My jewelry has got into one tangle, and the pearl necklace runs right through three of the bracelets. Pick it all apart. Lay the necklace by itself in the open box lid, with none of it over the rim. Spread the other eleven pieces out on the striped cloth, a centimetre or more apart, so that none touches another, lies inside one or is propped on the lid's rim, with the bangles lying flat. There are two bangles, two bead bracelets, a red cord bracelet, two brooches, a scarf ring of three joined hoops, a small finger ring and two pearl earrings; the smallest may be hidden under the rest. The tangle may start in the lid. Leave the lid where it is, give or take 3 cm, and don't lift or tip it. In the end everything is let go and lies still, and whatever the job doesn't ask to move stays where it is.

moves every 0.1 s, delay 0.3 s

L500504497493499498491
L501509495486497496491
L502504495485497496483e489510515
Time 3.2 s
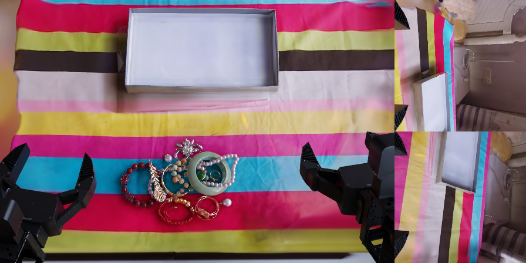C572 R554684310483557580598502520094e583674192 L445683305515526595599499485095e430661161

L504503496485497496487e487515522
L507504497485497497483
L509503498486497496488
L513502499486497495484e529533551
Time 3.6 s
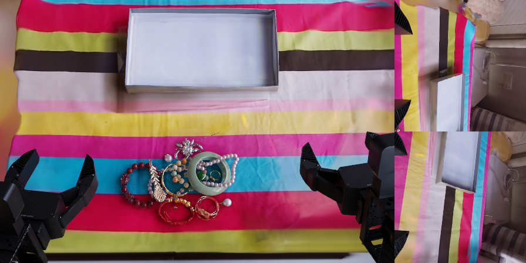C572 R554684310483557580598502520094e583674192 L447689302513547587599490490080e431666167

L514502499486496495488e537531562
L518502501488495495483
L512500504494495497488
L503502501495500499492
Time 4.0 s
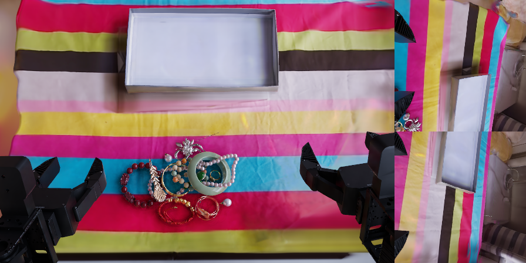C572 R554684310483557580598502520094e583674192 L452693298513565575599484497066e437675180

L511505499491501498500
L524508496485500497490e466504532
L535511496481499495491e436498535
L531513494482499496493e434492527
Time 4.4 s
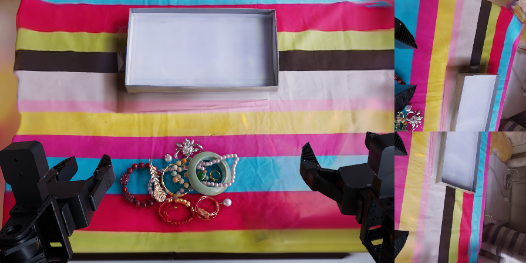C572 R554684310483557580598502520094e583674192 L457693298512571569598480503052e438679194

L530516491485501498488e427482530
L527509495490500498490
L525507495492501499493
L520505497493501499500e460476539
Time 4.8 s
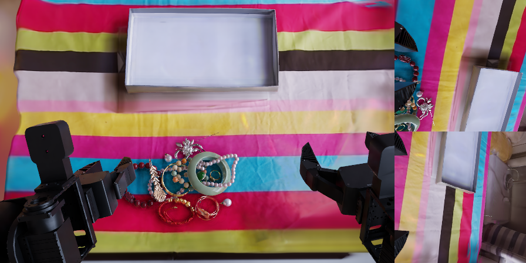C572 R554684310483557580598502520094e583674192 L467696297515583554596476511041e420677205

L511503499496501500500e473482529
L509502500497500500494
L510503499496500499494
L509502499497500500495e489489520
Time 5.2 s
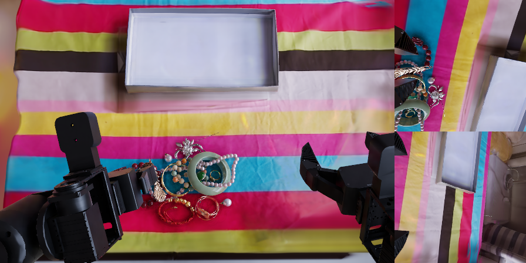C572 R554684310483557580598502520094e583674192 L475698296516587546596475514035e404669218

L507502500498500500500e489488519
L507502499498501500500
L506502499497500500500
L507502499497499499500e496492516
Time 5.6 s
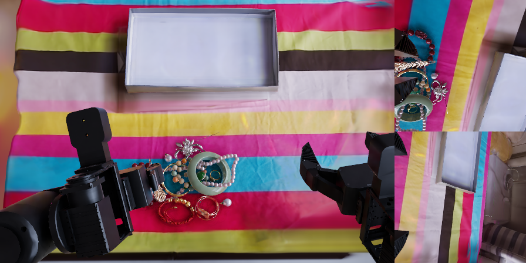C572 R554684310483557580598502520094e583674192 L479699295517589542595475516029e400666225

L504501500
hold
Le498497504
Le498497504
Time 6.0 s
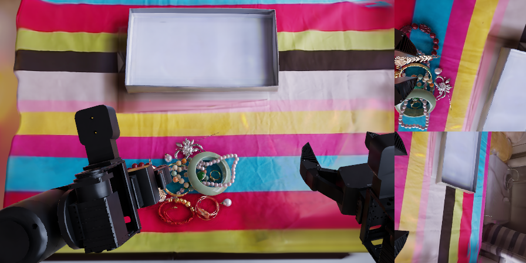C572 R554684310483557580598502520094e583674192 L481699295518590539595474517029e399663229

hold
hold
hold
L500502500498508502505
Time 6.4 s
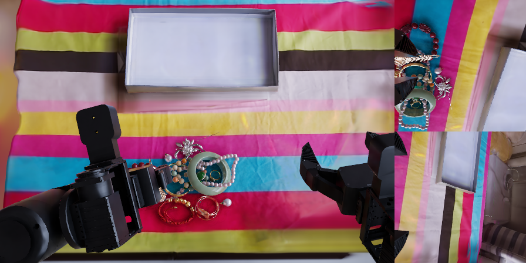C572 R554684310483557580598502520094e583674192 L481699295517590539595475517029e398662231

L500503500497516504505
L497502505498518505510
L498503504498518505508e488475527
L498503504498517505512e489473529
L497503504498518505509
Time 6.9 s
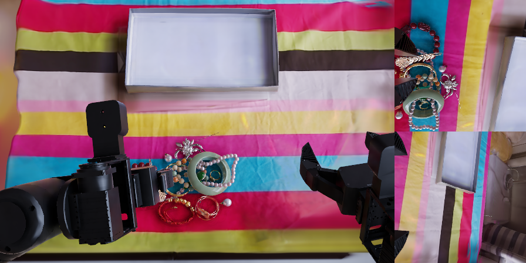C572 R554684310483557580598502520094e583674192 L482700294520592533597478503033e396659235

L498503503498518504512
L498503504497518505508
L500503503497518505512e504480528
L500502504498518504508e504477528
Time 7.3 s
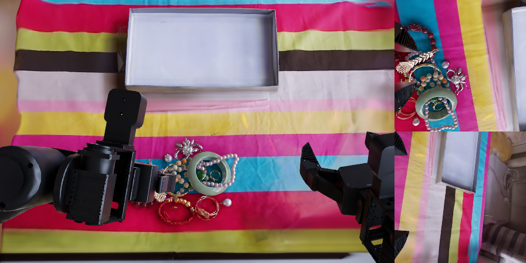C572 R554684310483557580598502520094e583674192 L481702294522595523595484474047e395650247

L497502503498518505512
L498503504497518505508
L500503503497518504512
L500503503498518504509e514482525
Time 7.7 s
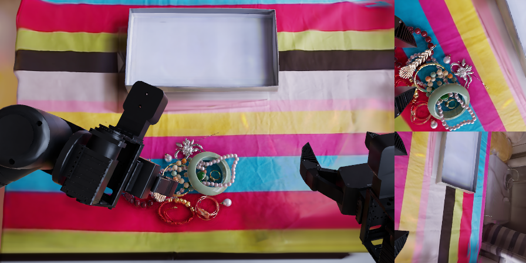C572 R554684310483557580598502520094e583674192 L481703294521597513586488450058e397644256

L500503502497518504512e515480525
L498502504498518505508
L499503504498518505511
L500503502497518505508
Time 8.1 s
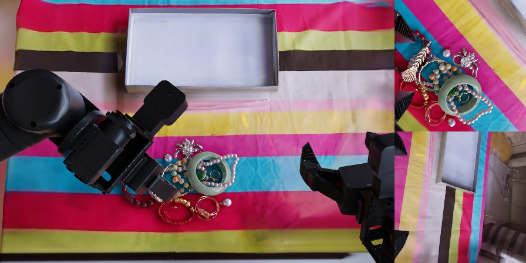C572 R554684310483557580598502520094e583674192 L481705294518598502570489429071e404639265

L500503502497518505512e519478522
L500503503497518504509e514462523
L498500505499519505512
L498500503499520505509
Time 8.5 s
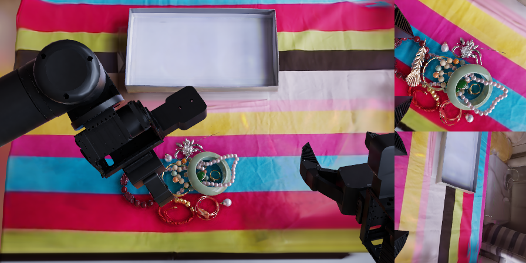C572 R554684310483557580598502520094e583674192 L482707294511599493550489414082e412633273

L500500501499512503506
L499499501501504501500
hold
hold
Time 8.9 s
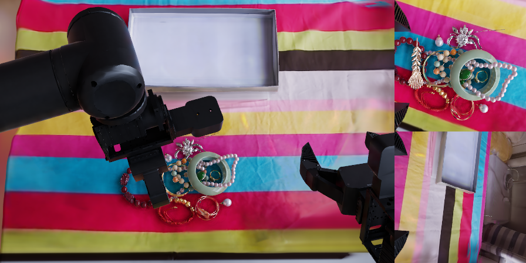C572 R554684310483557580598502520094e583674192 L481707295504599489529489405094e417623279

hold
hold
L500511500
L500522500
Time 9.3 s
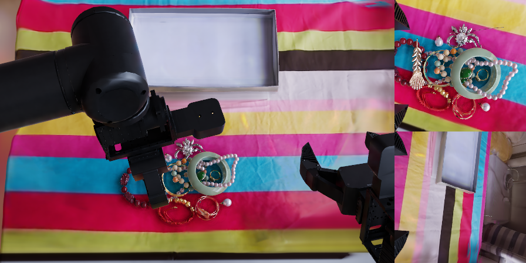C572 R554684310483557580598502520094e583674192 L481707295504599490529489405095e417623279

L500526496
L500523497e504496503
L500517498e504489505
L497512501
L499506500500500501480
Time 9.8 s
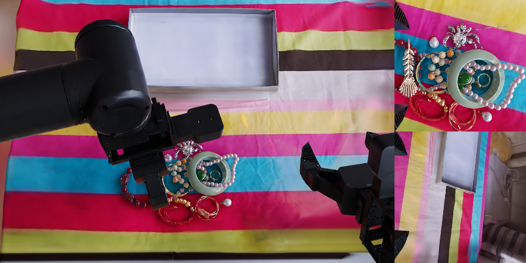C572 R554684310483557580598502520094e583674192 L482716295505599490529489405095e417625279

L501502499500500501480
L501500499499500500483
L501500499499500500489
L500501500500500500489
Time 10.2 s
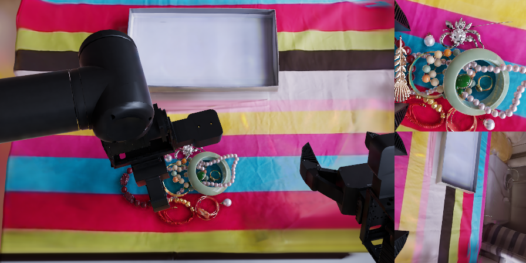C572 R554684310483557580598502520094e583674192 L481719295503600491529490405086e418623280

L500501500500500500489
L500492500
L501485500
L501471502e499471505
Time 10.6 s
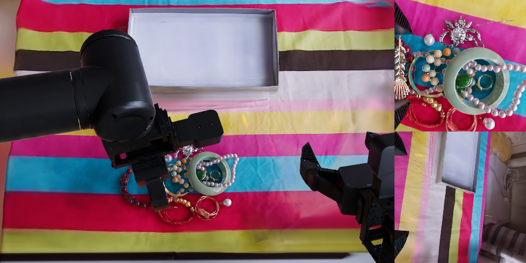C572 R554684310483557580598502520094e583674192 L481719295503599490529489405086e418622280

L500463502e498462505
L497463505
L498467503
L500481502
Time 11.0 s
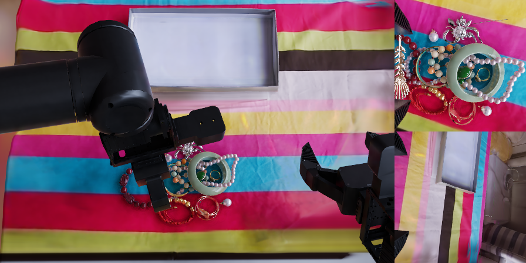C572 R554684310483557580598502520094e583674192 L481709294504599489529488405086e418616281

L501492503e500488500
Le500492500
hold
hold
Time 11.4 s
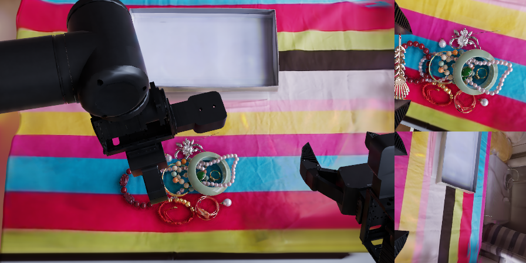C572 R554684310483557580598502520094e583674192 L481701295504599490529489405086e417608281

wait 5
L490500505
L481499511500498500490
L472498516501496500490
L470498518501496500490e483482491
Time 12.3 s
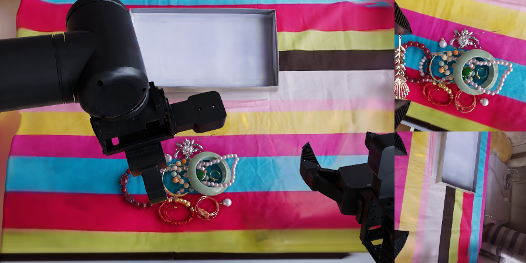C572 R554684310483557580598502520094e583674192 L480701295503599490529489405086e417606281

L470498518500497500490e486478491
L466497519501497501490
L465498519501496501490
L466499518500496501490
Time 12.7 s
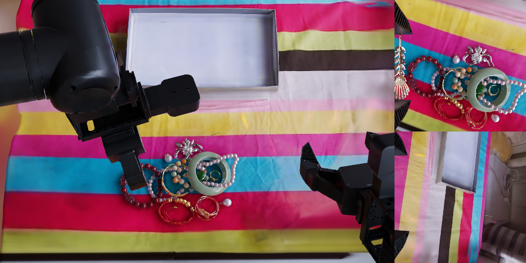C572 R554684310483557580598502520094e583674192 L469700302504599489532489406086e410603278

L466498519500496500490
L466498519500495500490
L465498519501495501490
L478499512501497501490
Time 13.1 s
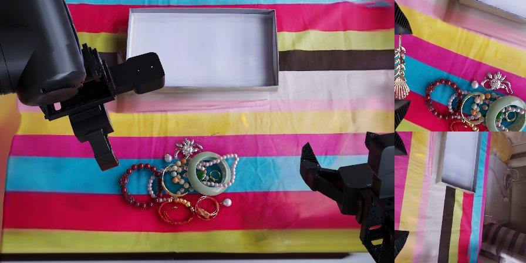C572 R554684310483557580598502520094e583674192 L457700310505599490536489407086e405599275

L478503512500497500490
L473506516500497500490
L466507518500495501490
L478518511500497500490
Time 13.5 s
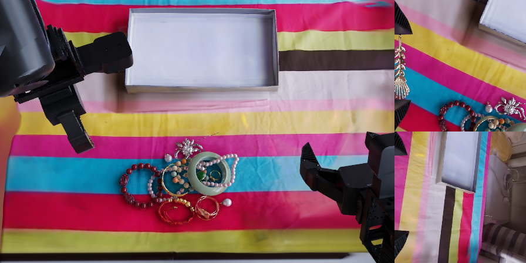C572 R554684310483557580598502520094e583674192 L448699315505599490539489409086e401598272

L487528506
L491531501
L494526500
L497521500
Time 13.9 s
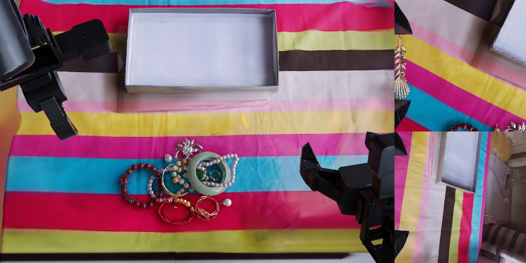C572 R554684310483557580598502520094e583674192 L439706321505599491543489410086e400600271

L498517499
L498514500
L498511500
L498509500
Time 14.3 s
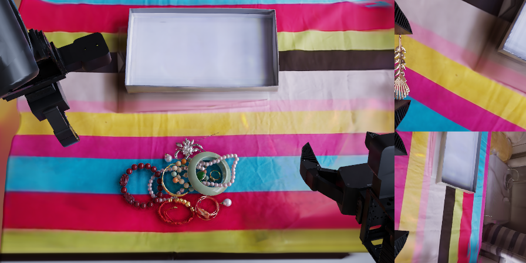C572 R554684310483557580598502520094e583674192 L438714321505599490543489410086e401605272

L498509500
L498509500
L498509500
L498507501
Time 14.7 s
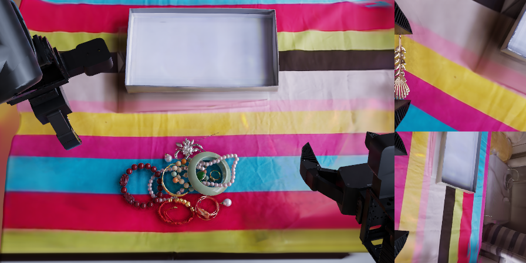C572 R554684310483557580598502520094e583674192 L438718321505599490543489410086e402607273

L498505500500499501514
L498502500500499501509
L499501500500499500507
hold
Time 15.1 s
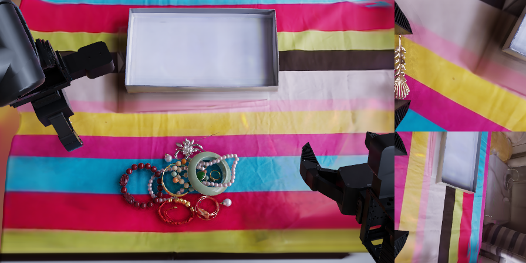C572 R554684310483557580598502520094e583674192 L438720321505599490543489410087e402608273

hold
hold
hold
hold
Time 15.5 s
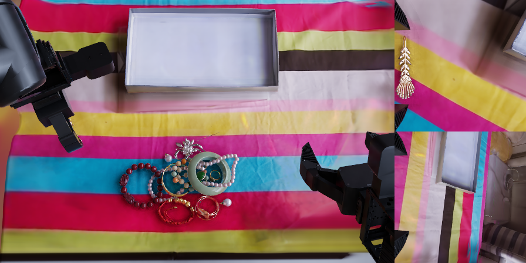C572 R554684310483557580598502520094e583674192 L438720321505599490544489411095e402608273

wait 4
L500487500
L500474500
L503458501
L505449499
L516460495502501501482
L526475489503501501482
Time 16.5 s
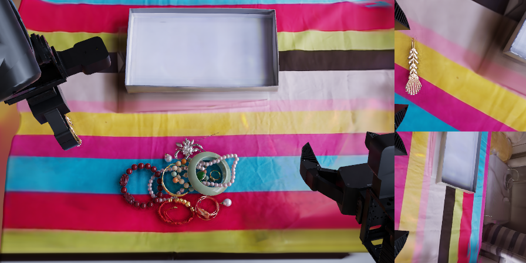C572 R554684310483557580598502520094e583674192 L437712320505599490545489411095e401604272

L530484484502501501485e502501502
L532491485502501501473e505506505
L535498483502501500480
L535500481502501501485
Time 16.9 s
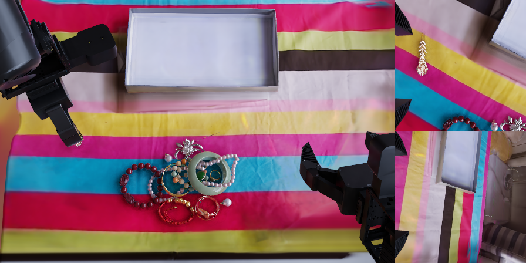C572 R554684310483557580598502520094e583674192 L445699317503600493546492411078e401599272

L521500488501501501494
L521500489501501500480e510493506
L521500488502500501481e512489507
L520499489502501502485
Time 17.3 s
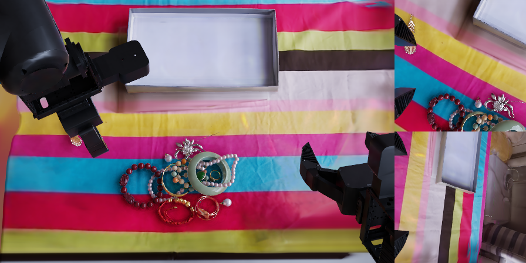C572 R554684310483557580598502520094e583674192 L455699311502600496546495411059e403601274

L516500491501501501494
L513500492
L510501493501501501490e509490504
L509501494501501501490e509488504
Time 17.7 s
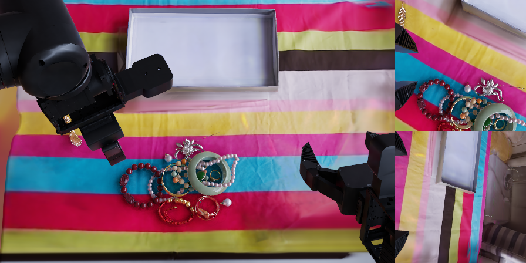C572 R554684310483557580598502520094e583674192 L464698306502600498546498411040e407599276

L506500495501501501492
L506500496
L506500495
L507500495
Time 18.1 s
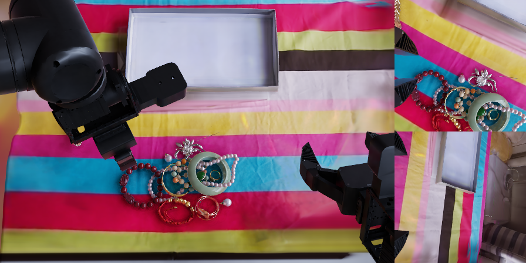C572 R554684310483557580598502520094e583674192 L468699304501600499546499411033e410597277

L507500496
L504500497e506494502
Le504494501
hold
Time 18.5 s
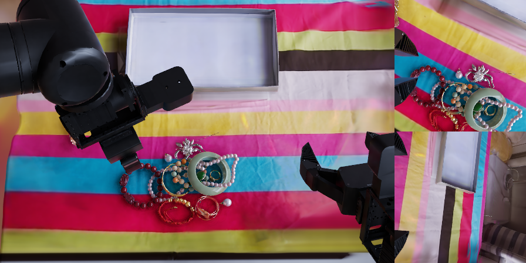C572 R554684310483557580598502520094e583674192 L470699303501600500546499411031e411596278

hold
hold
hold
hold
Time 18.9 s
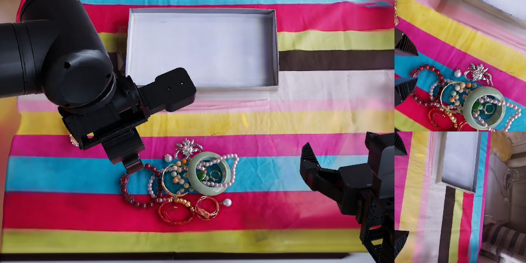C572 R554684310483557580598502520094e583674192 L471699302501600500546499411031e412595278

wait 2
L500503500
L500506500
L500508500
L499509499
L499509500
L499509500
L499508500
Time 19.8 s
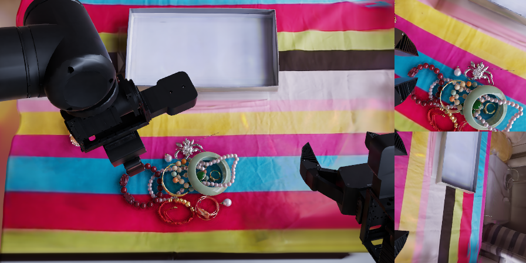C572 R554684310483557580598502520094e583674192 L471700302501600500545499411031e413596279

L500508500
L500507501
L499508501
L499508501
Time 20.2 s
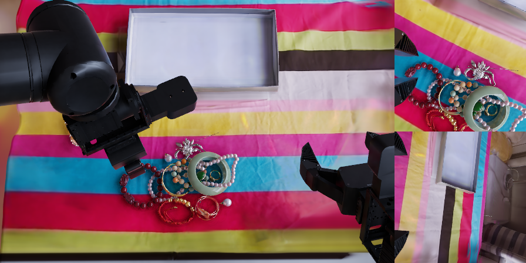C572 R554684310483557580598502520094e583674192 L471704302501600500545499411031e413598279

L499509500
L500508500
L499508500
L499509501
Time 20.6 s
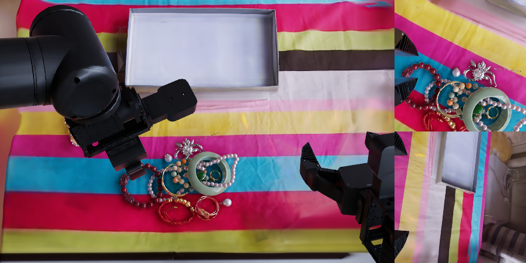C572 R554684310483557580598502520094e583674192 L471707302501600500545499411031e413600279

L499509501
L500506500
L500506500
L499507501
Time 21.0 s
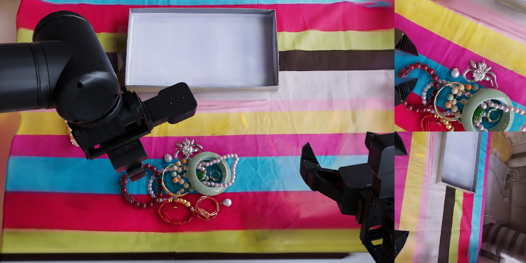C572 R554684310483557580598502520094e583674192 L471710302501600500545499411031e413602280

L499509501
L499509501
L499509500
L499508500
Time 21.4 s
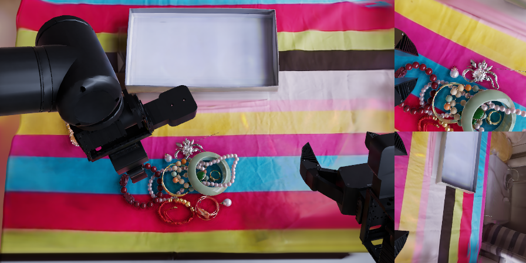C572 R554684310483557580598502520094e583674192 L471712302501600500545499411031e414603280

L500506500
L500506501
L499508501
L499509500
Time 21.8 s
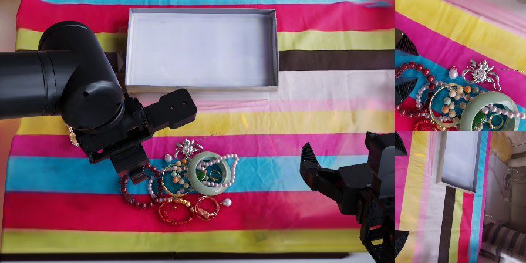C572 R554684310483557580598502520094e583674192 L471715301501600500545499411031e414605280

L499506500
L500505501
L499505501
L499506500
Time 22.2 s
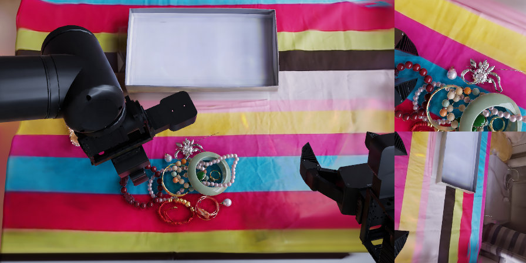C572 R554684310483557580598502520094e583674192 L471717301501600499545499411031e414606280

L499506501
L499506501
L500500500
hold
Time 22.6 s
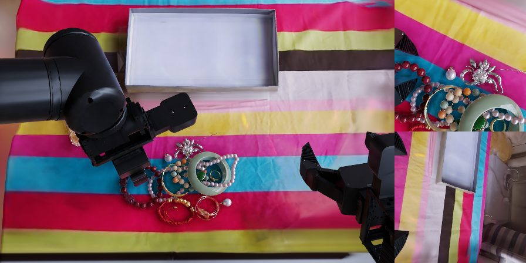C572 R554684310483557580598502520094e583674192 L471718302501600499545499411031e415607280

L500500500
hold
hold
hold
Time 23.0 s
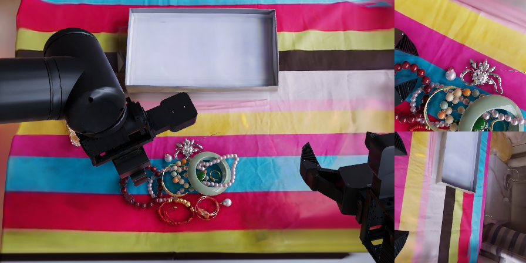C572 R554684310483557580598502520094e583674192 L471718302501600500545499411031e415607280

L499499500
L499498501
L499498501500500501470
L499499502500500501470
L500499502500500500478
L499499502501499500486
L499500502501499500486
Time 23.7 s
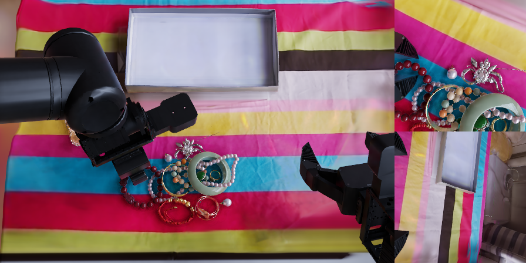C572 R554684310483557580598502520094e583674192 L471718301500600499545499411015e415607280

L499500501500500500486
L494496502
L490492502
L489486502
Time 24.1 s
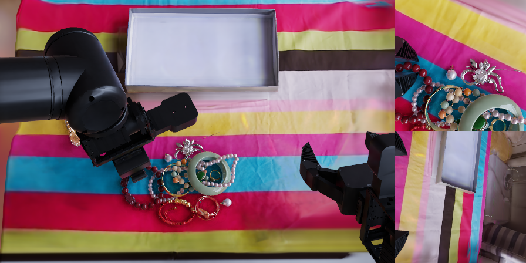C572 R554684310483557580598502520094e583674192 L471718302500600499545499411015e414606280

L492482501
L496472502
L500464501
L501464502
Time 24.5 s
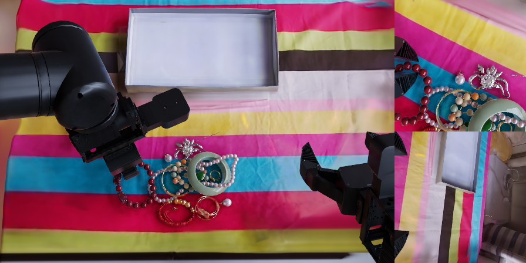C572 R554684310483557580598502520094e583674192 L467713302500600499546499411014e412603279

L501468503
L500482502
L501494502
hold
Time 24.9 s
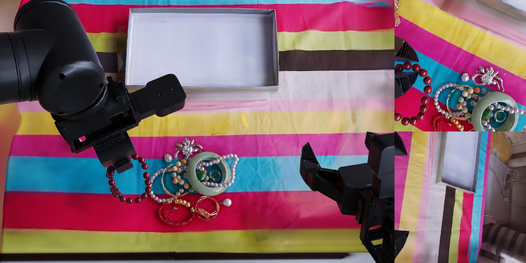C572 R554684310483557580598502520094e583674192 L466700302500600499546499411014e410597277

hold
L489500495500494500490
L477500491500488500490
L467501490500483500490
Re515495501 L466500489500482500490
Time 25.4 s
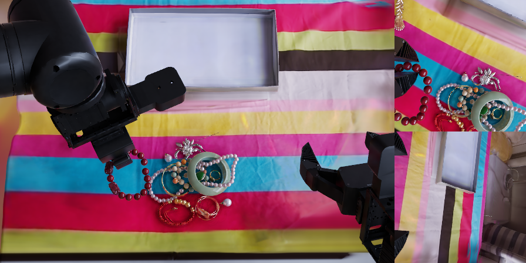C572 R554684310483557580598502520094e583674192 L466698302501600500548499412014e407595275

Re519493501 L477500492500489500490
R499506498493503498491 L478500492500489500490
R489508495486505499491 L472500490500485500490
R488496503493503501492 L476501493500488500490
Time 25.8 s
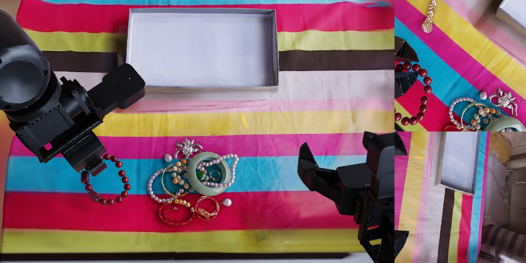C572 R553683310482557580598502520094e584674193 L454699299500600500565500424014e398595269

R495502501489504499486e518499543 L478501492500488500490
R492505498486505499490e532492543 L472501490500485500490
R493506497487504499492e534489531 L477502492499489500490
R492510494485504498487e539483531 L484513494500492500490e488514486
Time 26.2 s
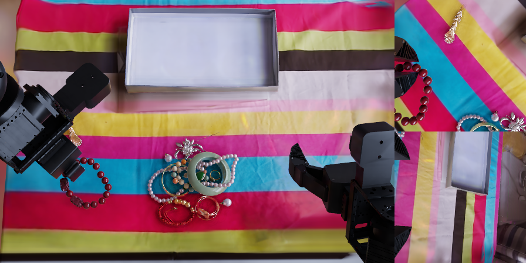C572 R549686308487568572599504515084e582677207 L444699296501600500578500438014e389596261

R490511493485504498490 L484525495500491500490e489520487
R492509493488503498492 L486525492499492500490
R493510492486504497488e556449546 L494527496500496500490
R488511490482505497490e549438561 L498533499
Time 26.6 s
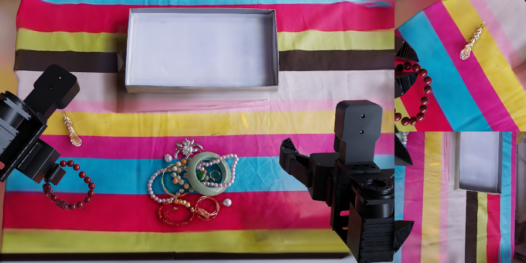C572 R545688308490578562599506509072e593672219 L436702294500600500586500449014e384599255

R499510492487504495492 L499525496
R498510492487504495487 L500516497
R490513489482507496490 L500513500
R489512492481508494483 L500509499499500500514
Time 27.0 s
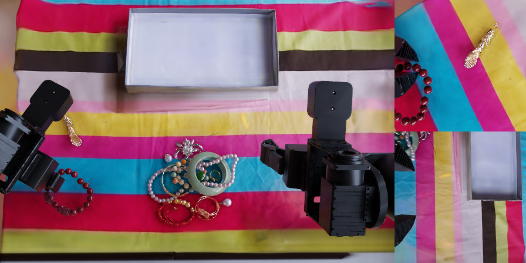C572 R537690306491587549600508504060e612654237 L433713293501600501588500453014e383605254

R489513491480508494488 L500504499499500500514
R487512492480508494482 L500498500500500500512
R485512491479508494487 L500494499500500500506
R486510492481508494484 L500485500
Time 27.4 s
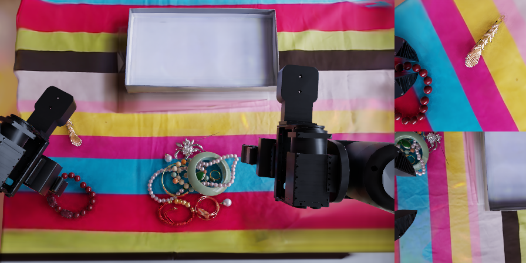C572 R526694303494596527600508497042e609641258 L434717293501600500588499453022e384607255

R488510493482509495489 L500479501
R500506495488507495493 L500475502
R511503497494505495500e499483508 L500476502
R515502497496504496500e505480506 L500480502
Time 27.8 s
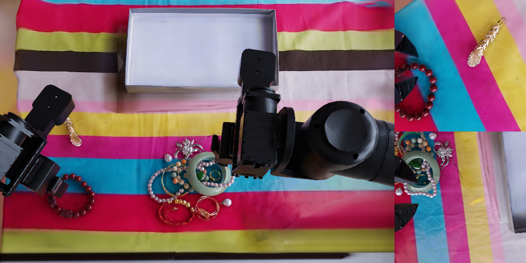C572 R515697301496600508599505490027e600635270 L433714292501600499588499453027e383605254

R516501498496503496500 L500484502e497500495
R516502496495504496500 L501489501e498502497
R515502496495504496500e504484503 L501492501
R510501498497503498500e503479506 L500493500
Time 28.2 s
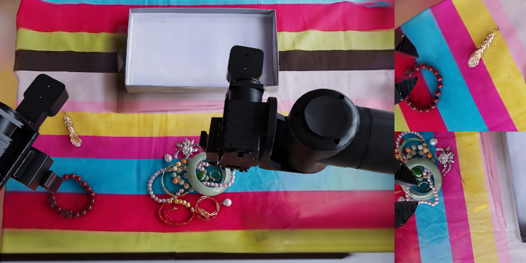C572 R512698301497600504599504489022e597630275 L433704293500600500588500453027e382602252

R508499501 L500492501
R504501499 L500492501
R501501498 L500492501
Re498481506 L500492501
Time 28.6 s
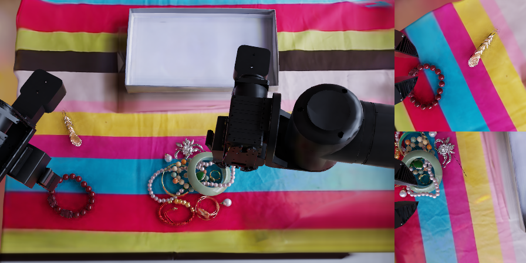C572 R516698300500600501599501486022e597626276 L433702293501600500588499453027e381602251

Re498479507 L500494500
R502499502 L500497500
L501498500
hold
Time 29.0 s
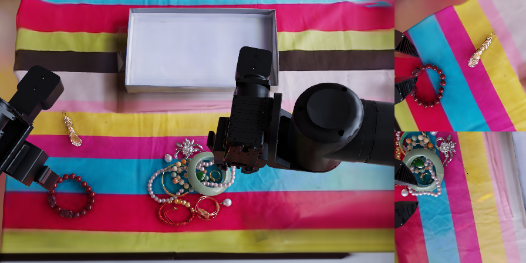C572 R516698300500600500599500485022e598624276 L433699293501600500588499453027e381601251

hold
hold
hold
hold
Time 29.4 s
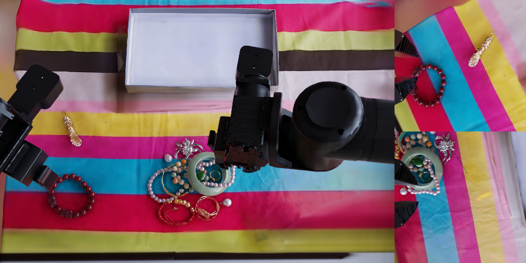C572 R516699300500600500599500485022e598622277 L433699293501600500589499453027e381601251

hold
hold
R499510501500498500500
R499518501
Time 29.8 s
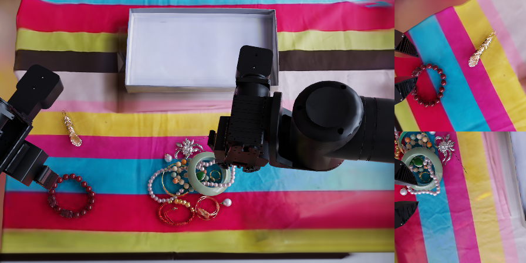C572 R516699300500600500599500485022e597622277 L433699293501600500588499453027e381601251

R500521500499498499500
R501514500
R501510500
R501510500e497497502
R500511499e497496503
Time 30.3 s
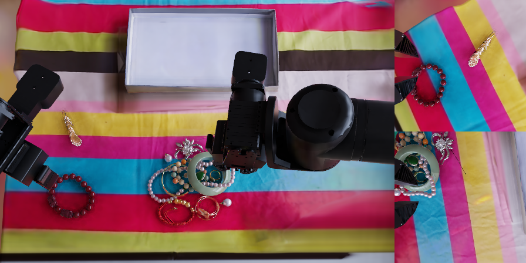C572 R516704300500600500599500488022e596623278 L433699293501600500588499453027e381601251

R501508501
R501508501
R501505501
R501506500
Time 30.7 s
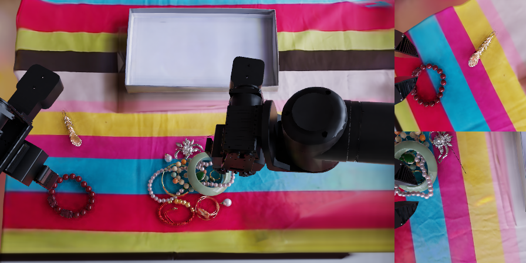C572 R515708300500600499599500488022e595623278 L433699293501600500588499453027e381601251

R501507500
R501507499
R501504499500499500478
R500502499500499500478
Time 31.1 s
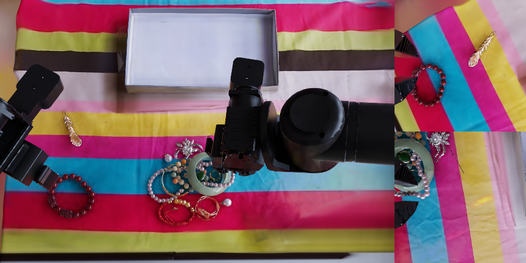C572 R516710301500600500599500488022e594623279 L434699293501600500588499453027e381601251

R501501499500500500485
hold
hold
hold
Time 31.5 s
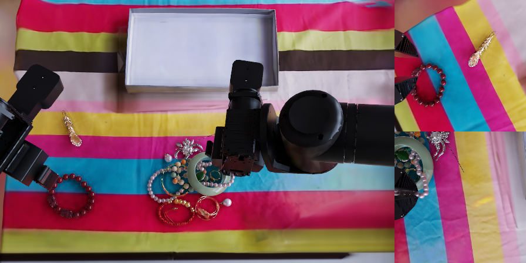C572 R516711301500600500599500489004e594623278 L434699293501600500588499453027e381601251

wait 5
R506496501
R512491502
R515488504
R514487504
R514487504
R514486504
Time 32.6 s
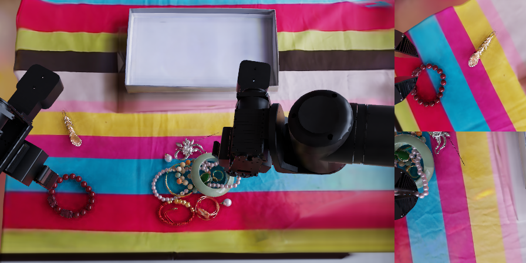C572 R520709300500600499599500488004e598622277 L434699293501600500588499453027e381601251

R514485504
R515484504502500500497
R515483504
R515482504503499500497
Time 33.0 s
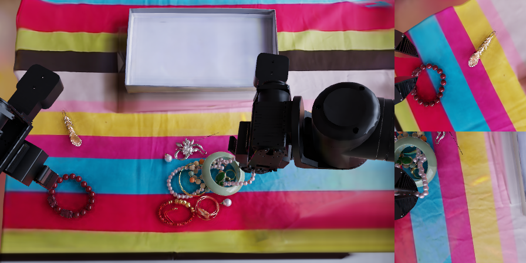C572 R526704301500600499599500488004e603619274 L434699293501600500588499453027e381601251

R515482504503499500497
R516482504503499500497
R516481504503499500497e513484491
R516481504503499500497e512484490
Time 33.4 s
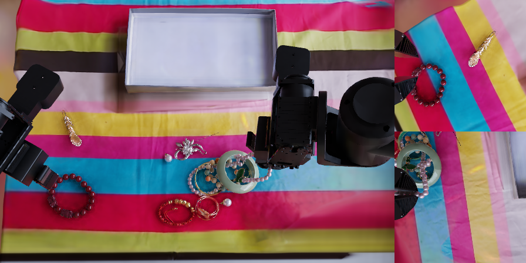C572 R533698301500600502599500489004e609615270 L434699293501600500588499453027e381601251

R516482504503499500497
R516482503503499500497
R516480504503499499497
R515478506504499500497
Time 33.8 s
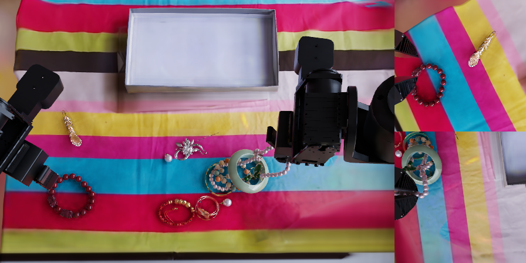C572 R539692302500600505600500490004e614611266 L434699293501600500588499453027e381601251

R513474508505498500497
R511470510505498500497
R507466513506498500497
R505464515507499500497
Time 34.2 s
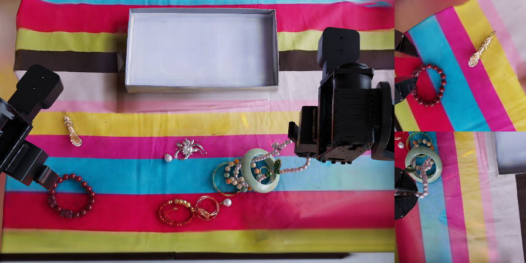C572 R546684304501599510600500492004e619607260 L434699293501600500588499453027e381601251

R503465514506498500497
R503467513506498500497
R502481509504499500497
R501493504e500492499
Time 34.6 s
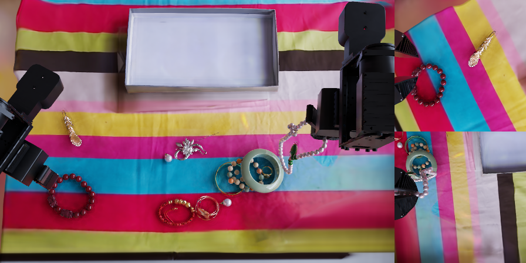C572 R548673307501599516600500494004e621603257 L434699293501600500588499453027e381601251

R500498501e499494500
R500498502
hold
hold
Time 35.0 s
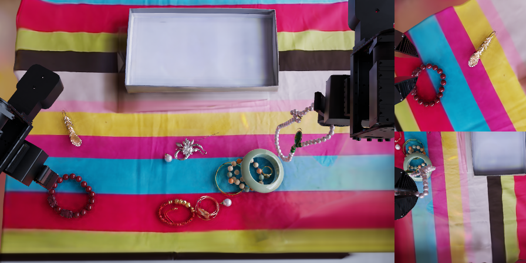C572 R549666310501598521600500496004e622600257 L434699293501600500588499453027e381601251

hold
hold
R493499507500501501497
R486500514
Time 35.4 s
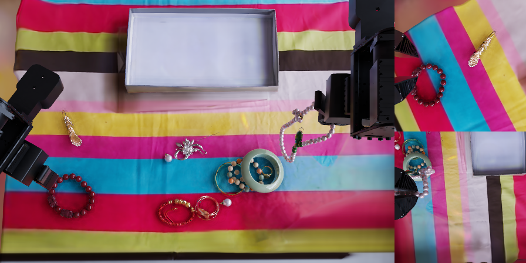C572 R549666310501598521600500496004e621600257 L434699293501600500588499453027e381601251

R479500521501501502497
R475501524501502503497
R477501523501502502497
R477501523501502502497
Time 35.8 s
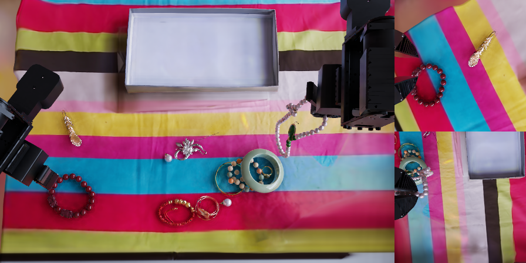C572 R544666315500598521600501495004e617599262 L434699293501600500588499453027e381601251

R475501525501502503497
R474501526501502503497
R485501516
R485501516
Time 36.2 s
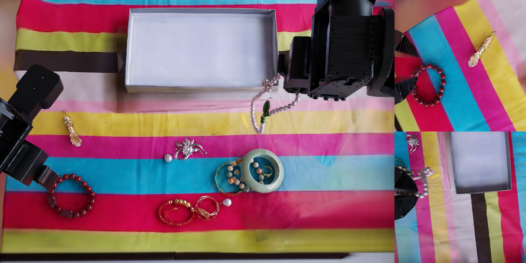C572 R535666325497597523600505492004e610599270 L434699293501600500588499453027e381601251

R479502522501501502497
R473501526501501503497
R485501516
R484501516501502502497
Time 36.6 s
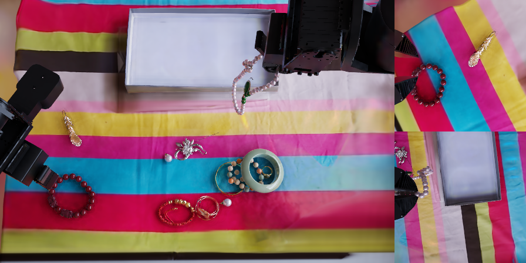C572 R528666332496597524599507491004e603599275 L434699293501600500588499453027e381601251

R478502521501502502497
R473501525501501502497
R485501516
R485501517500502502497e483510507
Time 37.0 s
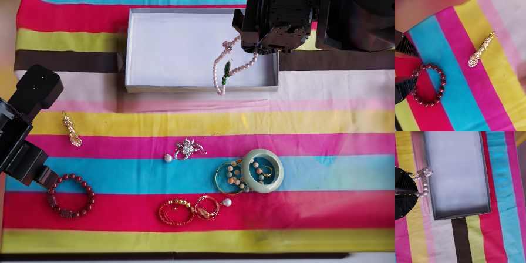C572 R519667342493596525599510489004e594599281 L434699293501600500588499453027e381601251

R479502522500502502497e475513509
R473502525501502503497
R485501516
R486505515500501502497
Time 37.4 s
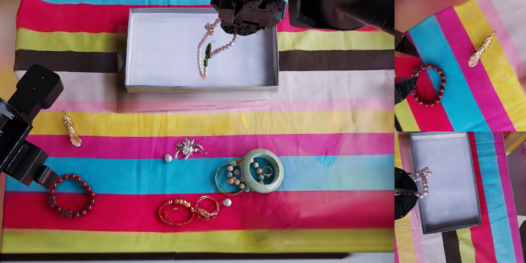C572 R511667350491596526598512488004e585601285 L434699293501600500588499453027e381601251

R480511520500501502497
R479512519e469515505
R487522512500501501497e480521502
R490532507
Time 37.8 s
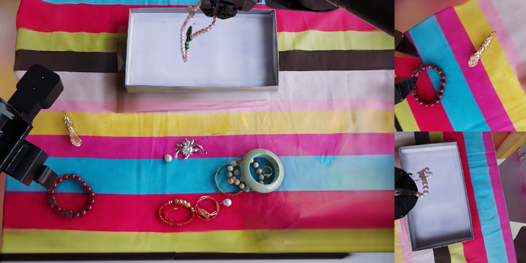C572 R503668358489595528598516486004e575605288 L434699293501600500588499453027e381601251

R495524502
R503523500
R508528501
R517534499500501499497
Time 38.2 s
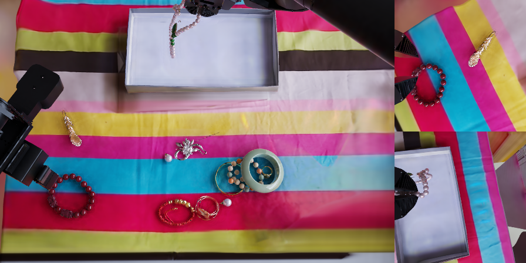C572 R499677362488595528598516485004e568610289 L434699293501600500588499453027e381601251

R522530500
R523527500500501499497e514517496
R522527499e512517496
R518527498499500499497 L508500503500504500500
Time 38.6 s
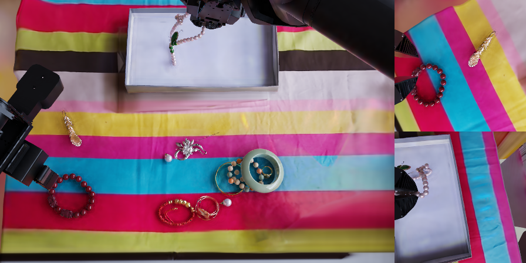C572 R504688363488595529598516485004e570615288 L434699293501600500588499453027e381601251

R518526500 L517500506500507500500
R516526499 L527500509500511500500
R516525499 L532501510500514500500
R510518499 L525501508500511500500
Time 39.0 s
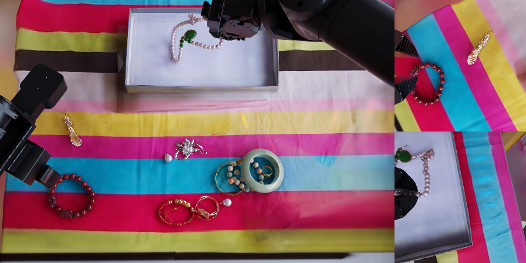C572 R511697363490595529598515485004e574620287 L437698294501600500586499449027e383600254

R510518499500501499497 L525501508500510501500
R510521500 L530501509500512501500
R509520499 L528501508500511500500
R509518499 L526501509500511500500e521506520
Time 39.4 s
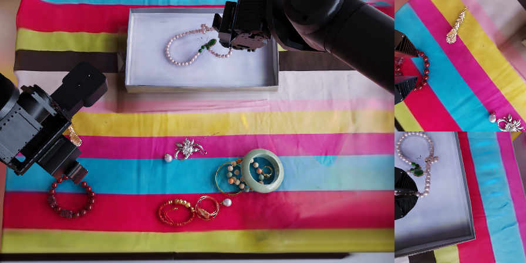C572 R515705363490595529598514485004e575623286 L448698297500600500577500436027e391599263

R509519500 L531501510499513500500e526506522
R508518499 L529501508499511499500
R504510498500500499517e500509497 L527501509500511500505
R500503498500500499517e500507498 L531501510500513500505
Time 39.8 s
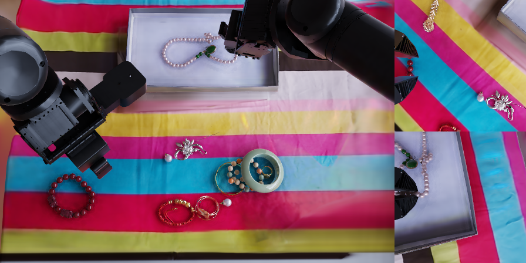C572 R519712363491595530598514484004e575625285 L460698300500600500564499423027e401600272

R498501498500500500514 L529500508500511500500
R500498499500500500506 L527500508500510500500
R500495499 L531501509500513500500
R501495500 L527501507500510500500e528492511
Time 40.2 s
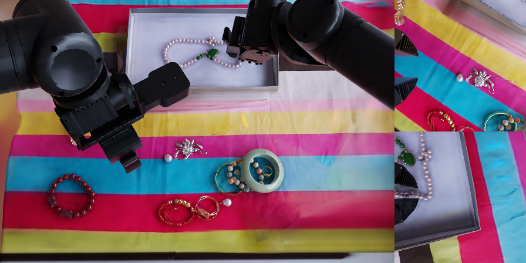C572 R520714363492595530598513484016e575627284 L470698303500600500552499414031e411600278

R502487500 L521501505500508500500e523489508
R503480498 L516500509501508501500
R504475499 L511500505500505500500
R503477498 L504500501
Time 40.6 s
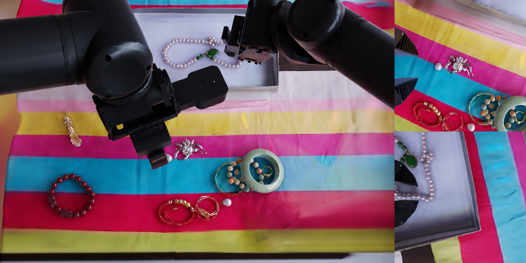C572 R520712362492595529598513484019e577626284 L482699306501600499537499407032e422600283

R503480498
R502484499 Le504491500
R502489500 Le504489500
R502491500 L498500501
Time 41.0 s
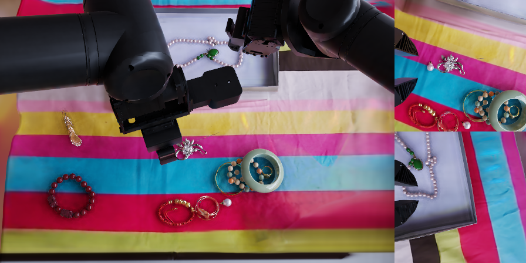C572 R521703361492595529598513484019e581624284 L485698307501600500532499405032e426598284

R502492499
R502492500
R502492500
R502492500
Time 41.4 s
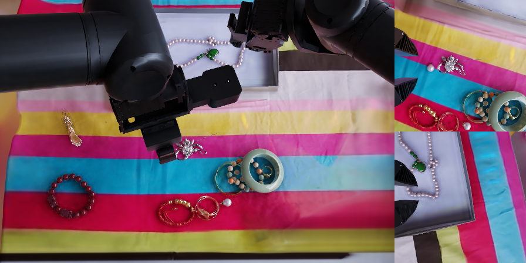C572 R522700360492595529598513484019e583622284 L485698307500600500533499405032e427596284

R502492499
R501494500
R501497501 Le503494500
Re501504499 Le503494500
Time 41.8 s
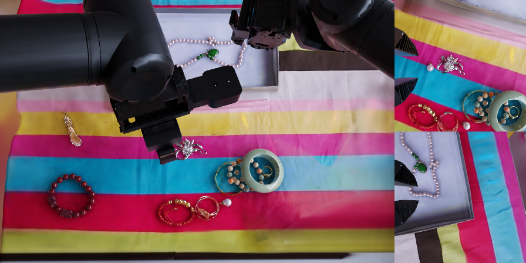C572 R522697360492595529598513484019e584621284 L485699307501600499533499405032e427595284

Re501505499
hold
hold
hold
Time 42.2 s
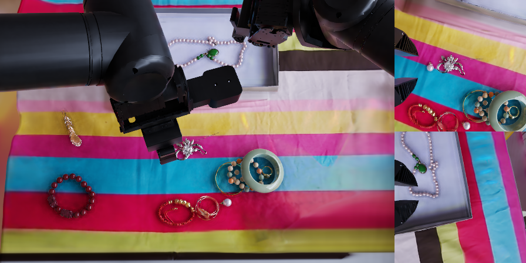C572 R522695360492595530598513484019e584621284 L485698307501600499533499405032e427594284

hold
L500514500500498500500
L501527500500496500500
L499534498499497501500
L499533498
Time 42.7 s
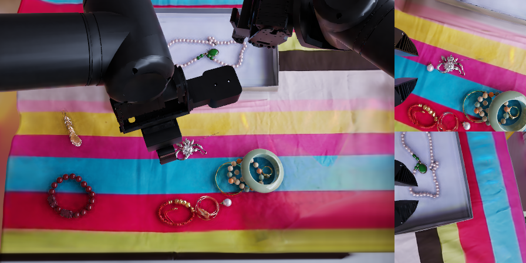C572 R522696360492595530598513484019e584622283 L486700308501600500533500406032e428596284

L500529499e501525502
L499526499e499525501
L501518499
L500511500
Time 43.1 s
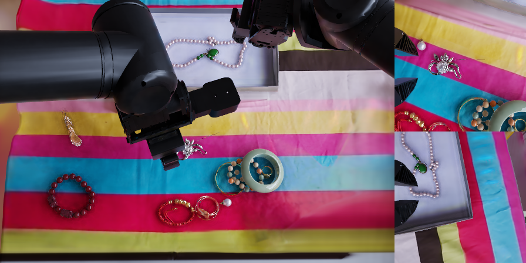C572 R522696360492595530598513484019e584622283 L485713307500600500535500406032e429603285

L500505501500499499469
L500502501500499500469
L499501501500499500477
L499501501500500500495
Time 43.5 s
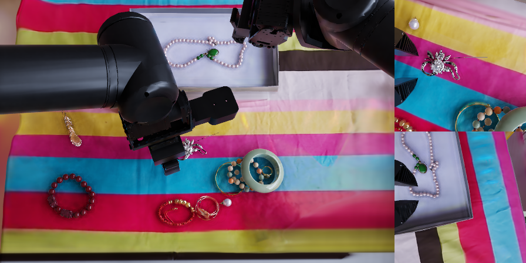C572 R522696360492595530598513484020e584622283 L485717307500600499536499407028e429608285

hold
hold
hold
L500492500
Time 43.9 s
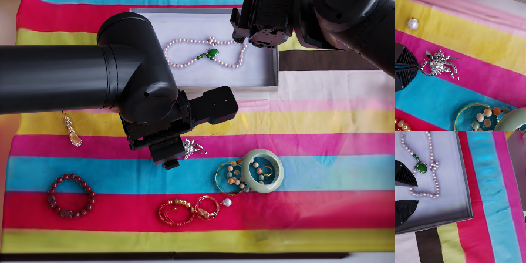C572 R522696360492595530598513484020e584622283 L485718307500600499536499407000e429608285

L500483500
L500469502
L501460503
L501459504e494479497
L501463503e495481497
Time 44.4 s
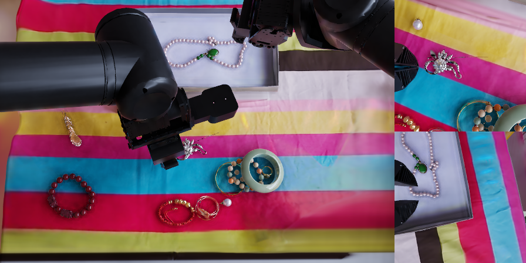C572 R522696360492595530598513484020e584622283 L485712306500600498536498407000e428605285

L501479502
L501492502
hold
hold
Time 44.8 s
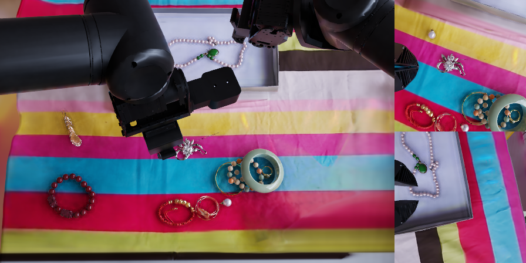C572 R522696360492595530598513484020e584622283 L485700307500600499536499407000e427599284

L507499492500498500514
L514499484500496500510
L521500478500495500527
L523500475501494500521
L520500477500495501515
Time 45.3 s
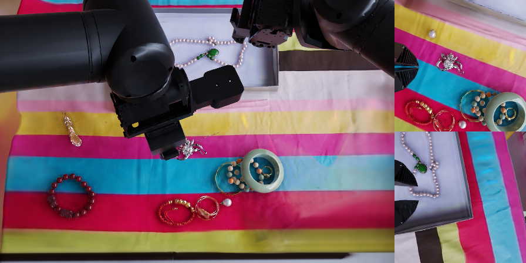C572 R522696360492595530598513484020e584622283 L488699304501600499539499408008e428597284

L518500478500496501525
L517500481501496500521e506504502
L514500482500496500516e504507502
L513501484499497499506
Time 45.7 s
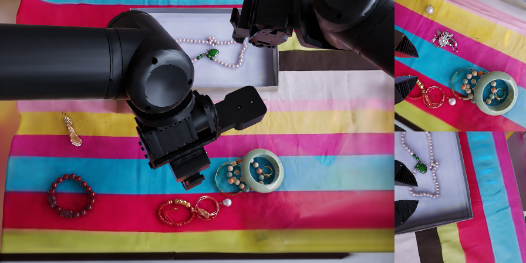C572 R522696360492595530598513484020e584622283 L496699294500600500547499412032e431597285

L511500489
L509500490500499500511
L507500492500498500511
L506500493500499500509e501509501
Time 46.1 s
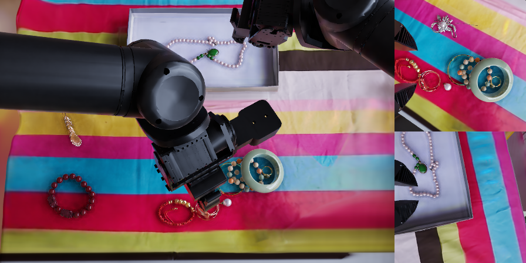C572 R522696360492595530598513484020e584622283 L501699288501600500552499414047e433598285

L505500494e500511501
L507500492499499500500
L506500493
L505500495500499500500
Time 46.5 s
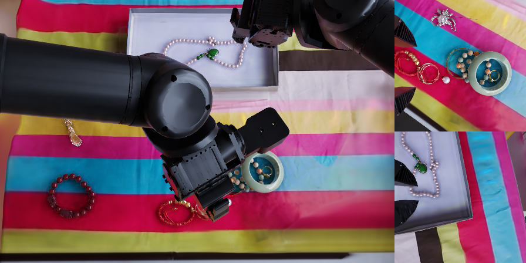C572 R522696360492595530598513484020e584622283 L503699286500600500553500415057e434599286

L502500497e498507500
L501501498e498507500
L502500498
hold
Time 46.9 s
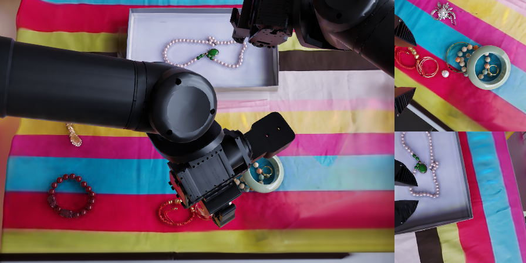C572 R522696360492595530598513484020e584622283 L504699284500600500555500416058e435601286

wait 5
L500514501
L500528502
L499535498
L499534496e500533499
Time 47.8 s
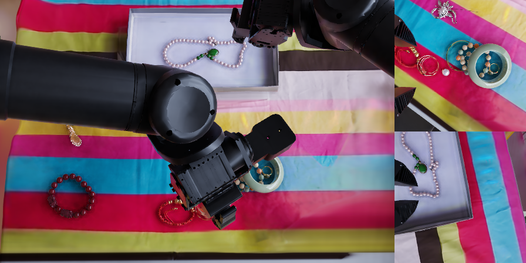C572 R522696360492595530598513484020e584622283 L505700284501600501555500416058e435605286

L499530497e499532498
L500527496
L500518498
L500512498
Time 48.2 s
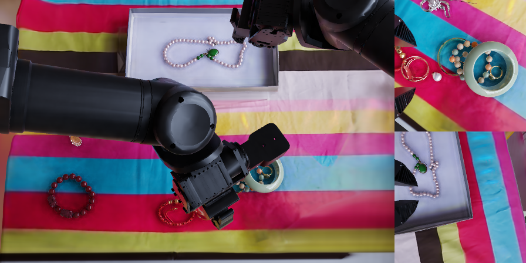C572 R522696360492595530598513484020e584622283 L505713284500600500554500416058e435613286

L500506498500500500460
L500503498500500500460e498507498
L499502498500501500460e498506499
L499503497499500500460
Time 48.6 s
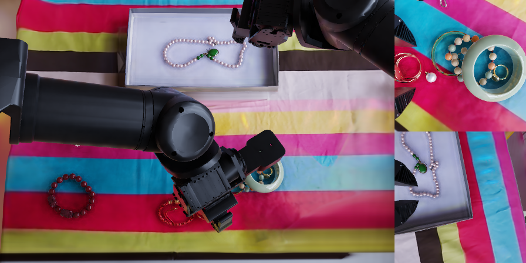C572 R522696360492595530598513484020e584622283 L505718284501600500555500417051e436618285

L498503498499500500460
L498503498499500500460
L498494498
L498485497
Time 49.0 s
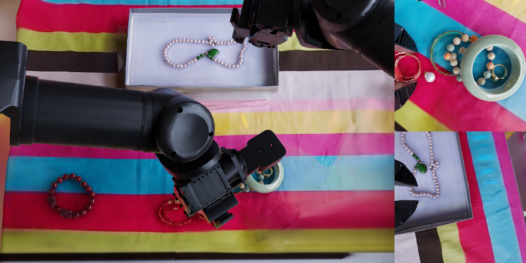C572 R522696360492595530598513484020e584622283 L505718284501600500555500416041e435619285

L499470499
L500460501
L501460502e494484500
L500464502e494487500
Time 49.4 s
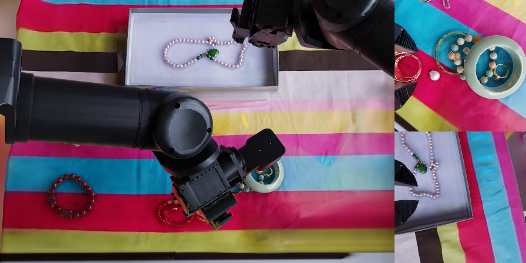C572 R522696360492595530598513484020e584622283 L505712283500600499555499417041e434616285

L501481500
L500493501
hold
hold
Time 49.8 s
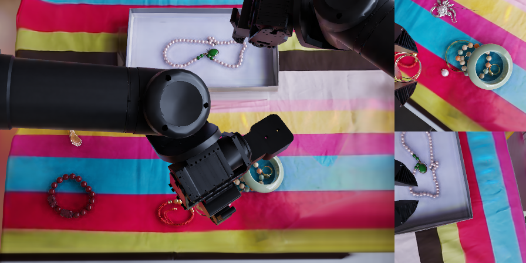C572 R522696360492595530598513484020e584622283 L505699284501600500555499417041e432611285

L488500502500496501490
L477500506500491501490
L468501509500488500490
L465501509500486500490
L471501507500489500490
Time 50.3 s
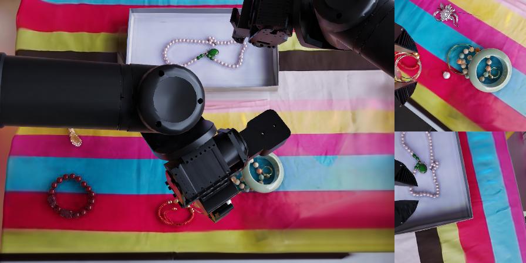C572 R522696360492595530598513484020e584622283 L501698285500600500560499420041e427610284

L472501506500489500490
L468500507500487500490
L471501507500488501490
R500501493499499500500 L472503507500489501490
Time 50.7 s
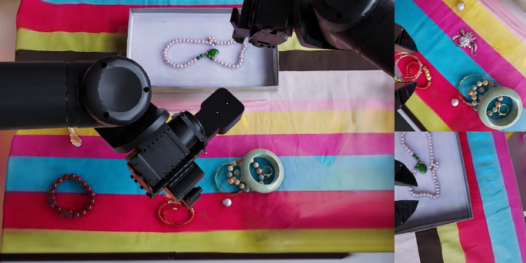C572 R522696360492595530598513484020e584622283 L489698289501600500573499432041e415609280

R500501486498498501500 L469505507499487500490e473508482
R500501486 L471505507500488500490e476508483
R500500478497498501500 L482517503500492499490
R499501467495496501500 L488528502500495500490
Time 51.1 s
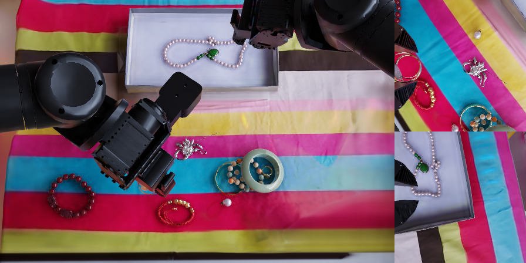C572 R523696357491596528598513485020e586622283 L476699294500600500585500447041e405610275

R499501471496496501500 L490528499499496500490
R499501471497497501505 L494525499
R499501466496497501505 L497525499
R499502465495496501500 L499525498
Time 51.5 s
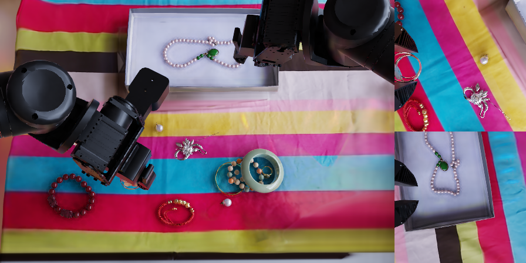C572 R523697347489597523598514489020e592623280 L470707295501600501589500454041e400615271

R499501466495496501500 L500519497
R500501464495496501500e514507489 L500513498
R500501465496496501500e513507490 L501510498
R499502465496496501500 L501506498499500500514e502508500
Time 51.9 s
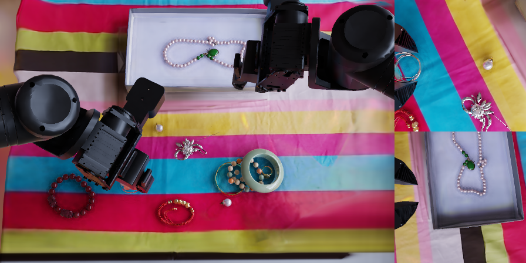C572 R522697334487598516599514492024e597625276 L470716296501600501589499455041e400619271

R499501464495496501500 L500503498499500500514e501506499
R499501465495496501500 L500502499500500500512
R500502465495496501506 L500498500500500500506
R500502463495496501506 L500495500
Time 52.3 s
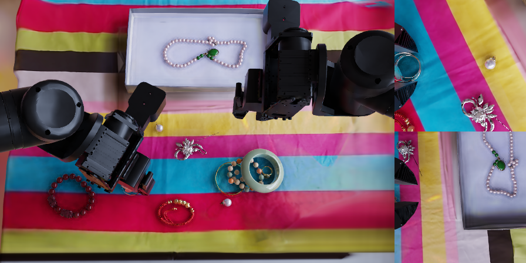C572 R522698319485598509599515497024e603626272 L470718295501600500589499455048e401621271

R500502470496497501505 L500495500
R500502476497497501500 L500487500
R501502479497498500500 L500478499
R500501486 L501473501
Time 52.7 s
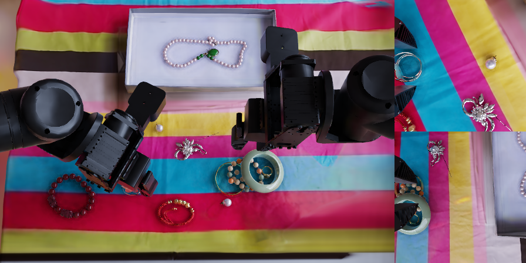C572 R521698306483599502599517501029e606627269 L470717295501600500589499455053e401620271

R500500494e502493501 L501476501
Re501491502 L500480501
L500484501
L500489501
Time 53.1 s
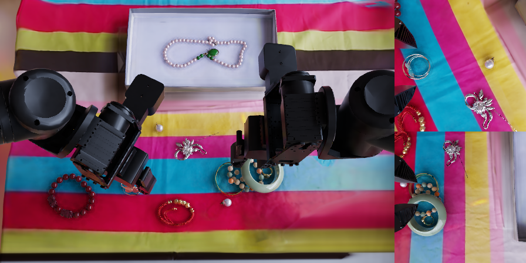C572 R521699301483598499598517502030e608627268 L470708295501600500589499455053e399617270

L500491500
L500491500
L500491500
L500492500
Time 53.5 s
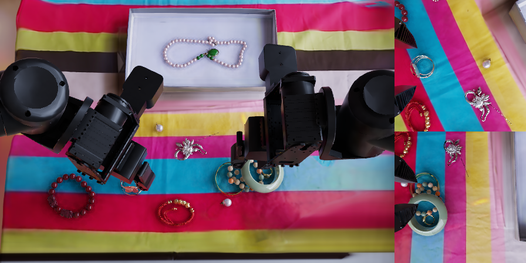C572 R522698301483599499599517502030e608625268 L470703295501600500589499455053e398614270

L500493500
Re500493502 L500493500
Re500492502 L500494500
L500497500
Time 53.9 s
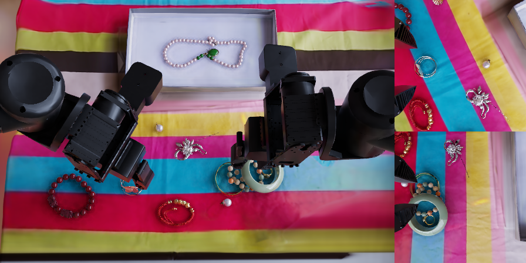C572 R522698301483599499599517502030e608625268 L470700295501600500589499455053e398613270

hold
hold
hold
R499515501
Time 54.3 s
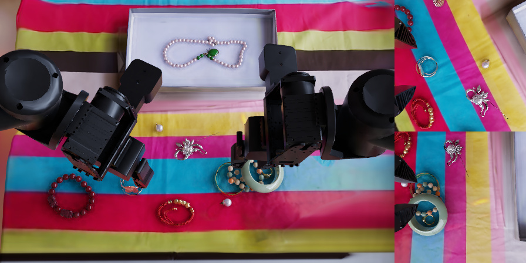C572 R522698301483599499599517502030e608624269 L470699295501600500589499455053e398612270

R499528502
R500531499
R500528498
R499519498
R500513497
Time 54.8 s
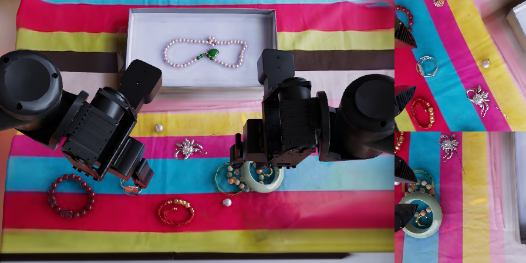C572 R522706302483599500599517502030e607626269 L470699295501600500589499455053e398612270

R499506499500499500470
R499503499500499500470
R499501499500500500479
R499501500500500500484
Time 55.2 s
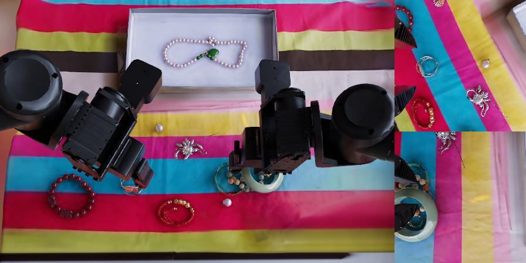C572 R522711301483599500599517502026e606628269 L470699295501600500589499455053e398612270

R499501499500500500484
R499500499500499500484
R500494499
R500488500
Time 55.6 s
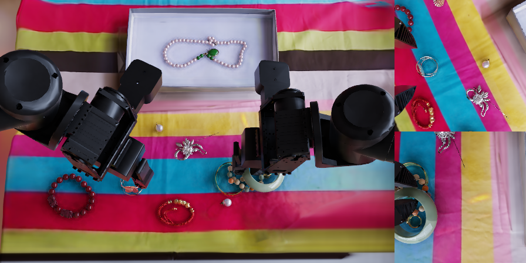C572 R521712301483599500599517502017e606628269 L470699295501600500589499455053e398612270

R500479502
R500472503
R500471503e505494498
R500473503e504494498
R499485502
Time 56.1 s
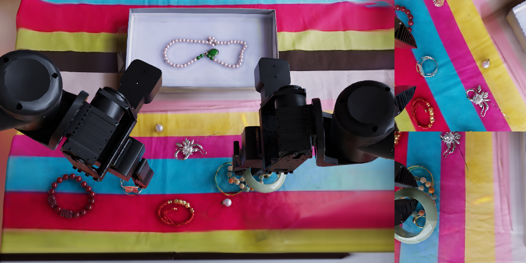C572 R521705300483599498599517503017e607627269 L470699295501600500589499455053e398612270

R500494502
R501498502
R501499502
R501499502
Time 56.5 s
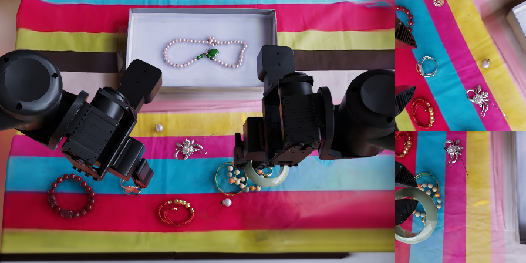C572 R521699301483599499598517503017e608625269 L470699295501600500589499455053e398612270

R501499501
R500499501
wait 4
R510500507500500498490
R520500513500499495490
R528500519501498492490
R531501520501498491490
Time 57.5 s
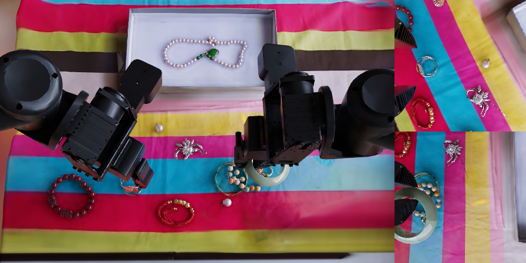C572 R522699302484599499599516504017e608624269 L470699295501600500589499455053e398612270

R529501520501498492490
R529501520500498492490
R530502520500498491490
R530502520501498491490e496485507
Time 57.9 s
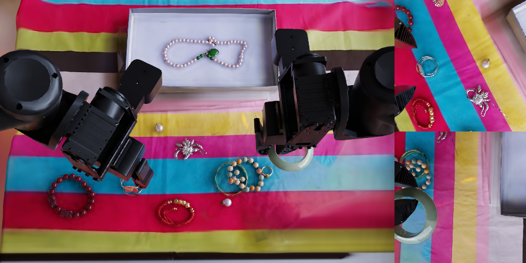C572 R534698309495600500600505507017e608621270 L470699295501600500589499455053e398612270

R525514516501498493490e494490507
R522524515501498494490
R516524507499499495490 Le502495502
R507527501 Le502495502
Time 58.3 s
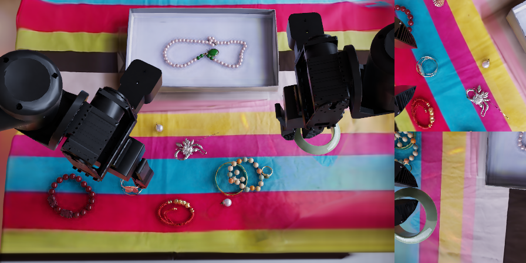C572 R545699316505600501599494509017e606618272 L470699295501600500589499455053e398612270

R501533499
R501529496
R501520497
R500509499500500500514 L510501501
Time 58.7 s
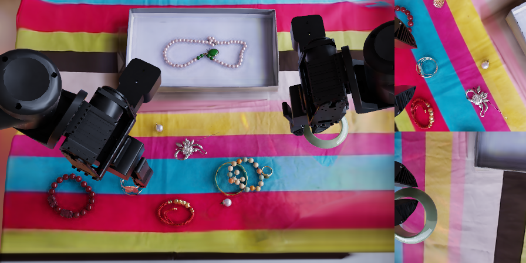C572 R550711320511599502599489511017e603620274 L469698295501600500589499455053e398611270

R500505498500500500514 L518500503
R500499498499500500512 L527500505500501500491
R501496497499500500505 L532500507500501500491
R501496499 L527500506500500500492
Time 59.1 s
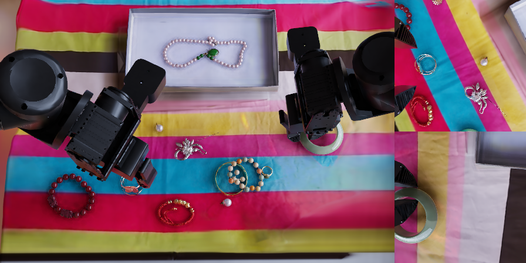C572 R550715319511599502599489511024e602622274 L473698295501600500589499455053e401611272

R501490500 L526500507500500500489
R501484500 L531500507500500500491
R501483500 L532499507500501500494
R503479500e506484499 L531500507500500500490
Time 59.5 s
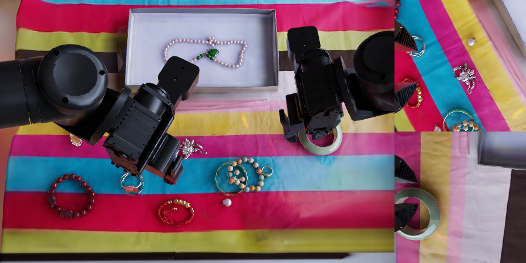C572 R550713319511599501599489511029e603621274 L485699297501600500589499454043e411611278

R506473500e508480498 L533500508500500500491
R508473502 L532500507500500500493
R517485501 L528500507500500500491
R523494500 L524500506500500500493
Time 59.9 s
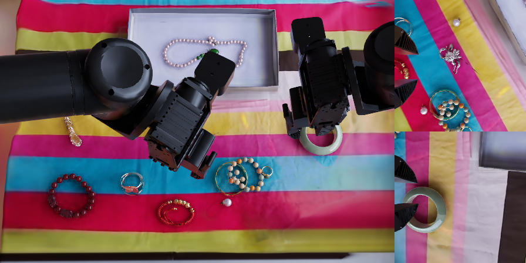C572 R550705319510599501599490511029e605618273 L497699299500600500588500453034e420612282

R523497500 L521499506500500500494
R518497500 L516499505
R512498500 L511500504
R510500501e503492498 L508500502
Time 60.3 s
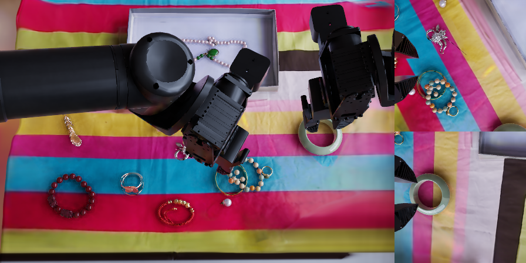C572 R558699319511599501599489511029e609613271 L509699301500600500588500452024e432613285

R509501500e503492498 L507500502
R511501500 L507500502
R509502500 L506500502
R509501500 L506499502
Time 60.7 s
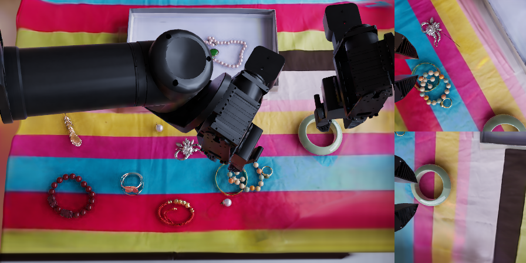C572 R562698319511599501599489511029e611611269 L513699301500600500588500452023e436613286

R509501500 L506499502
R508501500 L505500502
R505501499 L503500502
R503501499
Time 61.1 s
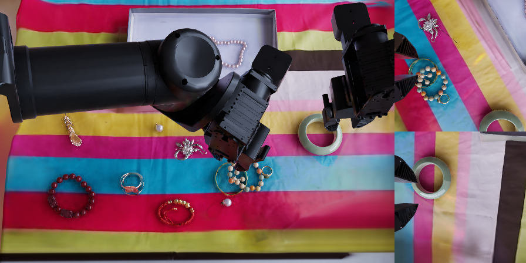C572 R565698319511599501599489511029e612610268 L515699302500600500588500452023e438613286

R502501499 Le499504499
R501502499 Le499504499
R501502499
hold
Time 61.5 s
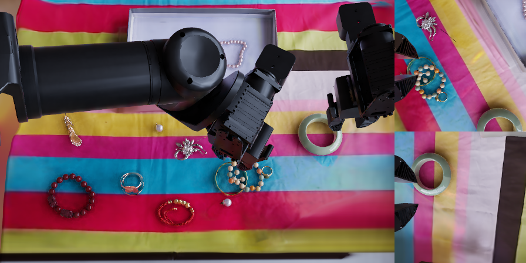C572 R566698319511599501599489511029e612610268 L516699302500600500588500452023e440613286

L498500501
L499499501
hold
hold
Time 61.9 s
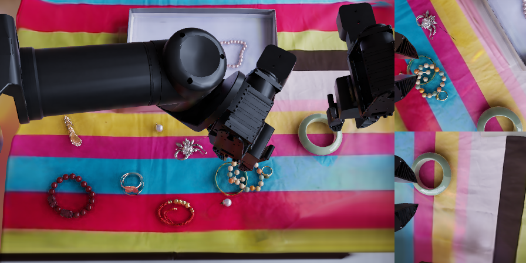C572 R566698319511599501599489511029e612610268 L516699302501600500588499452023e439614286

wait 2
L501506501500509500500
L502512502500516500500
L503516504500518500500
L503517504500518500500
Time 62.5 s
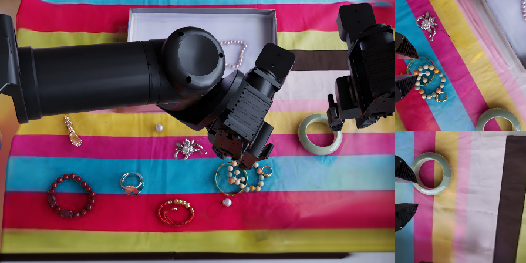C572 R566699319511599501599489511029e612610268 L516699302501600500585499448023e441615286

L502521503500513501500e516519498
L502526501500509501500e513524496
L503527498498504499500
L502523497
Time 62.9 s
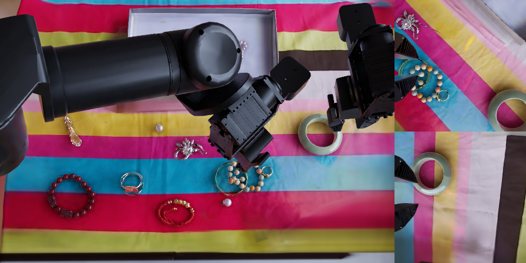C572 R566699319511599501599489511029e612610268 L517705304500600501571500430023e447617286

L500516499
L501511498
L501505499500500500478
L501503499500500501478
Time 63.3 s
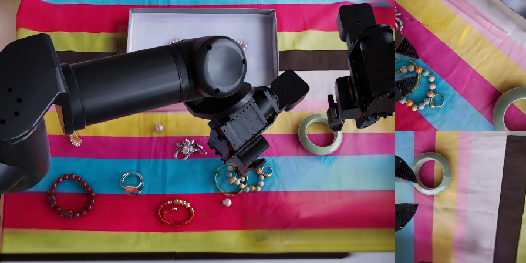C572 R566699319511599501599489511029e612610268 L517715304501600500567499426023e450624285

L500503498500500501484
L499504498500500500490e500506498
L499504498500500500490e499506498
L499504498499500500490
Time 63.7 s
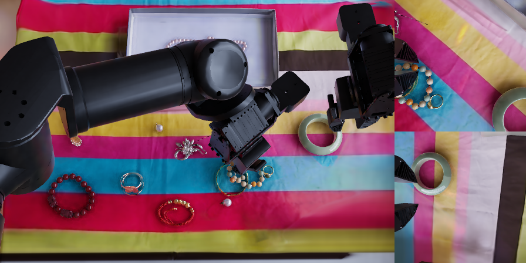C572 R566699319511599501599489511029e612610268 L518715305501600500567499426011e451625284

L499496498
L499488498
L499474499
L499464501
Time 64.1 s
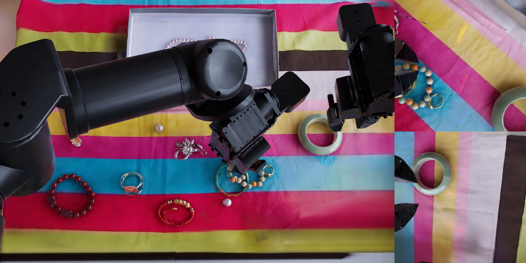C572 R566699319511599501599489511029e612610268 L518715304501600500567499426011e450624285

L499464502
L500468502e495487502
L499482502e497495501
L501494501
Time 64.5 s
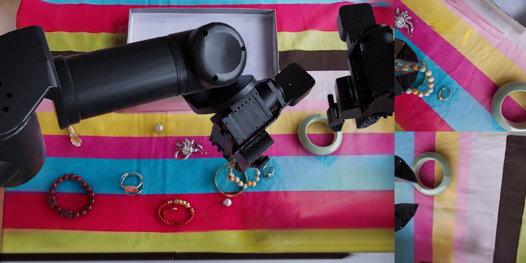C572 R566699319511599501599489511029e612610268 L518703303501600499567499426011e449620286

hold
hold
hold
hold
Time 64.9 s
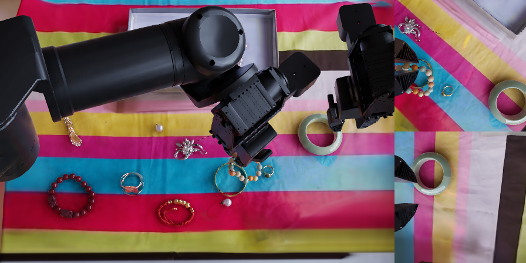C572 R566699319511599501599489511029e612610268 L517699304501600499567499426011e446618286

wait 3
L489500502500498500491
L479500505
L469499508500496500491
L467498508500496500491
L466499509500496500491
L466499508500496500491
L466498508500496500491
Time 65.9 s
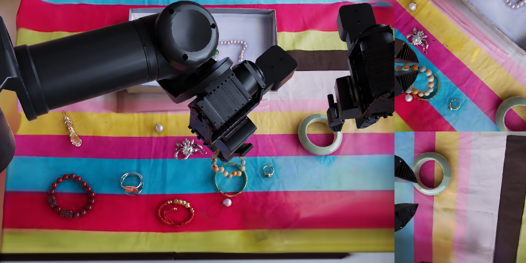C572 R566699319511599501599489511029e612610268 L506699307500600499571499429011e438617286

L465498509501496500491
L478499506
L477499505500497500491
L472499505499497499491
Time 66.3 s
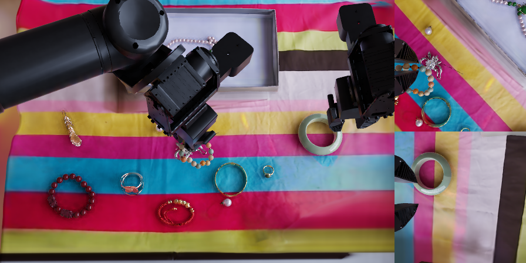C572 R566699319511599501599489511029e612610268 L494698310500600499574500433011e428617284

L463499509500495500491
L477499506500497500491
R495500497e500495501 L478500505500498500491
R490500495500500501500e499495501 L472499507500497500491
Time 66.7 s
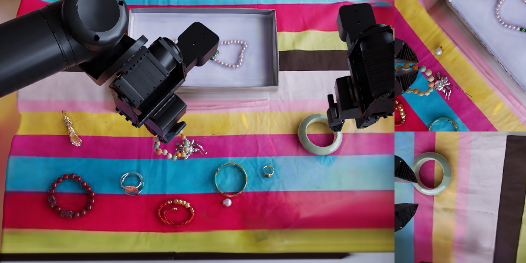C572 R566699319511599501599489511029e612610268 L480698314500600500578500437011e419617281

R486498494 L463500509500495500491
R490498496 L477500506500496499491
R483499492500500501500 L478507506500496500491e489495495
R475499488500500502500 L474513506500497500491e490497494
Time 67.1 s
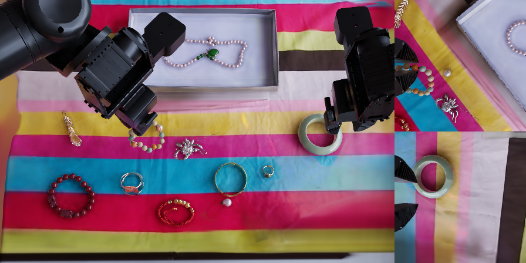C572 R563699317510600501599490510029e612609268 L469697317500600500580500440010e413616279

R472499485 L468513508500497501491
R470499485500500502500 L481521504
R467499483500500503500 L494530501
R468499483 L500532497
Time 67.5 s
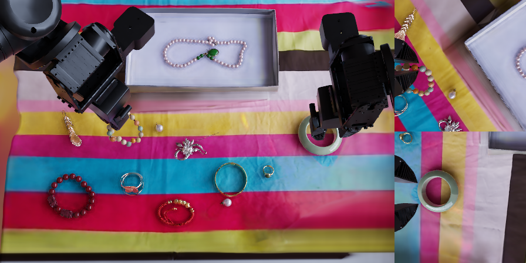C572 R556699314508600501599492510029e611610269 L459701320500600500582500443010e409617276

R468499483499500502494 L500526499e503506500
R466499483499500503494 L497521501e502501501
R470500484 L493517503
R470499483500500502500 L497509501500499500514
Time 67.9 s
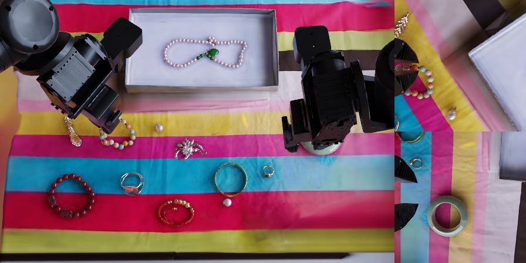C572 R543699308505600500599495509028e609611271 L457712321501600500583499444010e408621275

R467499482500500502500 L500504499500499500514
R473499485500500502500 L500502499500500500512
R478499488 L500497499500500500505e500490502
R480499489500500502500 L500491499e499486502
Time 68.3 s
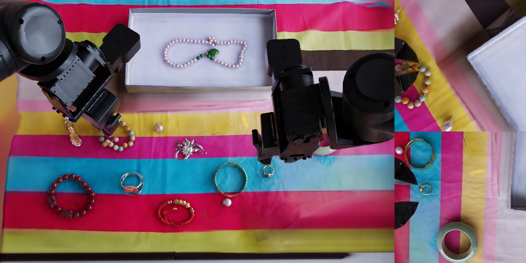C572 R531699302502600500600498508024e605613274 L456716322501600500583500444018e408621276

R486499492 L498480501
R495499497e496494503 L499476500
R498499500e497492503 L500477501
L499484500
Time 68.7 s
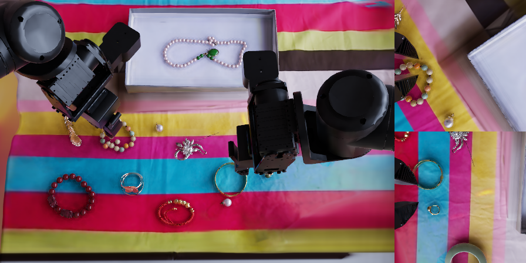C572 R523699298500600500600500508024e602614276 L456712321501600500583499445023e408618276

L499487500
L499489499e500485502
L499490500e501484502
L498491501
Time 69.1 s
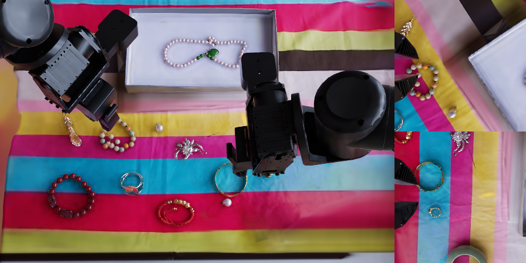C572 R523699298500600500600500508024e601613276 L456705321501600500583499445023e407614276

L500493500
L500494500
L500494499
Re498494502 L500493500
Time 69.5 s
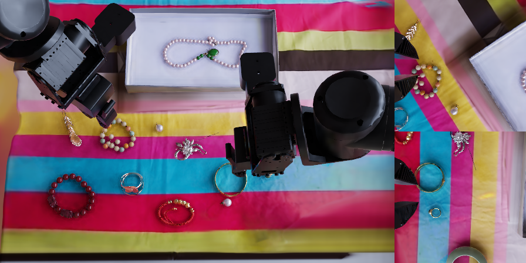C572 R523699298500600500600500508024e601613276 L456701322501600500583499445023e407609276

Re498494502 L499496500e502489501
Le502491501
hold
hold
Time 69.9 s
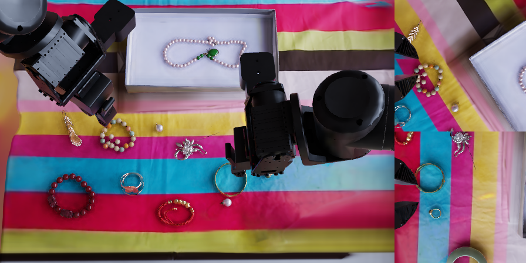C572 R523698298500600500600500508024e601612277 L456699321502600500583499445023e407607276

hold
hold
hold
hold
hold
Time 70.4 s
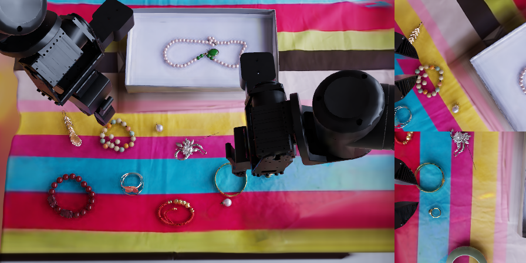C572 R523699298500600500600500508024e601611277 L455699322501600500583499445023e407605276

R499503500
R499506500
R500507501
R500508500
R499508500
R499509500
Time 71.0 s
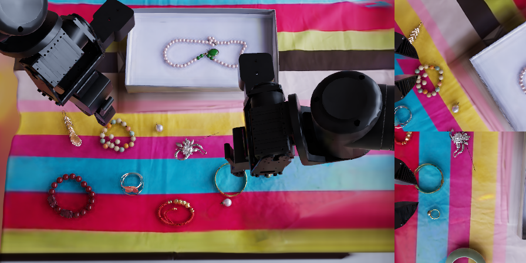C572 R522700298500600500600500508024e600612277 L455699322501600500583500445023e407605276

R500508500
R500508500
R500508500
R500506499
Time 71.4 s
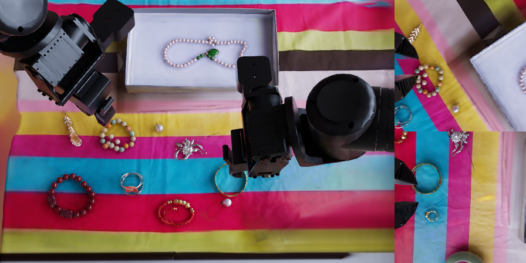C572 R522703298500600500600500508024e599613277 L455699322501600500583500445023e407605276

R500506499
R500507500
R501508500
R501508500
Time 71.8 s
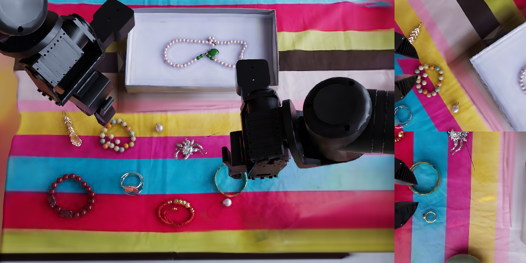C572 R522705298500600500600500508024e599614278 L455699322501600500583500445023e407605276

R500509499
R500509499
R501508499
R501507500
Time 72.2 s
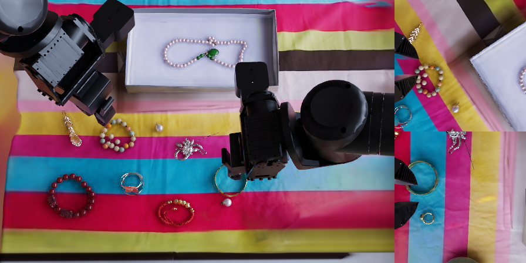C572 R522708298500600500600500508024e598615278 L455699322501600500583500445023e407605276

R500507500
R500508500
R501509500
R501509499
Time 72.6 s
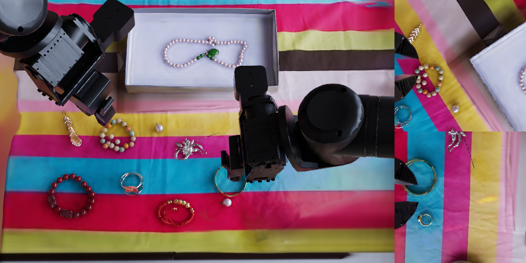C572 R522710298500600500600500508024e598617278 L455699322501600500583500445023e407605276

R501508499
R501508499
R501507500
R501507500
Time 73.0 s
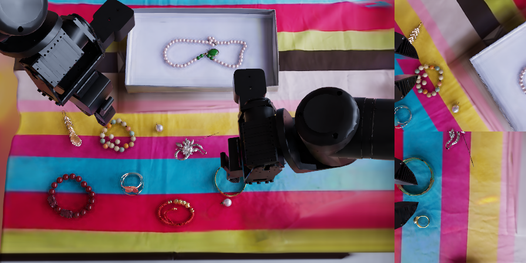C572 R522713298500600500600500508024e597618278 L455699322501600500583500445023e407605276

R500508500
R501509499e499510498
R501507499e500509498
R501505499
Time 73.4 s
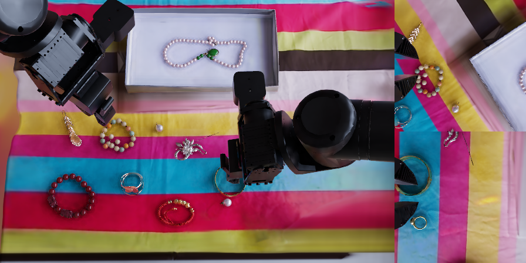C572 R522716298500600500600500508024e597619278 L455699322501600500583500445023e407605276

R501505501
R500505500
R500500500
hold
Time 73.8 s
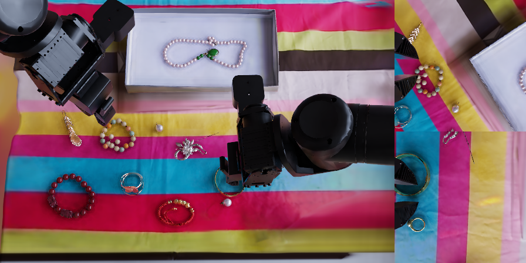C572 R522718298500600500600500508024e596621278 L455699322501600500583500445023e407605276

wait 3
R501499500
R501499500500500500476
R501499500500500500476
R500500500500500500484
R500499500
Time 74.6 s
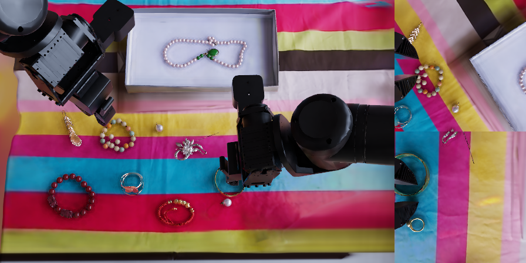C572 R522718298500600500600500508016e596621278 L455699322501600500583500444023e407605276

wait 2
R500491500
R500483500
R500470503
R500461503
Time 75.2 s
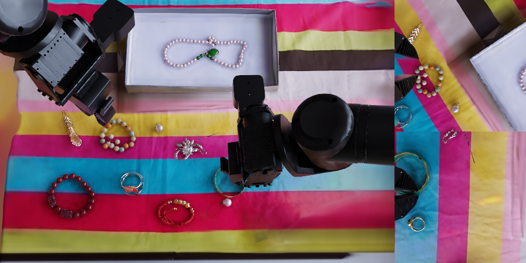C572 R522717297500600499600500508005e597620278 L455699322501600500583500444023e407605276

R499461503
R499465502
R499480502
R499493503
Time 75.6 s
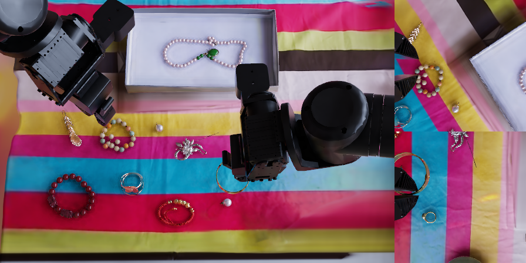C572 R522703298500600499600500508005e599616277 L455699322501600500583500444023e407605276

hold
hold
R505500510
R510500520500498500496
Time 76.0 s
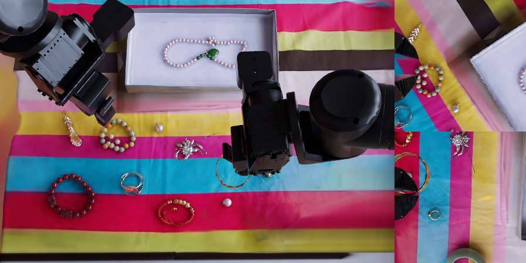C572 R522698298500600500600500508005e600612277 L455699322501600500583500444023e407605276

R514499531500498500496
R517499535500498500496
R515500532501498499496
R515502532501498499496
R515503533500498500496
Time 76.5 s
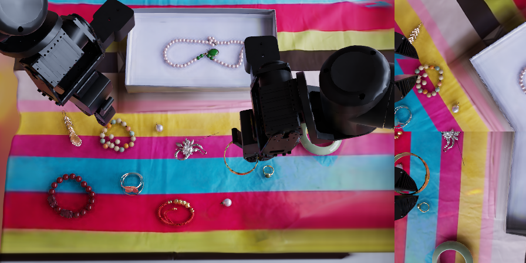C572 R526698306500600499599501511005e600612277 L455699322501600500583500444023e407605276

R515503532501498500496
R511515523e492512503
R506525514e491518503
R503527507
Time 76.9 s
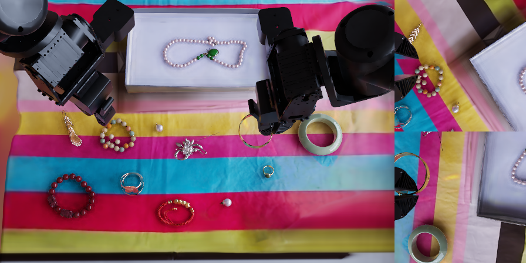C572 R533699318500600500599500515005e598611279 L455699322501600500583500444023e407605276

R501514504
R501511502
R500514500
R500515498
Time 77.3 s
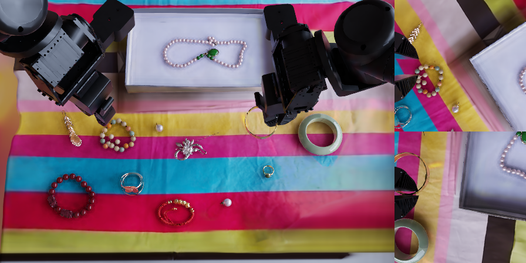C572 R536708324500600501599500516005e595616280 L455699322501600500583500444023e407605276

R500513498
R499510499
R499508500
R500508500
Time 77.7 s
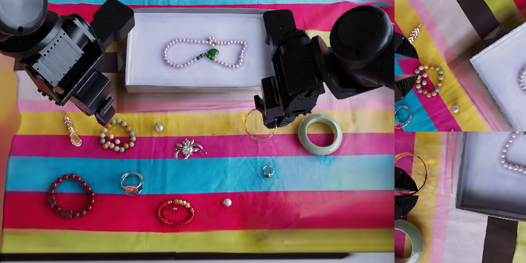C572 R536712324500600501599500516005e594617280 L455699322501600500583500444023e407605276

R500508500
R500508499
R500507499
R500504499499499500514
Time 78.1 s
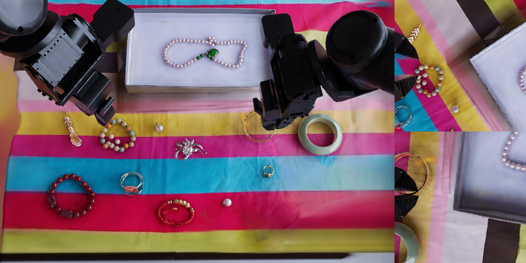C572 R536715324500600500599500516005e593619280 L455699322501600500583500444023e407605276

R500502500499499500514
R500501500500500500511
R500500500500500500505
hold
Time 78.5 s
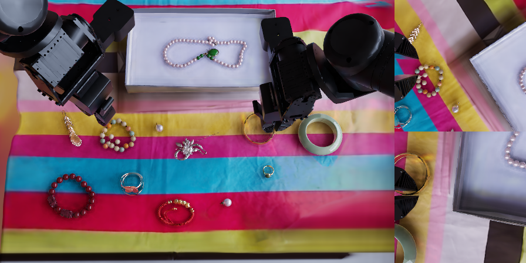C572 R536717324500600500599500516013e592620280 L455699322501600500583500444023e407605276

hold
hold
hold
hold
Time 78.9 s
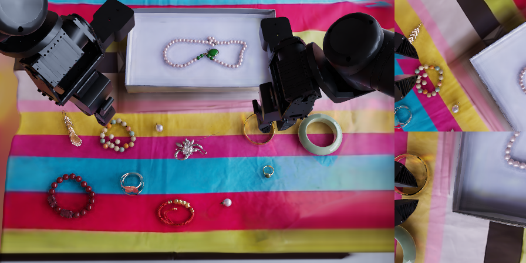C572 R536717324500600500599500516017e592620281 L455699322501600500583500444023e407605276

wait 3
R499489500 L495492499500500500520
R499477500 L490485499500500500520
R504463502501500500508 L483476500500500500540
R508455502501500500508 L480471500500500500539
R516460503501500500532 L484474501500499500540
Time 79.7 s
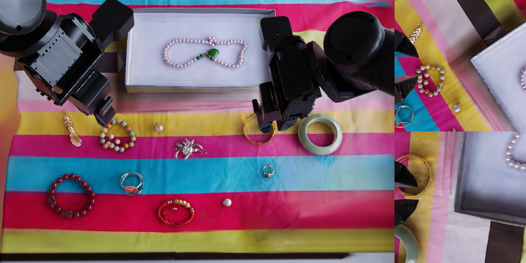C572 R535713324500600499599500516017e593617280 L454696321500600500583500444037e406604275

R521468503501500500529 L489481501500499499533e495481494
R523476502500500500521e517495490 L491486501501500500521e497482495
R521479502500500500536e515496491 L492492501501500501511
R518483502500501501530 L497498500
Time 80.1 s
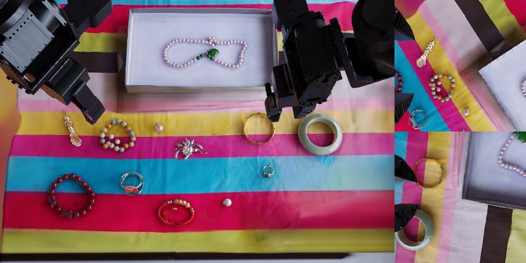C572 R540699324500600500599500517037e598611278 L448688321501600499583499444078e403599273

R517485502501501500522 L498500500
R514487502501500500509 L498500500
R509490501 Le502489499
R508492501500500500516 Le502487499
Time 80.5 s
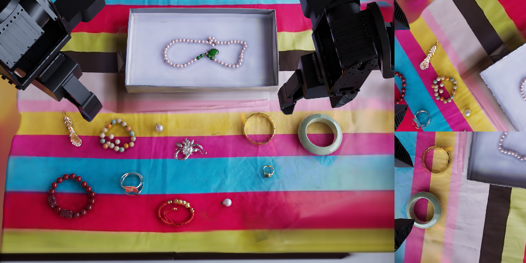C572 R549691324500600499599500516074e604609275 L447685321500600500583500444095e402595272

R507493501500500500515 L498498501
R507494501500500500512
R507494501500501500506
R507495501
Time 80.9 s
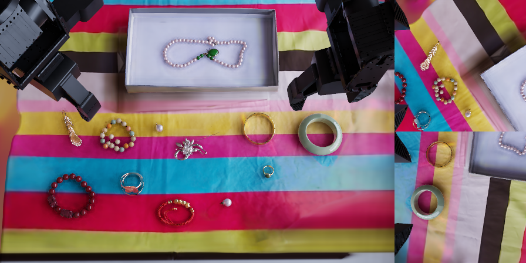C572 R553687324500600500599500517089e606607273 L446685321500600500583500444095e403593272

R507495501 Le503489499
R506495501 Le503488499
R504497501e501493499
R502499500e501494499
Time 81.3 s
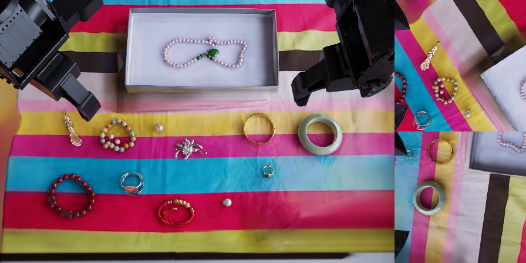C572 R554686324500600500599500516094e607606273 L446685321501600500583499444095e403592272

hold
hold
hold
hold
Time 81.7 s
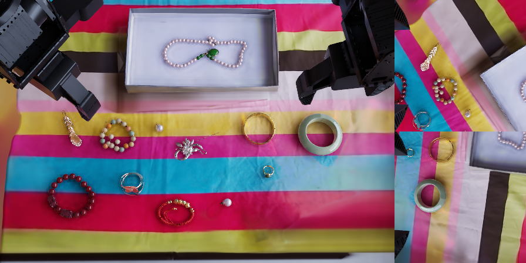C572 R556685324500600499599500516094e607604272 L446685321500600500583500444095e404590272

hold
hold
hold
hold
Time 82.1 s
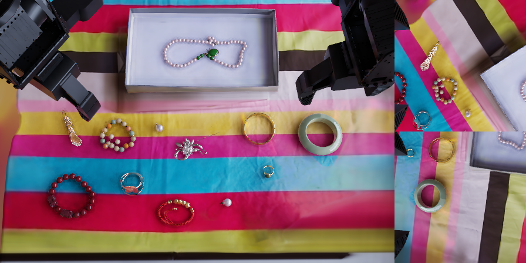C572 R556685324500600499599500516094e607604272 L446685321500600500583499444095e404590272

hold
hold
hold
hold
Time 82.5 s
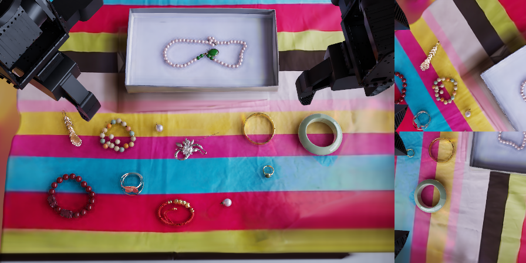C572 R556685324500600500599500516094e607604272 L446685321500600500583499444095e404590272

hold
hold
hold
hold
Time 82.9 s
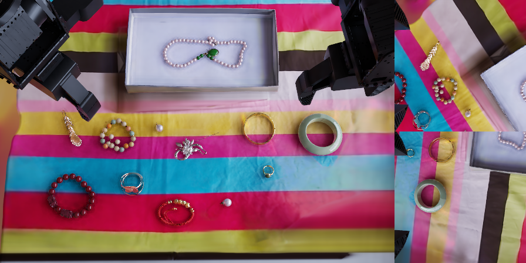C572 R556685324500600500599500516094e607604272 L446685321500600500583499444095e404590272

hold
hold
hold
hold
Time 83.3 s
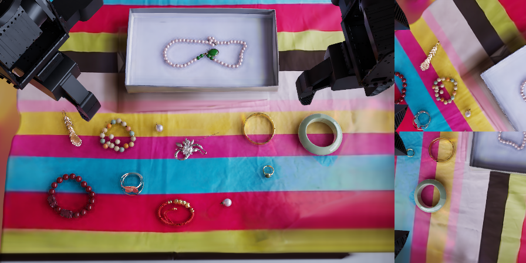C572 R556685324500600500599500516094e607604272 L446685321500600500583499444095e404590272

done
